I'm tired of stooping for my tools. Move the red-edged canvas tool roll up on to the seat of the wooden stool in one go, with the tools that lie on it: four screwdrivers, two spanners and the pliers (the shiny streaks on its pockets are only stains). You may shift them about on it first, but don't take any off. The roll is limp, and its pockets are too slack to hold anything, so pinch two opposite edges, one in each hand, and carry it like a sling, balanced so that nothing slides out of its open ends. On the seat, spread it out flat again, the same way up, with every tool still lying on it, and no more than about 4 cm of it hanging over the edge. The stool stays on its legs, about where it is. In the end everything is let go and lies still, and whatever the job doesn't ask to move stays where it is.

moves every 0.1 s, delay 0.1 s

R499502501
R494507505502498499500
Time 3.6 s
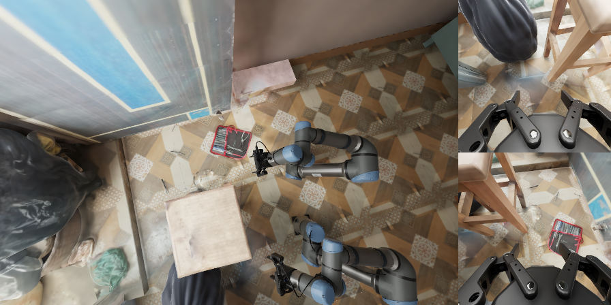C580 R537747279451587493485500599087 L557748145451587493487501599088

R488514511504496498500
R482523518506494497500
R478531524507493496500
R475538529509491495500
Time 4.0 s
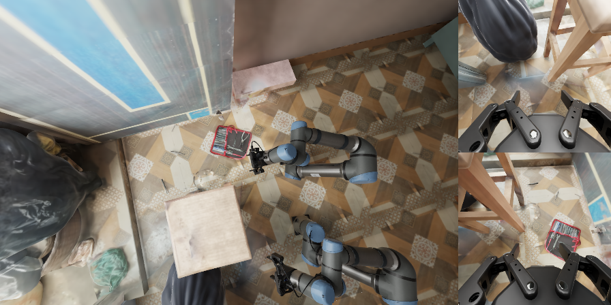C580 R531755284454589495479494597087 L557748145451587493487501599088

R474545535510490494500
R474551540510488493500
R476556544510487492500
R480560546510485491500
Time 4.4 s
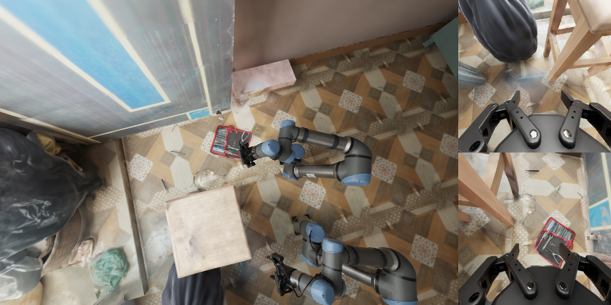C580 R522772298462592500464485592087 L557748145451587493487501599088

R485564548509484490500
R490567550508483489500
R495567550507482489500
R502567549506482489500
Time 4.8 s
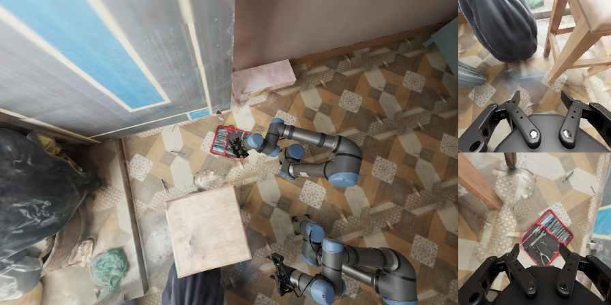C580 R517796316474596504443481580087 L557748145451587493487501599088

R507567546505482489500
R513565543504482489500
R516562539502482490500
R520558535501483491500
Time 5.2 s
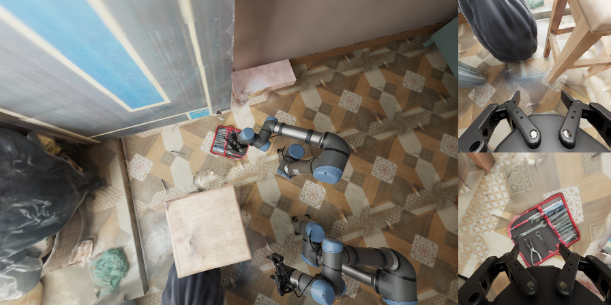C580 R521820332486599504424487563087 L557748145451587493487501599088

R521553529500484492500
R523548525500485492500
R522541520499487493500
R520535516498489494500
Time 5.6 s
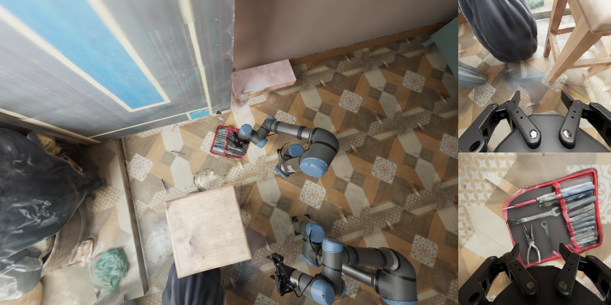C580 R529838342496600502412495547087 L557748145451587493487501599088

R517527512498491496500
R513520509499493497500
R508512505500496498500
R503506502
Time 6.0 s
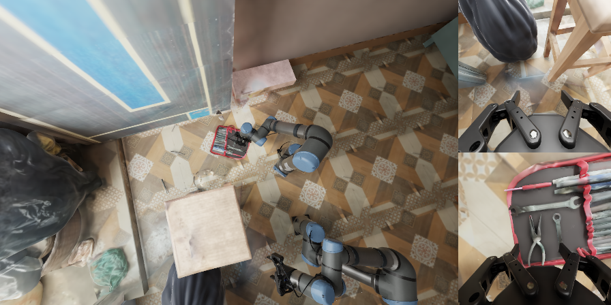C580 R534846345500600500408500538087 L557748145451587493487501599088

R501502501
hold
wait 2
L496496511501503500500
L486485541504511499500
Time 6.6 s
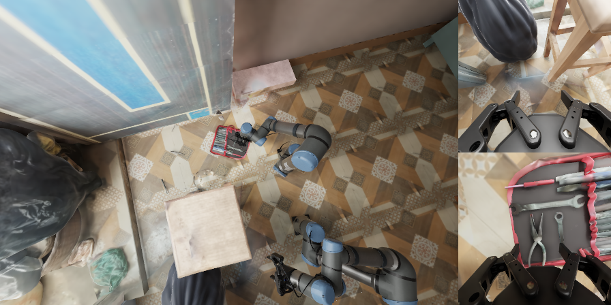C580 R534847345500600500408500538087 L556748145451587493488501599088

L476469585509523498500
L475456626513533496500
L488447653515539495500
L498465603510526496500
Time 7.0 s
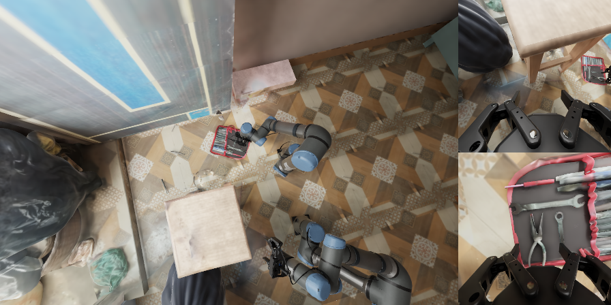C580 R534847345500600500408500538087 L549734185457587523523486596088

L512463607510527495500
L527458616511530494500
L525462602509527495500
L532469583507523495500
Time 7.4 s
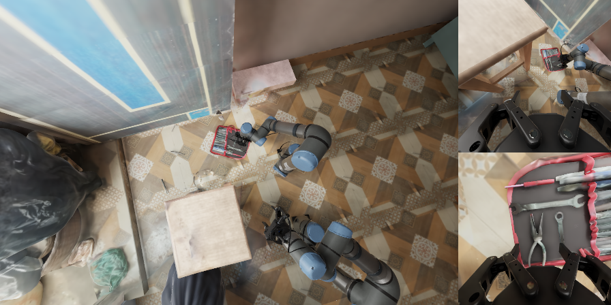C580 R534847345500600500408500538087 L556719226476585547555472579088

L535473571506520495500
L536472571507520495500
L517489530503509497500
L504497507
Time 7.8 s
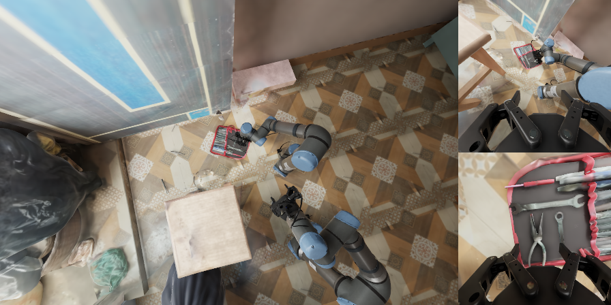C580 R534847345500600500408500538087 L566711246491582556567464564088

hold
hold
hold
hold
R499501500500501500460
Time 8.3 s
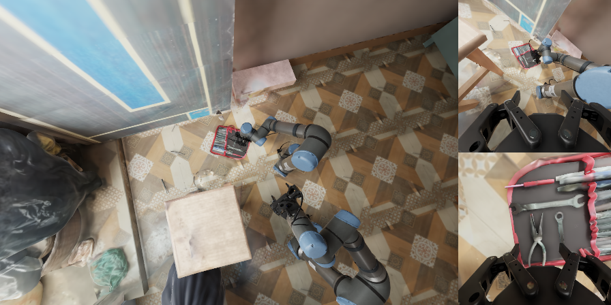C580 R534847345500600500408500538087 L567711246491582556567464564088

R499502500500502500460
R499504500500502500460
R499505500500501500474
R500506499500500500491
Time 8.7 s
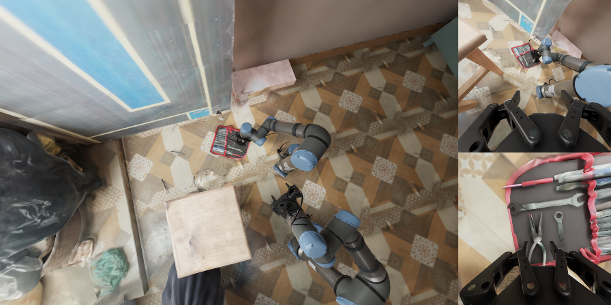C580 R534848346500600500408500540045 L567711246491582556567464564088

R500506499
R500505499
R500504499
R500503499
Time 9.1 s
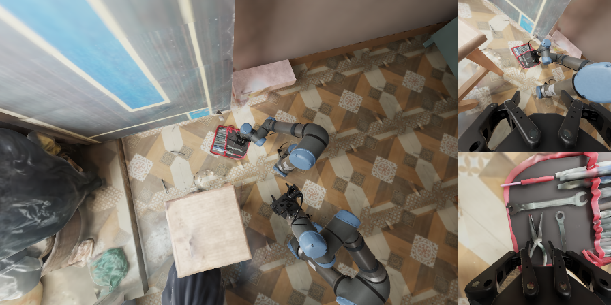C580 R534850345500600500408500540041 L567711246491582556567464564088

R500503499
R500504500
R500503499
R500503499
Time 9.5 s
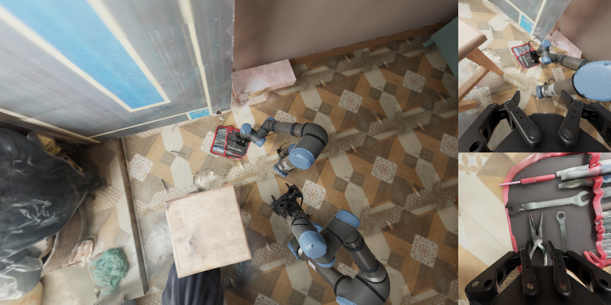C580 R534851345500600500408500540041 L567711246491582556567464564088

R500502500
R500503500
R500503500
R500503500
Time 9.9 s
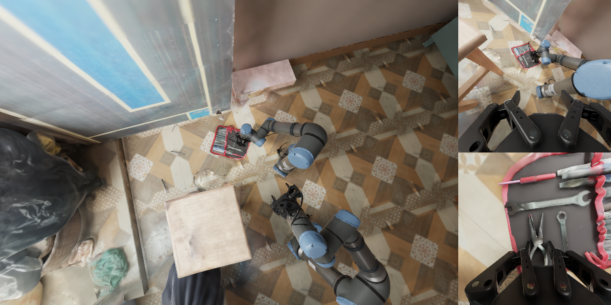C580 R534852345500600500408500540041 L567711246491582556567464564088

R500503500
R500503500
R500503499
hold
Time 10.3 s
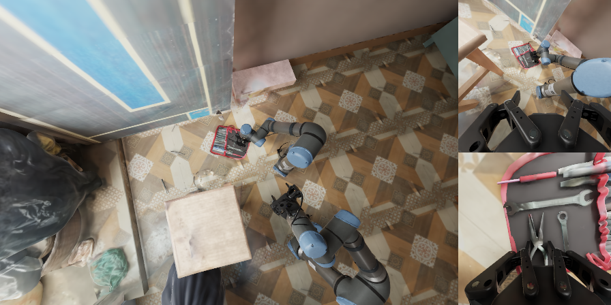C580 R534853345500600500408500540041 L567711246491582556567464564088

hold
hold
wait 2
R500500500500500500460
R500500500500500500460
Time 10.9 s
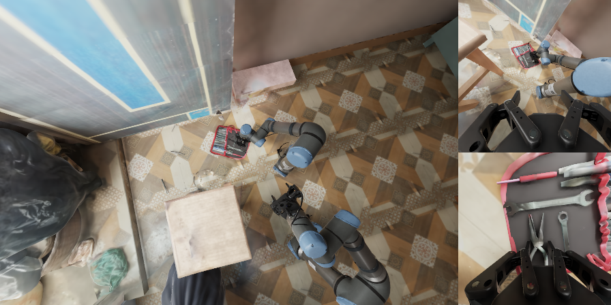C580 R534853345500600500408500540040 L567711246491582556567464564088

R500500500500500500460
R500500500500500500475
R500500500500500500478
R500500500500500500478
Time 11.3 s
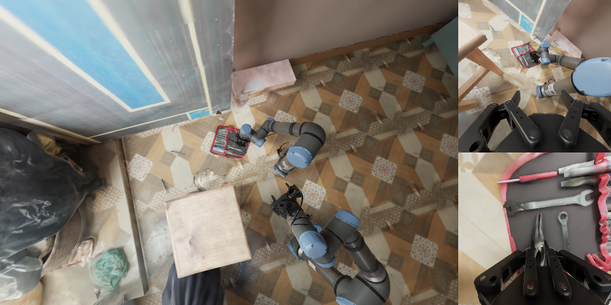C580 R534853345500600500408500540021 L567711246491582556567464564088

R500500500500500500478
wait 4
R500494500
R500488500
R499483501
R499483501
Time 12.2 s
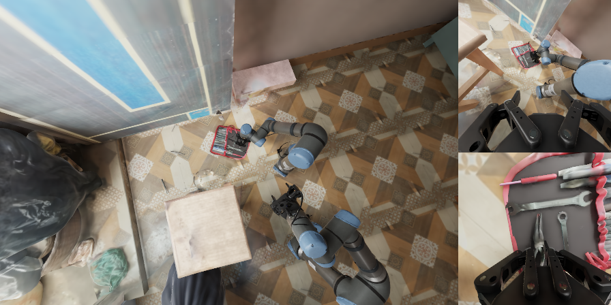C580 R535850345501600500408501540021 L567711246491582556567464564088

R499482501
R499482501
R499486501
R499493501
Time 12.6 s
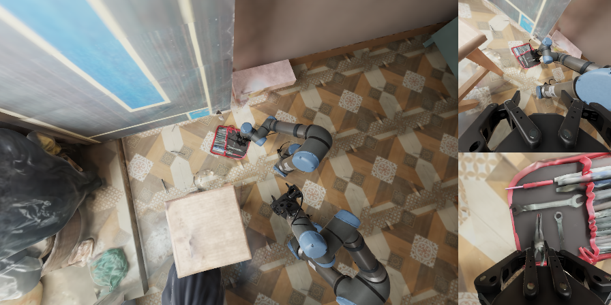C580 R534844345501600500408501540021 L567711246491582556567464564088

R499498501
R499499501
hold
R499499501
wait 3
R499499500
R497499501500503500490
R494499502500506500490
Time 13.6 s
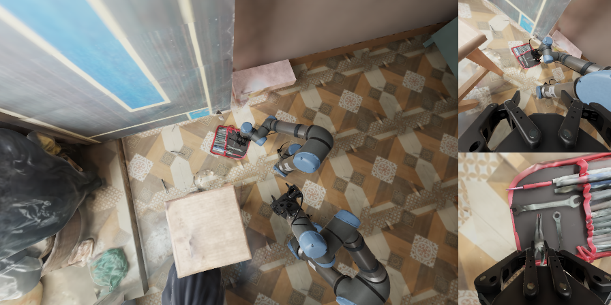C580 R534844345500600501409500541021 L567711246491582556567464564088

R491500502499510500490
R488500502499513500490
R485499502499516500490
R482499503500519500490
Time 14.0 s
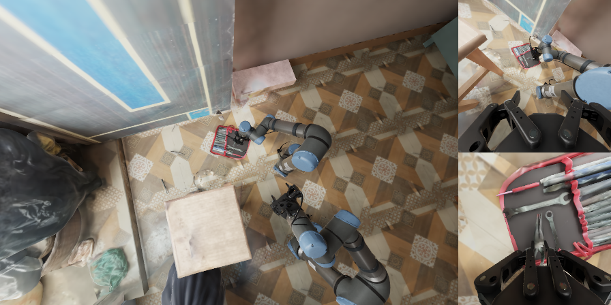C580 R530843347500600500416500554021 L567711246491582556567464564088

R480500503500521500490
R478501503500523500490
R476500503500524500490
R475500503500525499490
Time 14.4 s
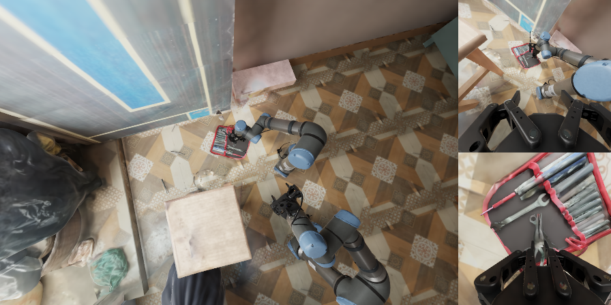C580 R522843348500600500435500576021 L567711246491582556567464564088

R475501502500526499490
R475502501500527499490
R474503501500527500490
R474503500499526500490
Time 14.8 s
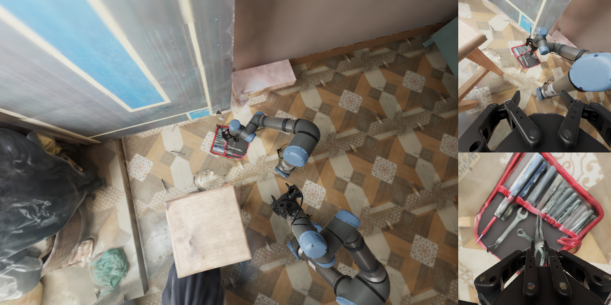C580 R512843349500600500464500593021 L567711246491582556567464564088

R474504500499526500490
R475504499499525500490
R476504498500524500490
R478504498500522500490
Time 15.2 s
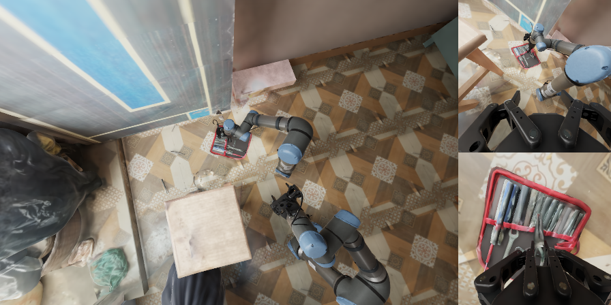C580 R502844349500600500495500600021 L567711246491582556567464564088

R480504497500520499490
R482504498500518499490
R485504497500515499490
R488504498500513500490
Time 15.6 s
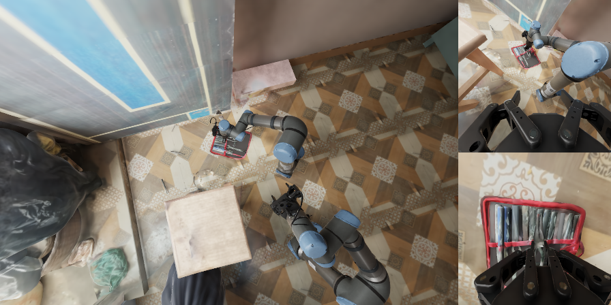C580 R495845349500600500519500598021 L567711246491582556567464564088

R492503498500509500490
R495502499500506500490
R498502499
hold
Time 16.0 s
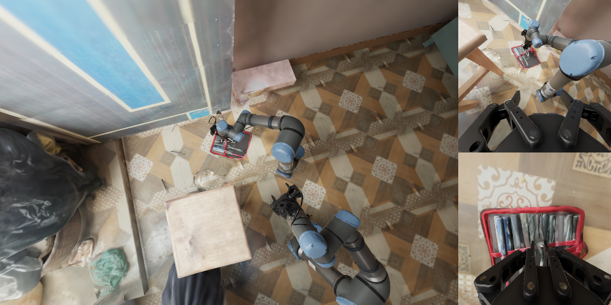C580 R493845349500600500528500596021 L567711246491582556567464564088

hold
hold
hold
R500504499 L500500500500500500460
R500506499 L500500500500500500460
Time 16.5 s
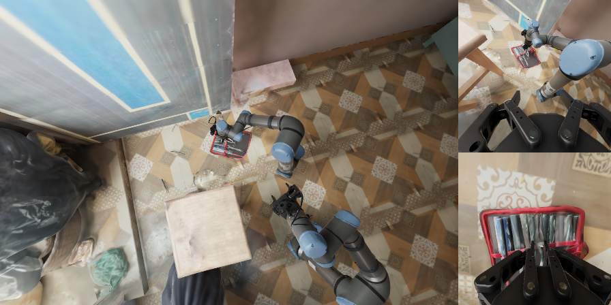C580 R493846348500600500528500596021 L567711246491582556567464564087

R500507500 L500500500500500500460
R501506500 L500500500500500500460
R500506500 L500500500500500500465
R500505500 L500500500500500500475
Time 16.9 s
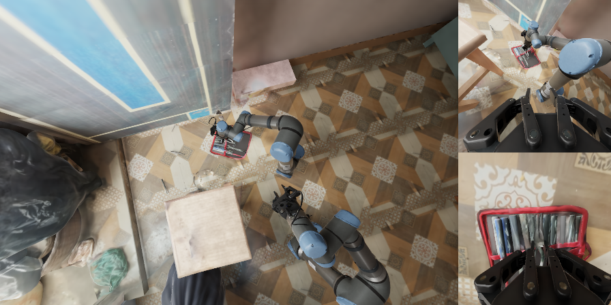C580 R493848348500600500528500596021 L567711246491582556567464564031

R500505500 L500500500500500500490
R501504500
R501504500
R500504500
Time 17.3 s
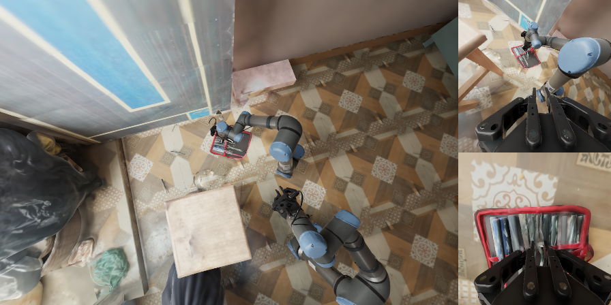C580 R493849348500600500528500596021 L567711246491582556567464564021

R500504500
R500504500
R501503500
R501503500
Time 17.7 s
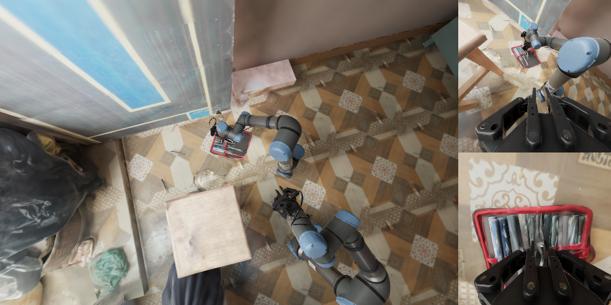C580 R493851348500600500528500596021 L567711246491582556567464564021

R501503500
R500503500
R500503500
R500503500
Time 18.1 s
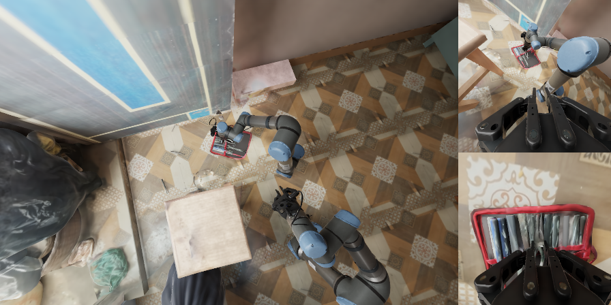C580 R493852348500600500528500596021 L567711246491582556567464564021

R500503500
R500503500
R501502500
hold
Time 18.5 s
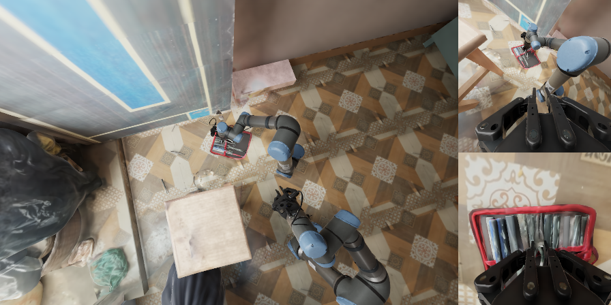C580 R493852348500600500528500596021 L567711246491582556567464564021

hold
hold
hold
R500500500500500500514
R500500500500500500509
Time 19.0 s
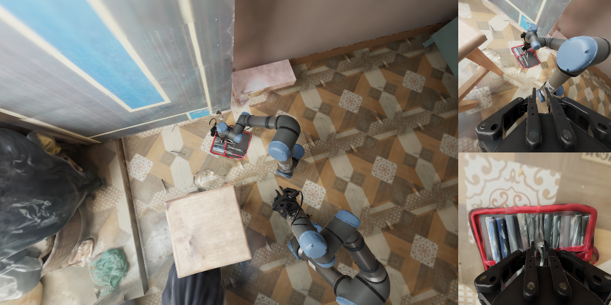C580 R493853348500600500528500596021 L567711246491582556567464564021

R500500500500500500509
hold
hold
hold
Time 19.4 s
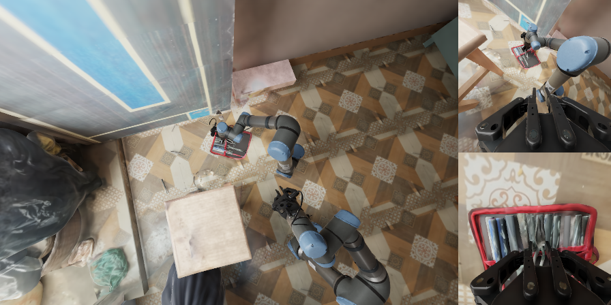C580 R493853348500600500528500596030 L567711246491582556567464564021

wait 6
R500494500
R500488500
R499483500
R499482501
R499482501
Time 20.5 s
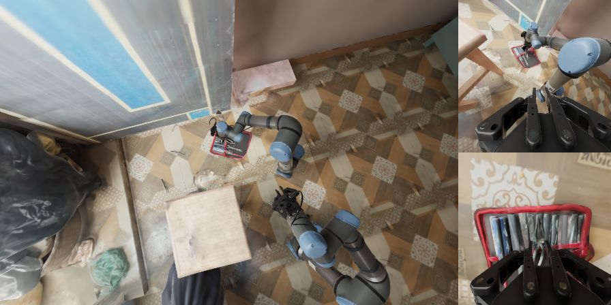C580 R493848348500600500528500596030 L567711246491582556567464564021

R499482501
R499483501
R499483500
R500488500
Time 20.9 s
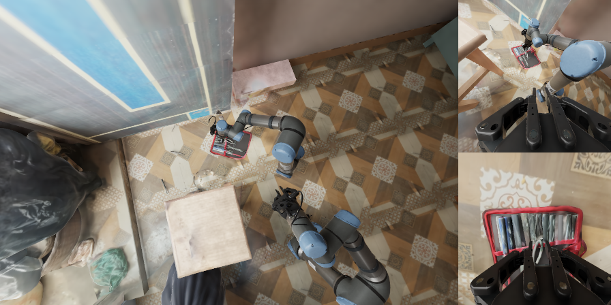C580 R493842348500600500528500596030 L567711246491582556567464564021

R499493500
hold
hold
hold
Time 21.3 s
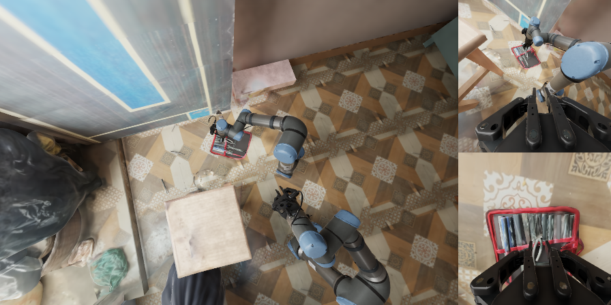C580 R493840348500600500528500596030 L567711246491582556567464564021

hold
R501500502500500501500
R504503508499500504500
R508506517499500508500
R513509525500501512500
R518508529501501516500
R523507531502501518500
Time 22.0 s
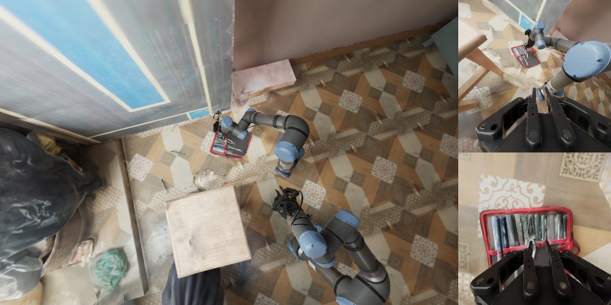C580 R497843356486599500528504596030 L567711246491582556567464564021

R526503530503501519500
R529500528505501518500
R530496524507500517500
R529493519508500516500
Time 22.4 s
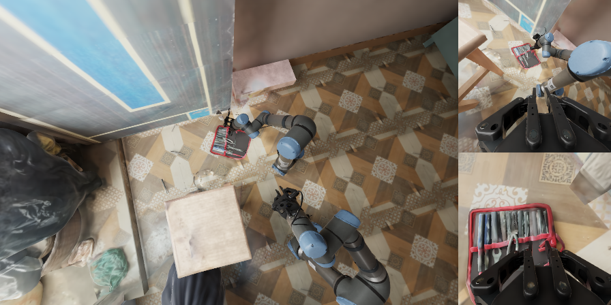C580 R507843366464593506528505596030 L567711246491582556567464564021

R525492513508500513500
R520492508507500510500
R513495505505500506500
R506498502502500503500
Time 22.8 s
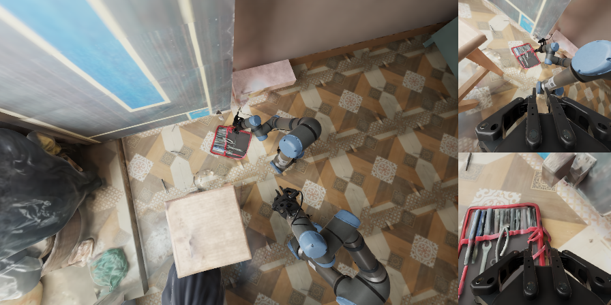C580 R515841370451586514528500596030 L567711246491582556567464564021

hold
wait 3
L497502503
L487508511498498499500
L473518524496496498500
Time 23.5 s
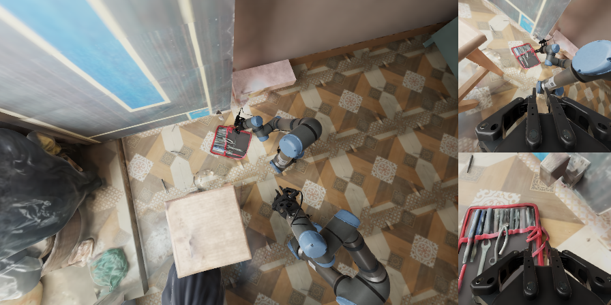C580 R515841370450586514528500596030 L565712247491583555567464565021

L459529537494495496500
L449541548492494495500
L440554556490492494500
L435569562489491494500
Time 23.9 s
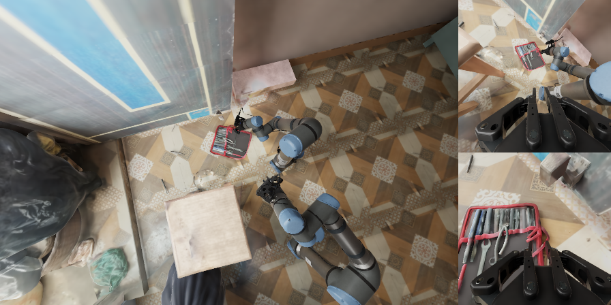C580 R515841370450586514528500596030 L548726263492588546560467573021

L432583565488490494500
L433596566487490494500
L435607564486490495500
L440618560486490495500
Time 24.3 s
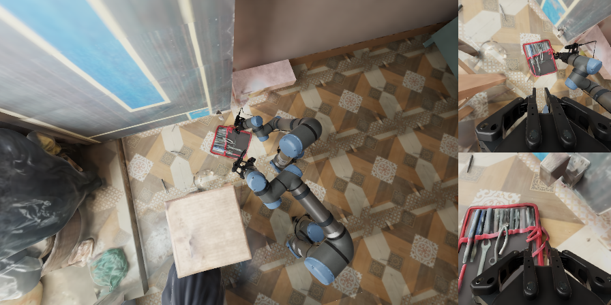C580 R515841370450586514528500596030 L523759287494595530547476585021

L447624553487490496500
L455627545487490496500
L462624537488491497500
L470618529488492498500
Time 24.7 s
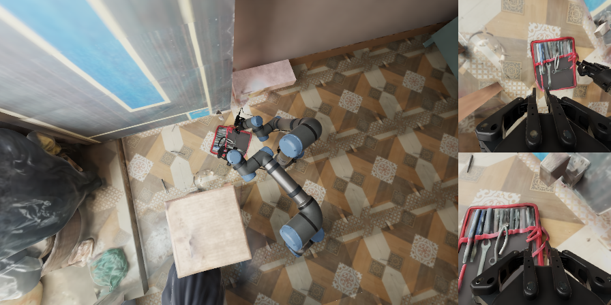C580 R515841370450586514528500596030 L506805305497599513535489593021

L478606521490494499500
L485589514491495499500
L490567508494496499500
L495541504496497499500
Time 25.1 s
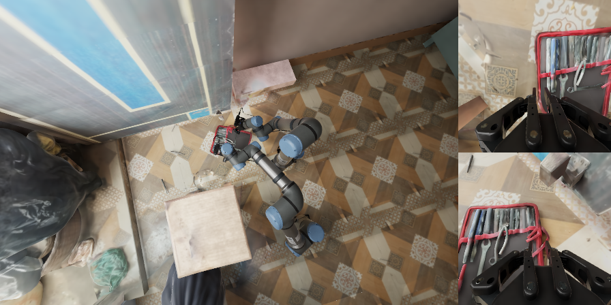C580 R515841370450586514528500596030 L499839311498600502528499596021

L498518502
L499504501
hold
hold
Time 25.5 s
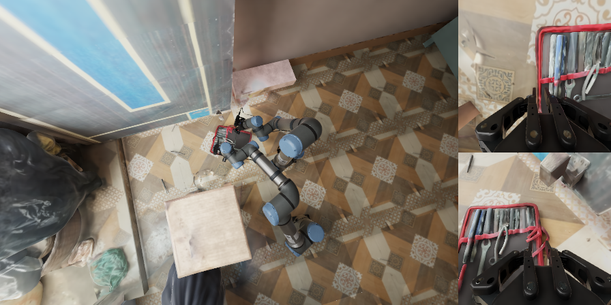C580 R515841370450586514528500596030 L499844311498600500527500596021

hold
R500504501500500500491 L500503500501500503500
R500509501500500500490 L500505501502500506500
R500511502500500500491 L500504502502500507500
R500511501 L499499503502500507500
R500510501 L499500502502500506500
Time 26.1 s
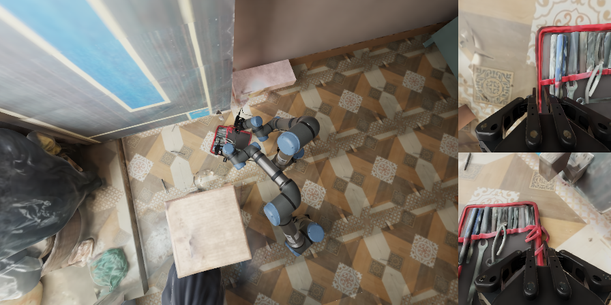C580 R515844371451586514528500596021 L498847312491600502527501596021

R500509500 L500500502502500506500
R500507500 L499498502502500504500
R500506500 L500499501
R501506500 L500501500
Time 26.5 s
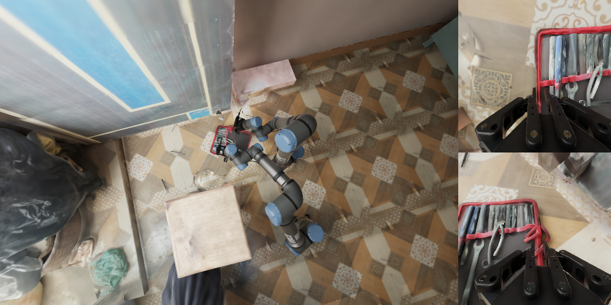C580 R515847371451586514528500596021 L498848312486599504527500596021

R501506500 L500502500
R501506499 L500502501
R500505499 L500503500
R500505499 L500504500
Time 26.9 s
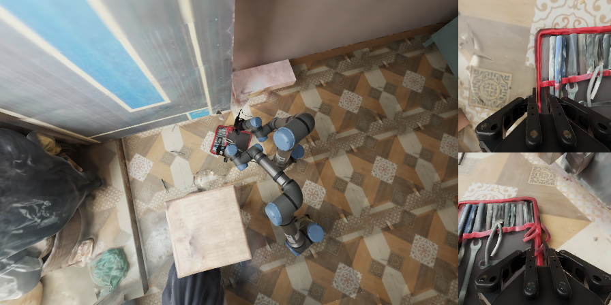C580 R515849371451586514528500596021 L498849312485599504527500596021

R500504499 L500505500
R500504499 L500504500
R500503499 L500503500
R500503499 L500503500
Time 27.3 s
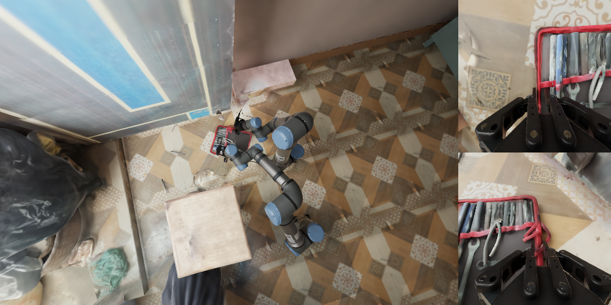C580 R515850371451586514528500596021 L498850312485599504527500596021

R500503499 L500504500
R500503499 L500504500
R500503499 L500504500
R500503499 L500504500
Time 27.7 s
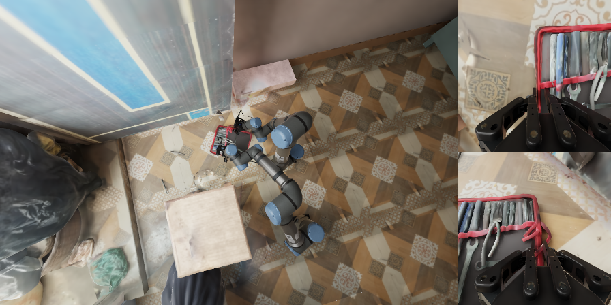C580 R515851371451586514528500596021 L498851312485599504527500596021

R501503499 L501504499
R501503499 L501503499
R500503499 L501503499
R500503499 L500502500
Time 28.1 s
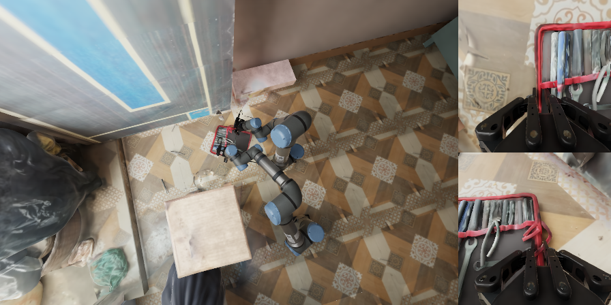C580 R515852371451586514528500596021 L498852312485599504527500596021

R500502499 L500503500
L500502500
hold
hold
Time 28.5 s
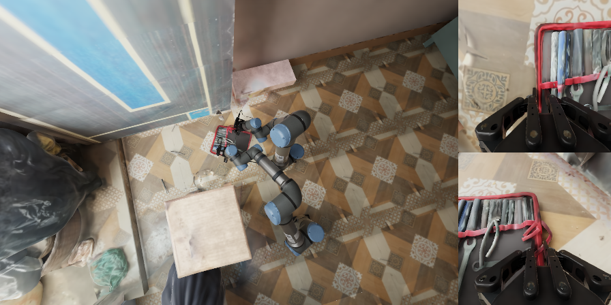C580 R515852371451586514528500596021 L498853312485599504527500596021

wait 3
R500501500500500500479 L500501500500500500479
R500500500500500500479 L500501500500500500479
R500500500500500500480 L500501500500500500480
R500500500500500500490 L500500500500500500491
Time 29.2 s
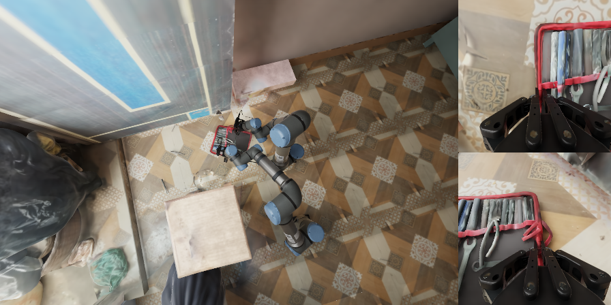C580 R515853371451586514528500596009 L498853312485599504527500596009

R500500500500500500490 L500500500500500500491
R500500500500500500490 L500500500500500500491
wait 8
R500494498 L501494501
R499488497 L501488503501500500491
R499484496 L501483505502500500491
R498485496 L501479507504500500491
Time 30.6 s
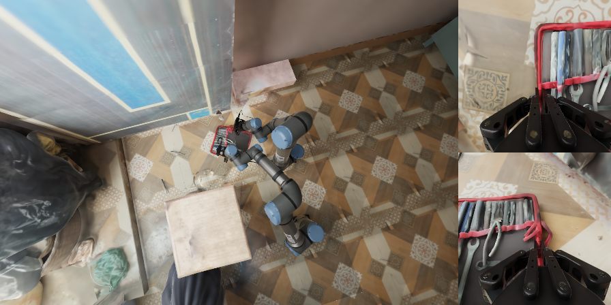C580 R515849370451586514528500596009 L499851312486599505527500596009

R498485495 L501479506503500500491
R497485495 L501479506503500499491
R498484495 L501480505503500499491
R498485495 L500480506503500500491
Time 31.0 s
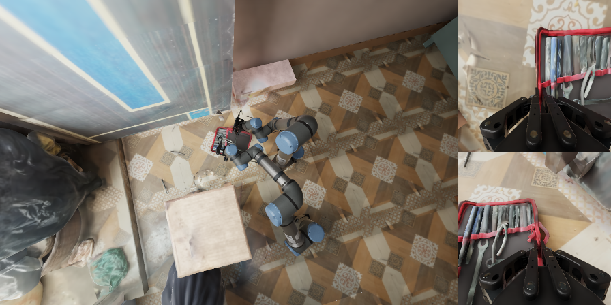C580 R514844368451586514528500596009 L499846314487599508527496596009

R497485494 L500480505503500500491
R497486493 L500481505503500500491
R497485492 L501479505504500500491
R497486492 L500480504503500500491
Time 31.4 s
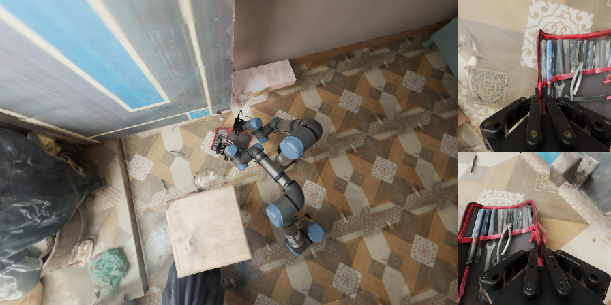C580 R514839365451586514528500596009 L500841316488599511528493596009

R497486492 L499480503503500500491
R497486492 L499481502503500500491
R497485493 L498480501503500500491
R497486493 L498481501503500500491
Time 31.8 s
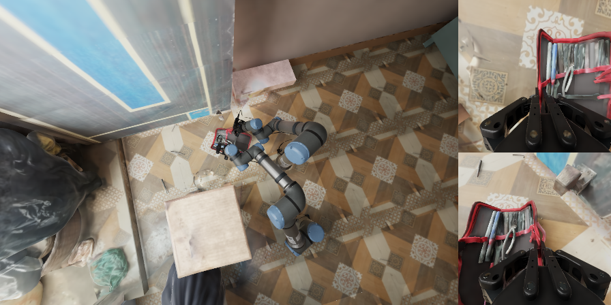C580 R513834362451586514528500596009 L500836317488598514528490596009

R497486494 L498481498
R497485493 L498479497503500500491
R497484494 L497479495
R497485494 L497480495503500500491
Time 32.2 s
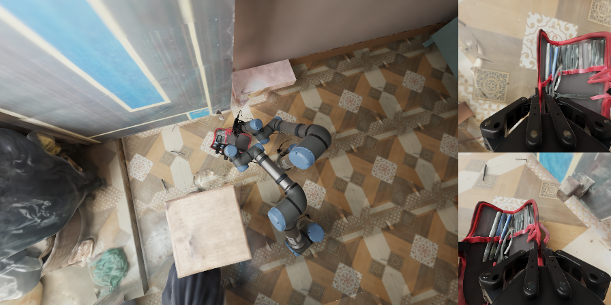C580 R512829359451586514528500596009 L500831316489598517528487595009

R497485494 L497480494503500500491
R497484494 L497479493503500500491
R497483494 L497479493503500500491
R497485495 L497480493
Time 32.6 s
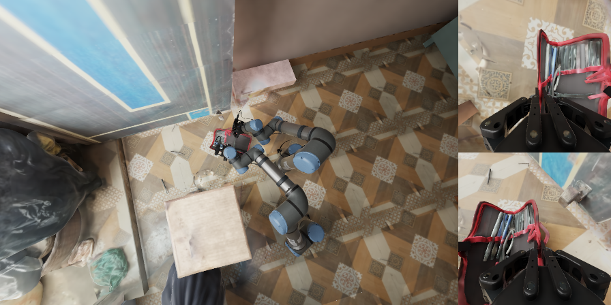C580 R511824357451586514528500596009 L499825314490598519528484595009

R498490497 L498485495
R499495500 L498491498
R500498501 L499494500
L499494500
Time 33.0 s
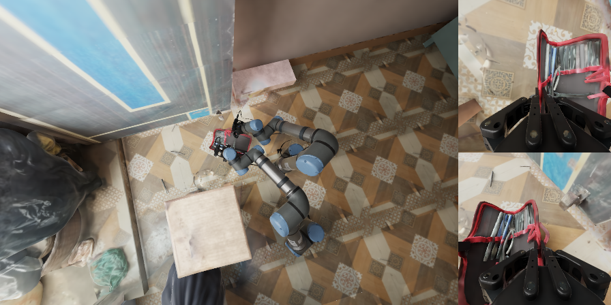C580 R511822356451586514528500596009 L499823313490597520528483595009

L499495500
L499495500
L499495500
L499496500
L499498500
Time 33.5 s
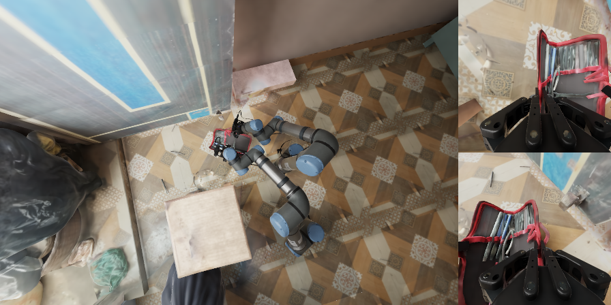C580 R511821356451586514528500596009 L499822313490597520528483595009

hold
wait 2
R500494499 L501494499501499500491
R500489498499499500490 L502488497
R501485497 L503484496501499499491
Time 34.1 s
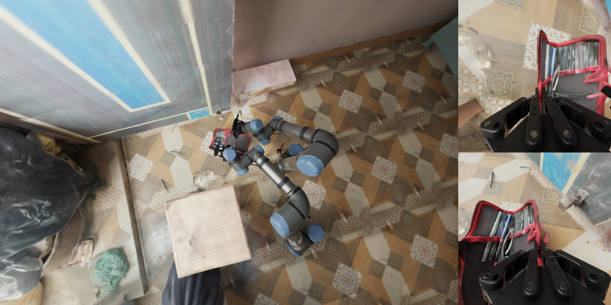C580 R511819356451586514528500596009 L499820313489597521527482595009

R501485496 L504485495501499499491
R502484496499499500490 L504485496
R501484495 L504485496501499500491
R501485495 L503486496501499499491
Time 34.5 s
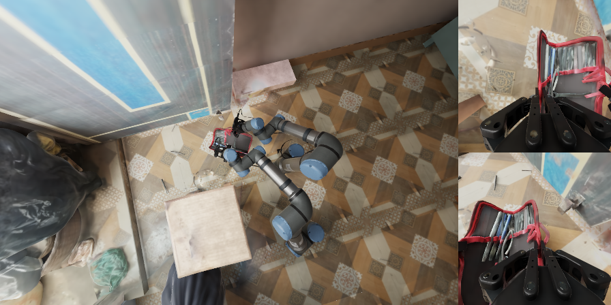C580 R511813355450586512526501597009 L500814311490597522526481595009

R501486496499499500490 L503486496
R501486496 L503486496501499499491
R501485496499498501490 L503485496
R501484496 L503484496502498500491
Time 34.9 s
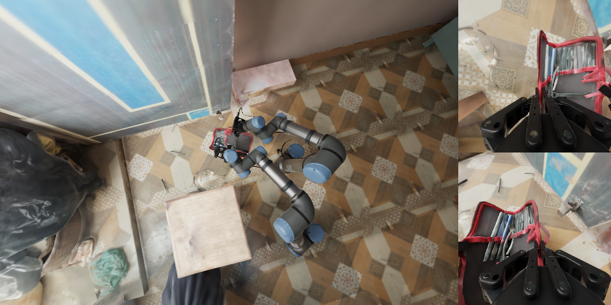C580 R512808353450586511525502597009 L501808310490597524525479595009

R501484496 L503484496
R501484496 L504485496
R501485495499499500490 L504486496501499499491
R501485495 L503484496
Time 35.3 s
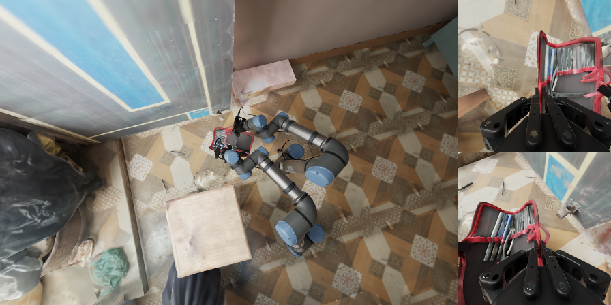C580 R512802352449586510524503597009 L502802308490596525523478595009

R501485495499498500490 L503485496
R501485496 L503485497501499499491
R501485496 L503485497
R501485496499499500490 L503485496502499499491
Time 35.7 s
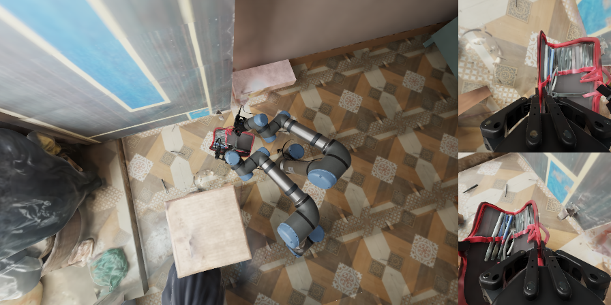C580 R513797351449586509523503597009 L503797307490596526522476595009

R501485495 L503485496
R501485495498498500490 L504485496501499500491
R501485496 L504485496501499500491
R501484496 L504484496
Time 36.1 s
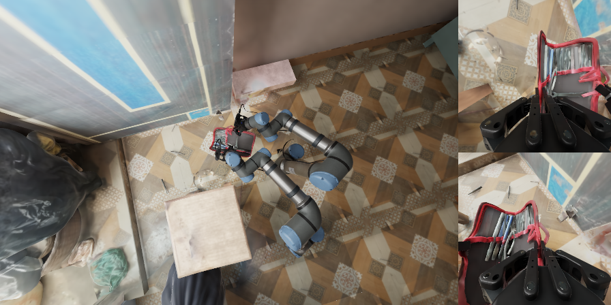C580 R513791350449586507521505598009 L504791306490595528521474594009

R501485496 L504486497501499499491
R501485496499499500490 L503487496
R501486496 L503485497501498499491
R501485495 L503485496
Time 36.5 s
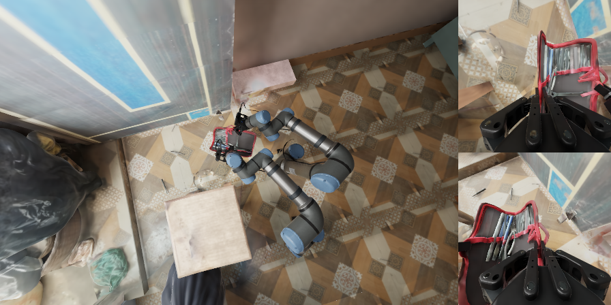C580 R514785349449586506520505598009 L505786304490595529520473594009

R501485495499499501490 L503484496502499500491
R501484495 L503484496
R501485496499498500491 L503485496502499500491
R501485496 L504486496
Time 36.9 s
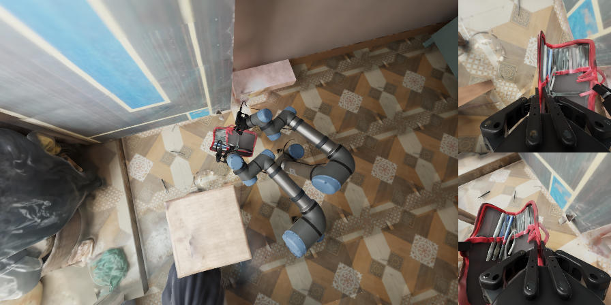C580 R514779347448585505519506598009 L506780303490595531519471594009

R501485496 L503485496501498499491
R501485495499499500490 L503486496
R501485496 L503485497501499499491
R501485495498499501491 L503485497502499500491
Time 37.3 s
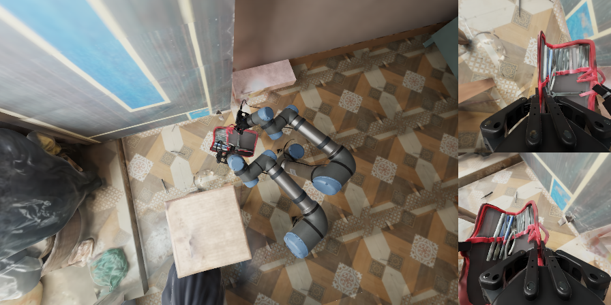C580 R514774346449586503518507598009 L507774302490594532517470594009

R501485496 L503484496
R501485496499499500490 L503484496
R501485496499498500491 L504485496501499499491
R502484496 L504485497
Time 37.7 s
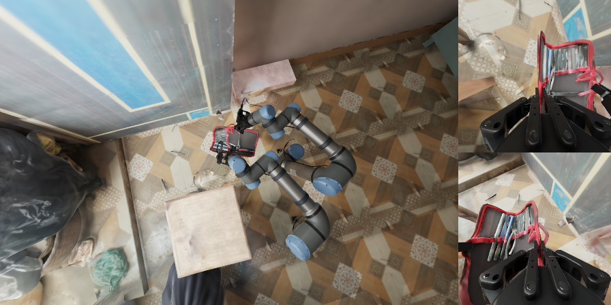C580 R515768345448586502517508598009 L508768301490594533516468594009

R502485496 L503485496
R501485496 L503485496501499500491
R501486496499499500491 L503485496
R501485495 L503485497502499500491
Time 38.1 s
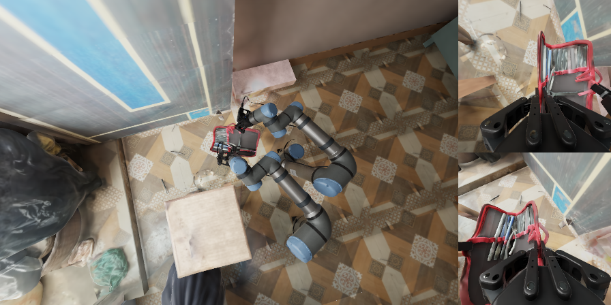C580 R515762344448585501516509598009 L509762299489593535515467593009

R501485495 L503486497
R501485496499499500491 L503485496502499499491
R501485496 L503484496
R501484496499498500491 L503484496501498499491
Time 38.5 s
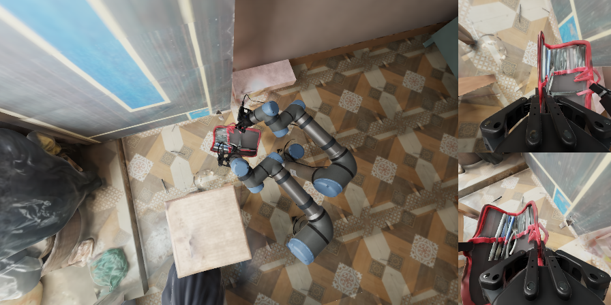C580 R516757342448585499514510598009 L510757298490593537514465593009

R501485496 L503485497
R501485495 L503486497501499500491
R501486496499499500491 L503485497501499500491
R501485495 L503484496
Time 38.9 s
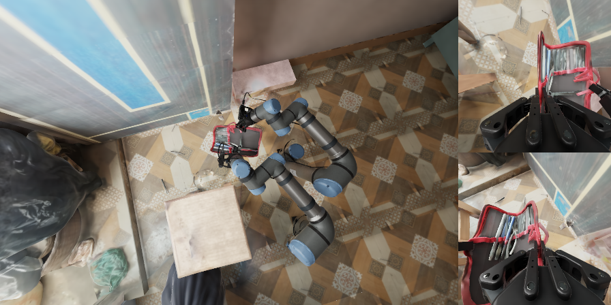C580 R516751341448585498513510599009 L511751297489592537512464592009

R501485495498498500491 L503484496501499500491
R501485496 L503485496502499500491
R501485496 L503485496
R501485496 L503485496
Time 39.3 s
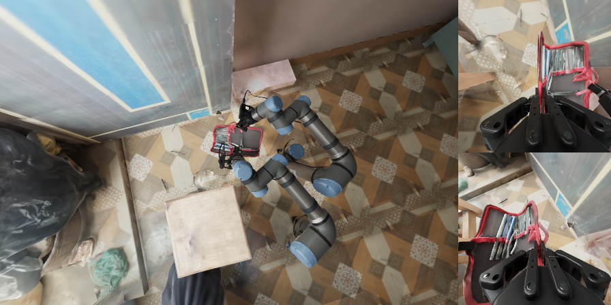C580 R517745340448585496512511599009 L512746295489591539511462592009

R501486496499499500491 L503485497501499499491
R501486496 L503485497
R500486496498498500491 L503485497502499499491
R501485496 L503485496
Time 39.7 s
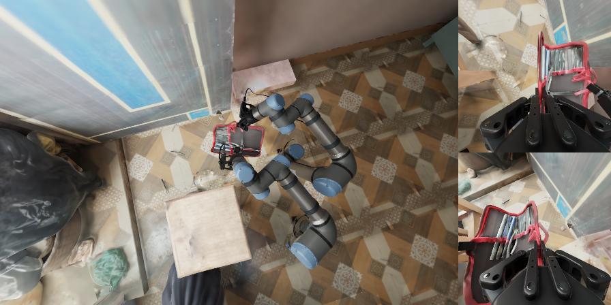C580 R517739339448585495511512599009 L512740294489591540510461591009

R501485496 L503485496502499500491
R501485496 L503484496
R500486496499499500491 L503485496501498500491
R501486496 L503485497
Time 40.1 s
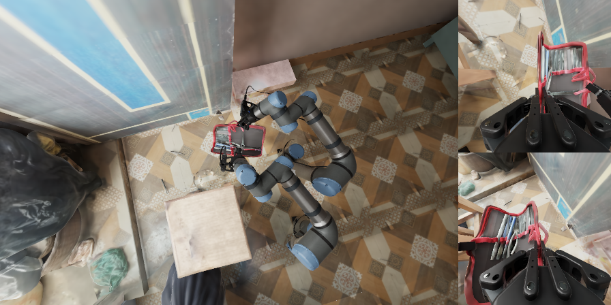C580 R518734337448585494510513599009 L513734293488590542509459591009

R501486496 L503486497501498500491
R501486496499499500491 L503485497
R500486496 L504486497501499499491
R501485496498498500491 L503485497501499499491
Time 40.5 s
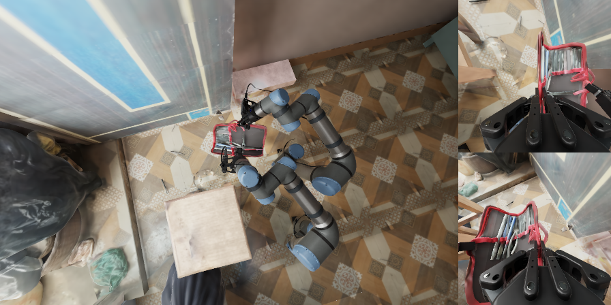C580 R518728336448585493508514599009 L515728291487590543508458590009

R501485496 L503486497
R501485496 L503487497501499500491
R500486496499499500491 L503486497
R501485496 L503487497502499500491
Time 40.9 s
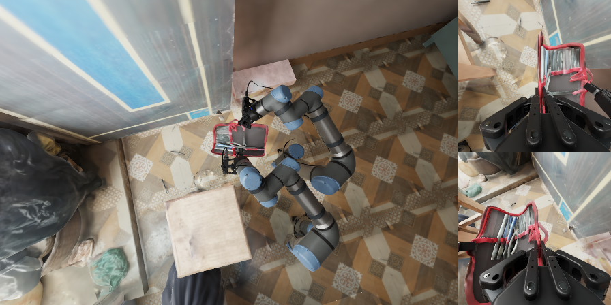C580 R519722335448585491507515599009 L516723290487589544506457590009

R501486496 L502485497
R501486496499499500491 L502487496502499499491
R500486495 L502485495
R499485494499498500491 L502489496501499499491
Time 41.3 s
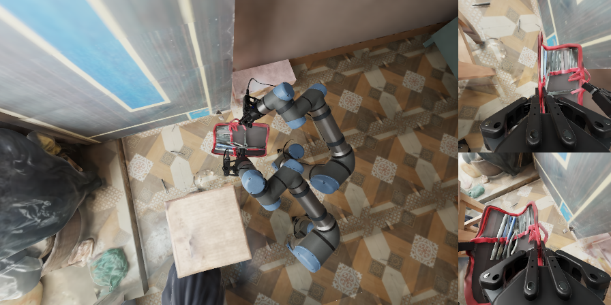C580 R519717333448585490506516599009 L517716288487588546505454589009

R499485494 L502487496
R500486494498498500491 L501489496501498499491
R500486494 L501487496
R500486495 L501490496
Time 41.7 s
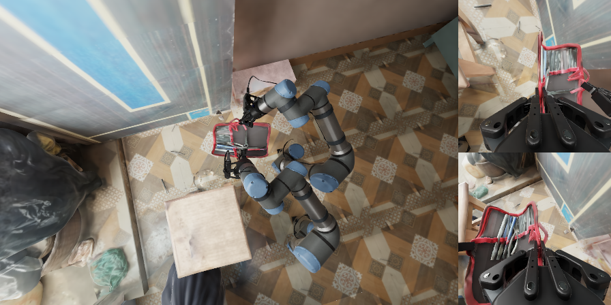C580 R519711332448584488504517598009 L517711286486587547504453588009

R499486495499499499491 L501489496501499500491
R499487493 L500491495
R498488491499498499491 L500490494502499499491
R498488490 L500487491
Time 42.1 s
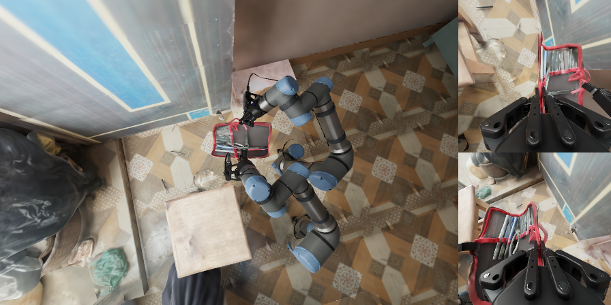C580 R519706329448585487503517598009 L518705284485586548503451587009

R497488490498498500491 L499490491502499499491
R497488490 L499489491
R497488489 L499491492501498500491
R498488489499499500491 L500488491
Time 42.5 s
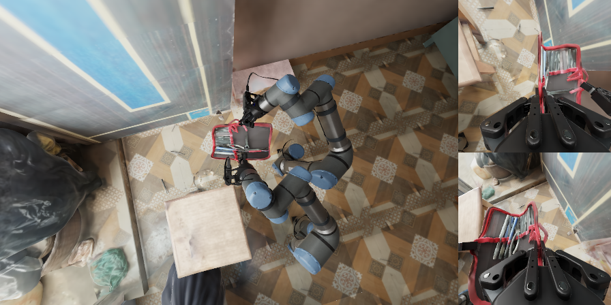C580 R518701326448584485501519598009 L518701280485585550502449586009

R498489491 L500491492501498499491
R497491489498498500491 L499490490
R495492487 L497494490502499499491
R494493485 L496495488
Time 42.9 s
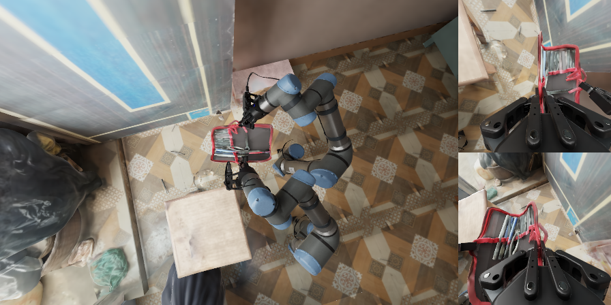C580 R517697322448584483500520598009 L518696277484584551500448585009

R494493486499499499491 L496496488502499500491
R495493486 L497493487502498500491
R495493486499498500491 L497492487
R495493486 L497493487501498500491
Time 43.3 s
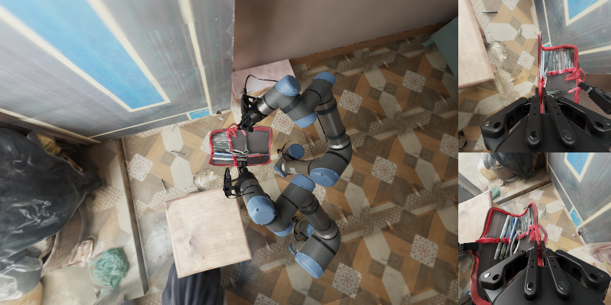C580 R516694317449584482499521598009 L516694272483583553498446584009

R494493487498498500491 L497493488
R494495486 L496498488501499499491
R494497485 L496497487
R493498484499499500491 L494502487502499499491
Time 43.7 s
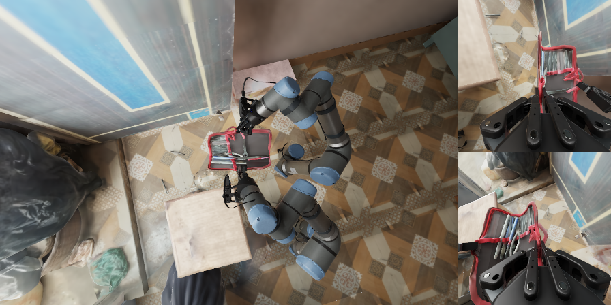C580 R514692312449584479497522597009 L515692267483582554497445583009

R492498485 L495499486
R492499485499498500491 L495498485502499500491
R493499485 L496498486
R493498485499498499491 L496499486501498500491
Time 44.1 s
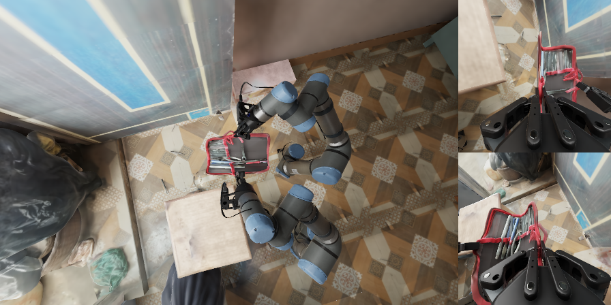C580 R511691307449583478495523597009 L513691261482581556496443582009

R493498485 L496499487
R493499485 L495499486502498500491
R493501485499499500491 L494501486
R493501485 L494501486
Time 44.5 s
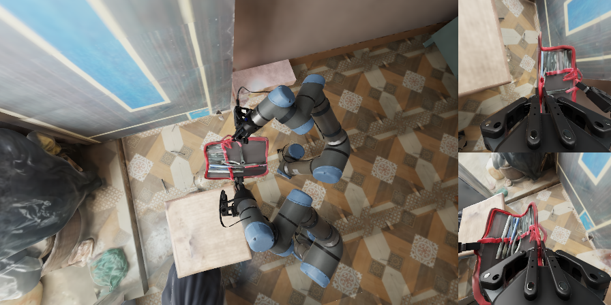C580 R509690302450583477494523597009 L512690256481580557495442581009

R492502484498499500491 L495501486501499500491
R492502484 L495502486
R492502484499499499491 L494502486502499500491
R492502485 L494501486
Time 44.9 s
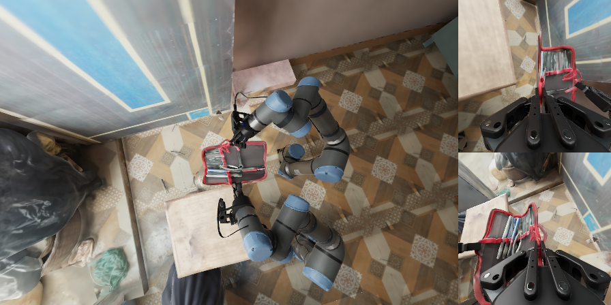C580 R506690296450583475493525597009 L510690251480579557494441580009

R493501485499498500491 L495501486
R493501485 L495501486501499500491
R493501484 L495501487
R492502484499499499491 L494502486502499500491
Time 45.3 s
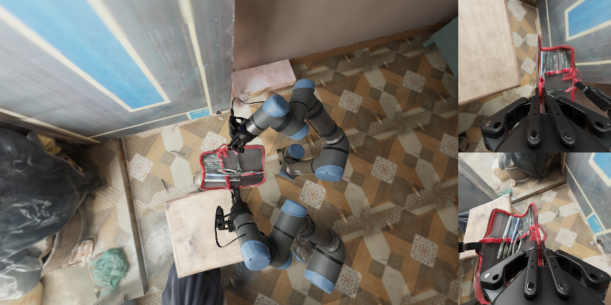C580 R504690291450583474491525596009 L508691245479578558493439579009

R492502485 L494502486
R492502485 L494502486501499500491
R492502484499499500491 L494501486501499500491
R492501484 L494502486
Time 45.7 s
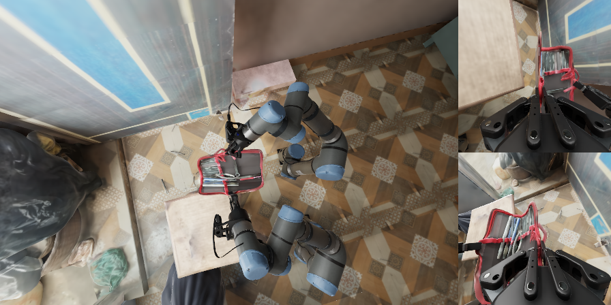C580 R501691285451583473491526596009 L506691240478577559492438578009

R493501485 L495502486501499499491
R493501485499499500491 L495501487501499500491
R493501485 L494502487502499499491
R492501484499498499491 L494502486
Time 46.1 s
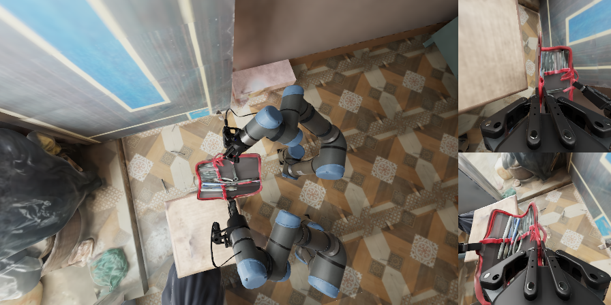C580 R499691280451582471489527596009 L504691235477576560492437577009

R492501484 L494502486501499500491
R492502485 L494504487501499500491
R493502484499499500491 L493504487
R493502484 L494501486502499500491
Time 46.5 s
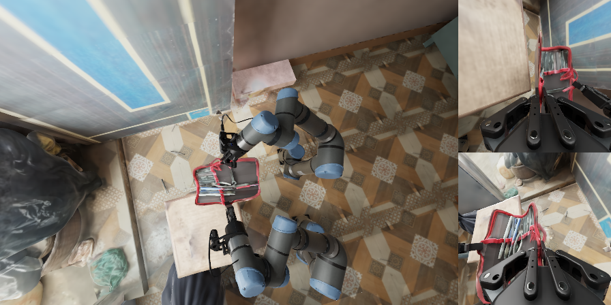C580 R496691275452582470488528595009 L502691229477575561491435576009

R493501485 L494501487
R492502485499499499491 L493503487
R492501485 L494502486501499500491
R492502484499498499491 L493504487
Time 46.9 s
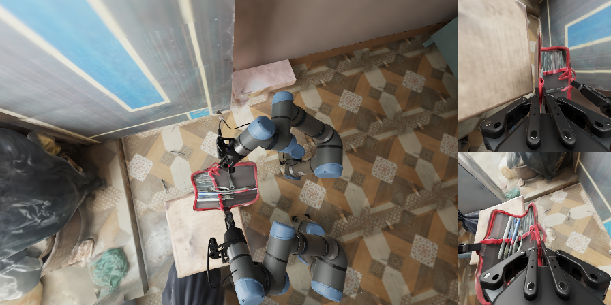C580 R493691270452582469487529595009 L500690224475574562490434575009

R493501484 L493505487501499499491
R493502484 L494501486501499500491
R493502484499499500491 L492504486
R492502484 L492504487502499499491
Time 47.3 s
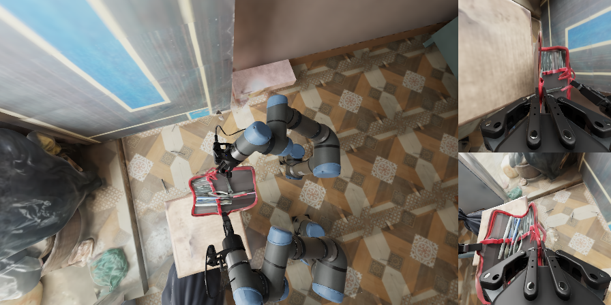C580 R491691264453582468486529595009 L498691219474573563489433574009

R493501485 L492504487
R493501484499499500491 L493504487502499499491
R492501485 L492505487
R492502484499499499491 L492504486501499500491
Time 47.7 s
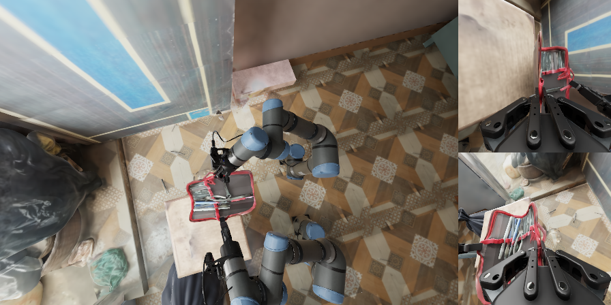C580 R488691259453582466484530594009 L496691214474572564488432572009

R492501484499499499491 L492504486
R493502484 L493504486501499500491
R493502484499498500491 L492504487501499499491
R493502484 L492504487502498499491
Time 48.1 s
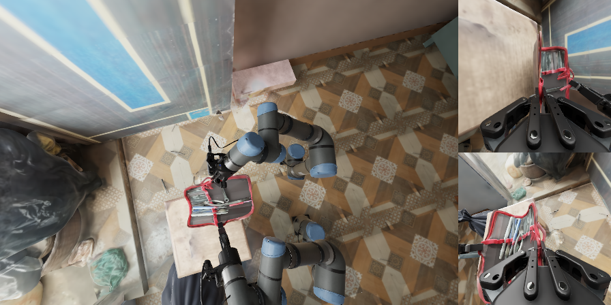C580 R486691253454581465483531594009 L494691208472571564488431571009

R493502485 L493504487
R493502484499499499491 L493504486
R493502484 L493502486501500500491
R492501484 L492504486
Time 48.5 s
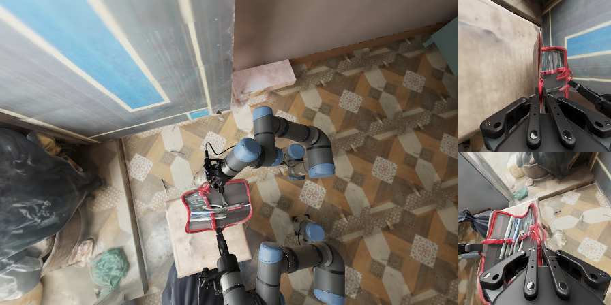C580 R483691248454581463482532593009 L492691203471570565487430570009

R493502484499499499491 L492505487502499500491
R492502484 L492504486
R493502484 L492504486502498500491
R493502483499499500491 L493503486
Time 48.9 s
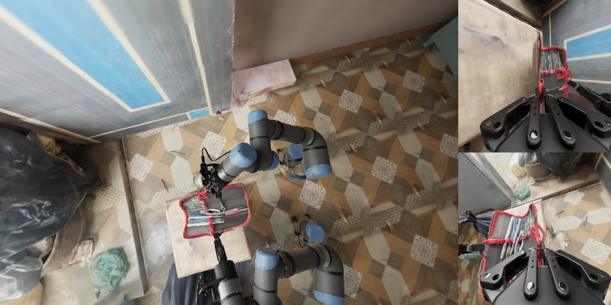C580 R481692242455581462481533593009 L490691197470569566487428569009

R493502485 L492505487
R493502484499498500491 L493502487
R493501484 L492504486501499499491
R493502484 L492504486
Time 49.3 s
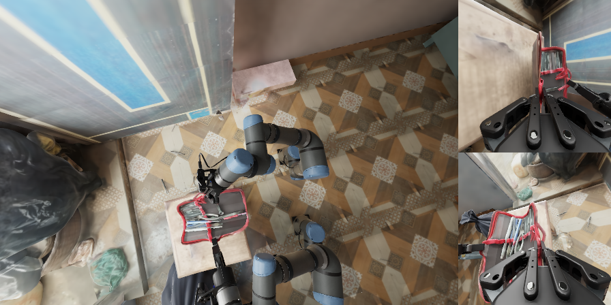C580 R478692237455580461480533592009 L488691192469568566486428568009

R493502484499499499491 L492504486502499499491
R492502484 L492504486
R493502484 L493505486502499500491
R493503483499499499491 L492504486
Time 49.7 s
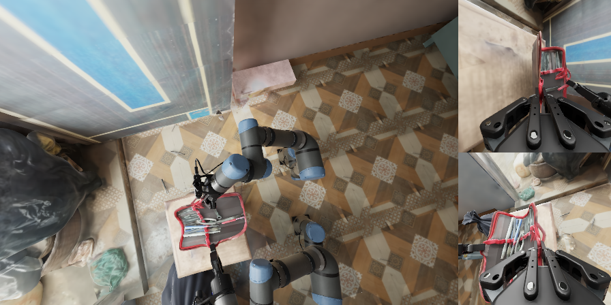C580 R475692232456580460479534592009 L486691187468567567485427566009

R493503485 L492505486502499500491
R493505485 L493504486
R494507485500499499491 L493510487
R494509485 L492512487501499499491
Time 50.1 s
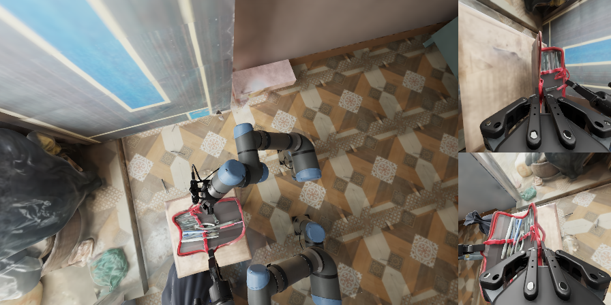C580 R473693227457580459478535591009 L484692182467566568485425565009

R493509486499498499491 L493511487
R493510486 L493512487
R495508488 L494509490
R497510491 L495513492
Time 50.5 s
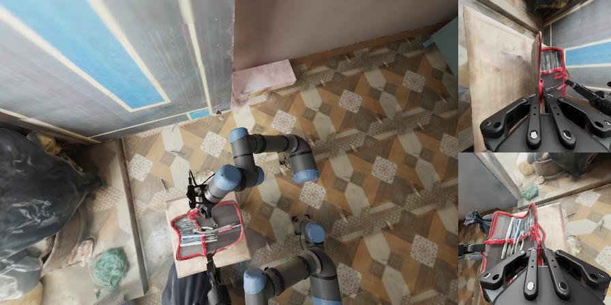C580 R471695222458580457477536590009 L483695177466565568485425564009

R497513495 L495516494
R498517496 L496518494
R499515496 L498514494
R500510497 L499510496
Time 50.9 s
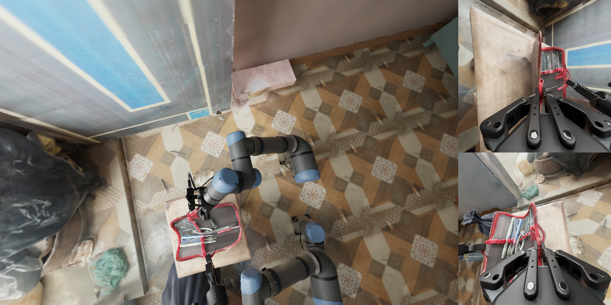C580 R470700221458580457477536590009 L482700175467565568484425564009

R500509499 L500509497
R500510500 L500508497
R500512501 L500510496
R499511501 L500509496
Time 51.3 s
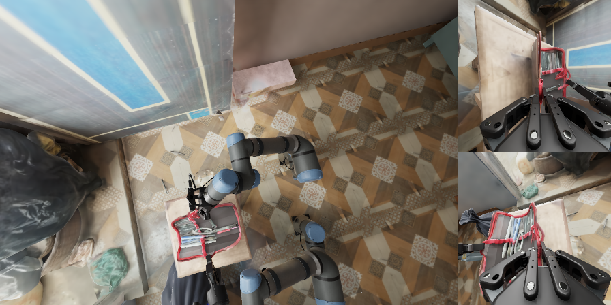C580 R469704221458580458477536590009 L482703173467565568484425564009

R499509501 L500509497
R499509501 L500508497
R500507501 L500507498
R500507501 L500506498
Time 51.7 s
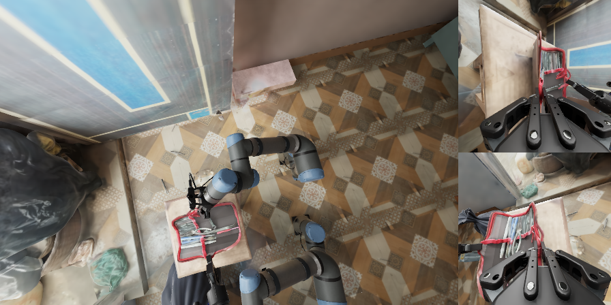C580 R469707221458580458477536590009 L482706172467565568484425564009

R500506501 L500505499
R500507501 L500505498
R500506501 L500505499
R500505501 L500505498
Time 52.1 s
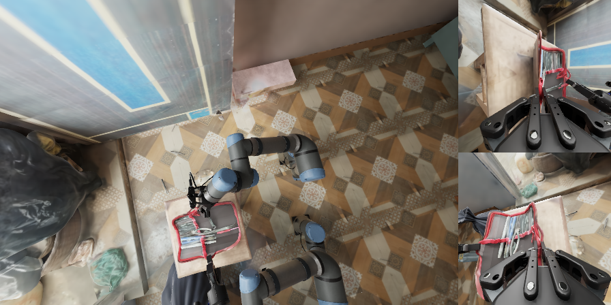C580 R469708222458580458477536590009 L482707171467565568484425564009

R500505501 L500505499
R500505501 L500504499
R501504501 L500504499
R501504501 L500504499
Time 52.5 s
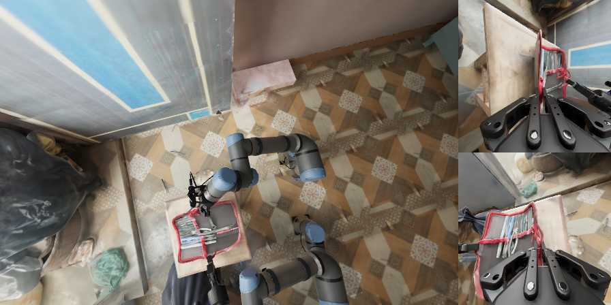C580 R469710223458580458477536590009 L482708171467565568484425564009

R501504500 L500504499
R500504500 L500504500
R500503500 L500504500
R500504500 L500504500
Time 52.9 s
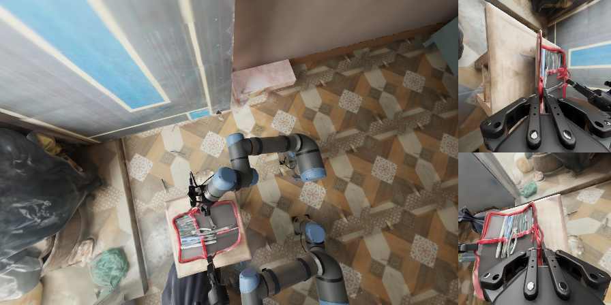C580 R469710223458580458477536590009 L482709170467565568484425564009

R500504500 L500504499
R500504501 L500504499
R500503501 L500504499
R500504501 L500503500
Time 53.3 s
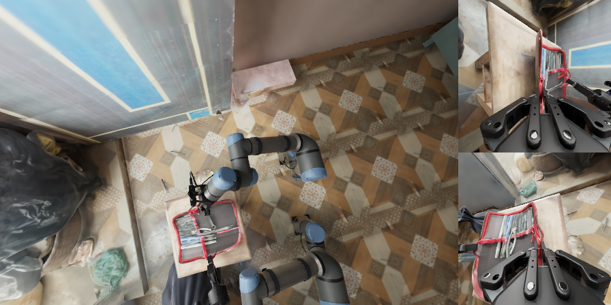C580 R468711224458580458477536590009 L482710170467565568484425564009

R501504500 L500503499
R501503500 L500503500
L500503500
L500502501
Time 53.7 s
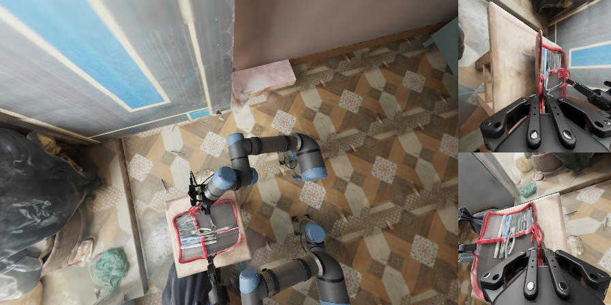C580 R468712224458580458477536590009 L482710170467565568484425564009

hold
hold
hold
hold
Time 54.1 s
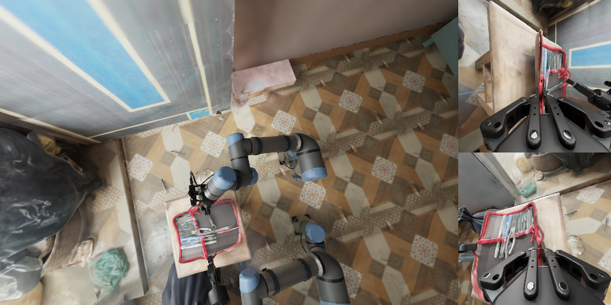C580 R469712224458580457477536590009 L482710170467565568484425564009

hold
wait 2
R499506502 L500506498
R499511504 L501512496
R499512504 L501512495
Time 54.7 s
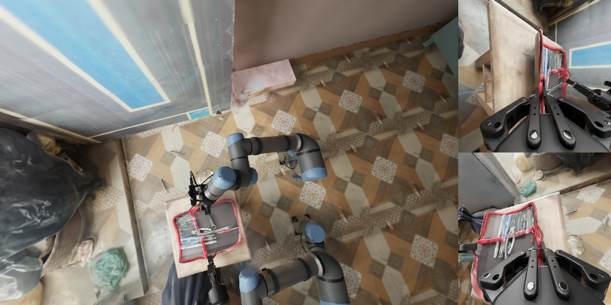C580 R468714224458580457477536590009 L482713170468565568484425564009

R499511504 L501511495
R498513504 L501512495
R498512505 L501511495
R499506503500500501519 L501505496501499501519
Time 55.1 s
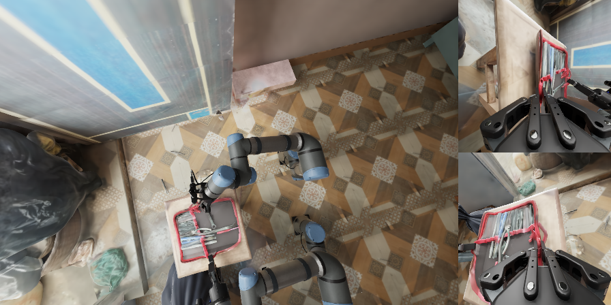C580 R468719226458580457477536590009 L483717168467565568484425564009

R499501501500500501519 L500501498501499501519
R499500500500500500519 L500499498500499500519
R499500500500500500507 L500499499499500500509
hold
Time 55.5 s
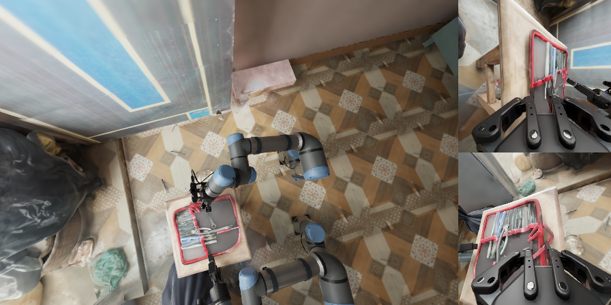C580 R468719226458580457477536590028 L483717168467565568483425564028

hold
hold
hold
hold
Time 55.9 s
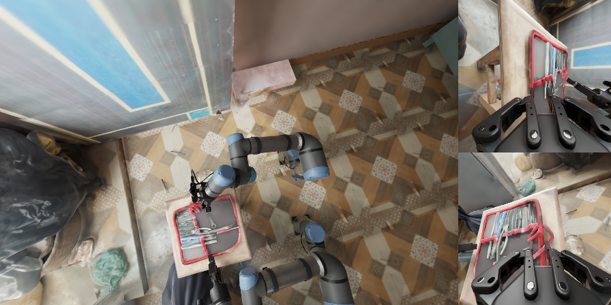C580 R468719226458580457477536590028 L483717168467565568484425564028

hold
hold
R500494502 L501495498
R499489505 L501489495
R499485506 L501485493
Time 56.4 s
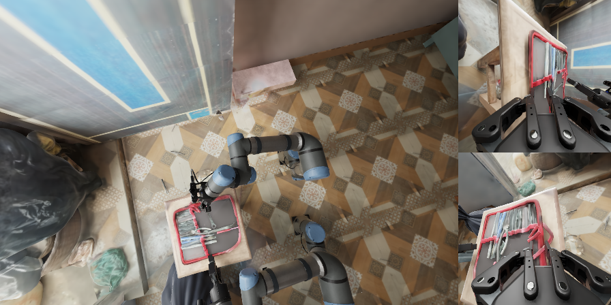C580 R468717227458580457477536590028 L483715167467565568484425564028

R499488505 L501487494
R501488505 L504488495
R503489507 L507488495
R505487508 L508487494
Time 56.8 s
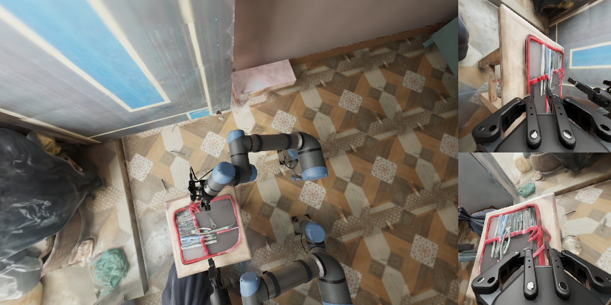C580 R468713229458580457477536590028 L484711165467565568484425564028

R506487509 L509487494
R506485508 L509486494
R505488506 L508489495
R506489506 L509488496
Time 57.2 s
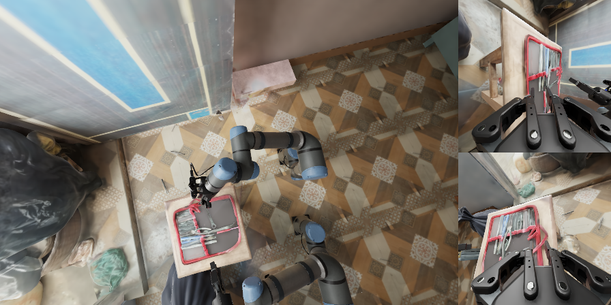C580 R470709232458580457477536590028 L487707163467565568483425564028

R508489508 L510488496
R509487509 L513485495
R509487509 L513485495
R509488509 L514486495
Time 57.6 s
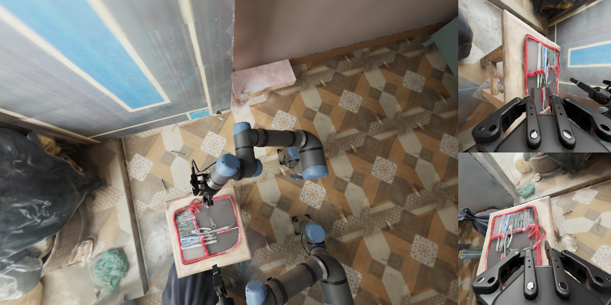C580 R472705235458580457477536590028 L490703162467565568483425564028

R509488509 L513486495
R509488509 L514486495
R506491506 L510489497
R504495503 L506493498
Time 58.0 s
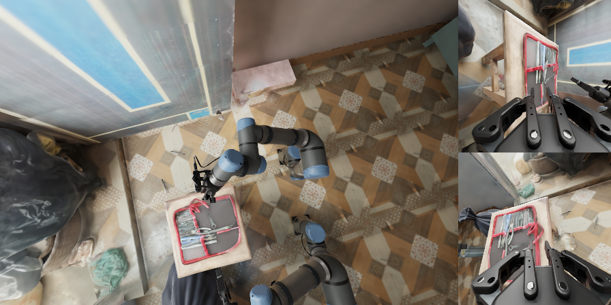C580 R475701238458580457477536590028 L494700160467565568483425564028

R501498500 L502496499
L502497499
L502498500
L501498500
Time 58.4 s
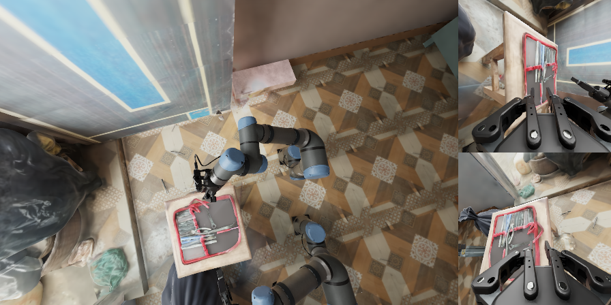C580 R475701238458580457477536590028 L495699160467565568484425564028

L501498500
hold
hold
hold
hold
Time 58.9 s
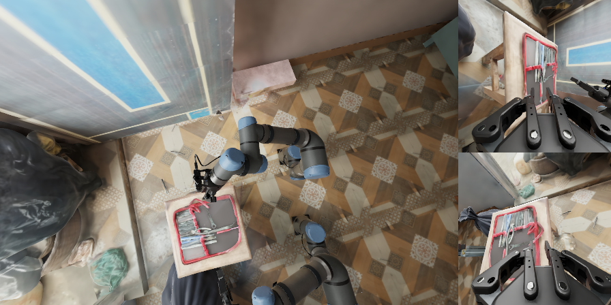C580 R475701238458580457477536590028 L495699160467565568484425564028

hold
hold
hold
hold
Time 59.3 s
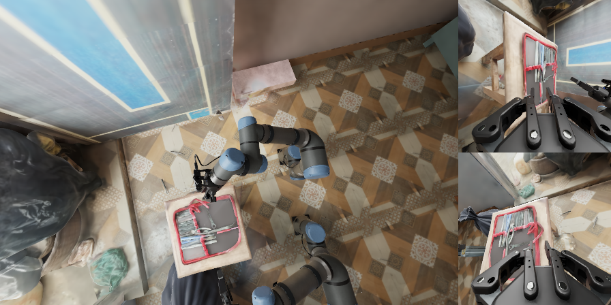C580 R475701238458580457477536590028 L495698160467565568484425564028

hold
hold
hold
hold
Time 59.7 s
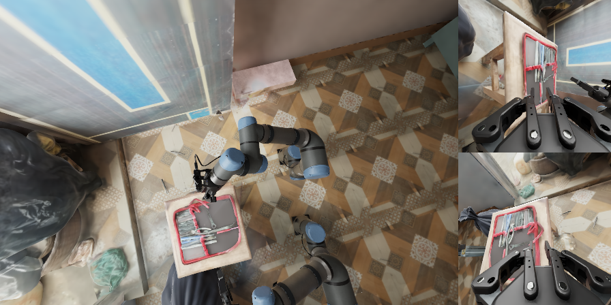C580 R475701238458580457477536590028 L495698160467565568484425564028

hold
hold
hold
hold
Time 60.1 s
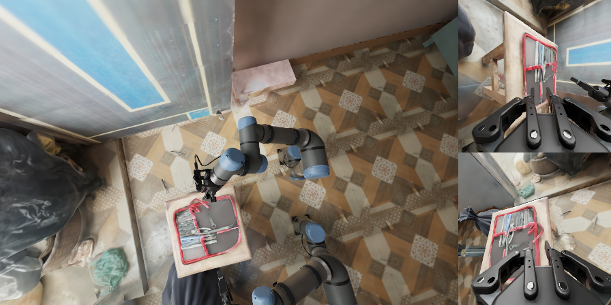C580 R475701238458580457477536590028 L495698160467565568484425564028

done
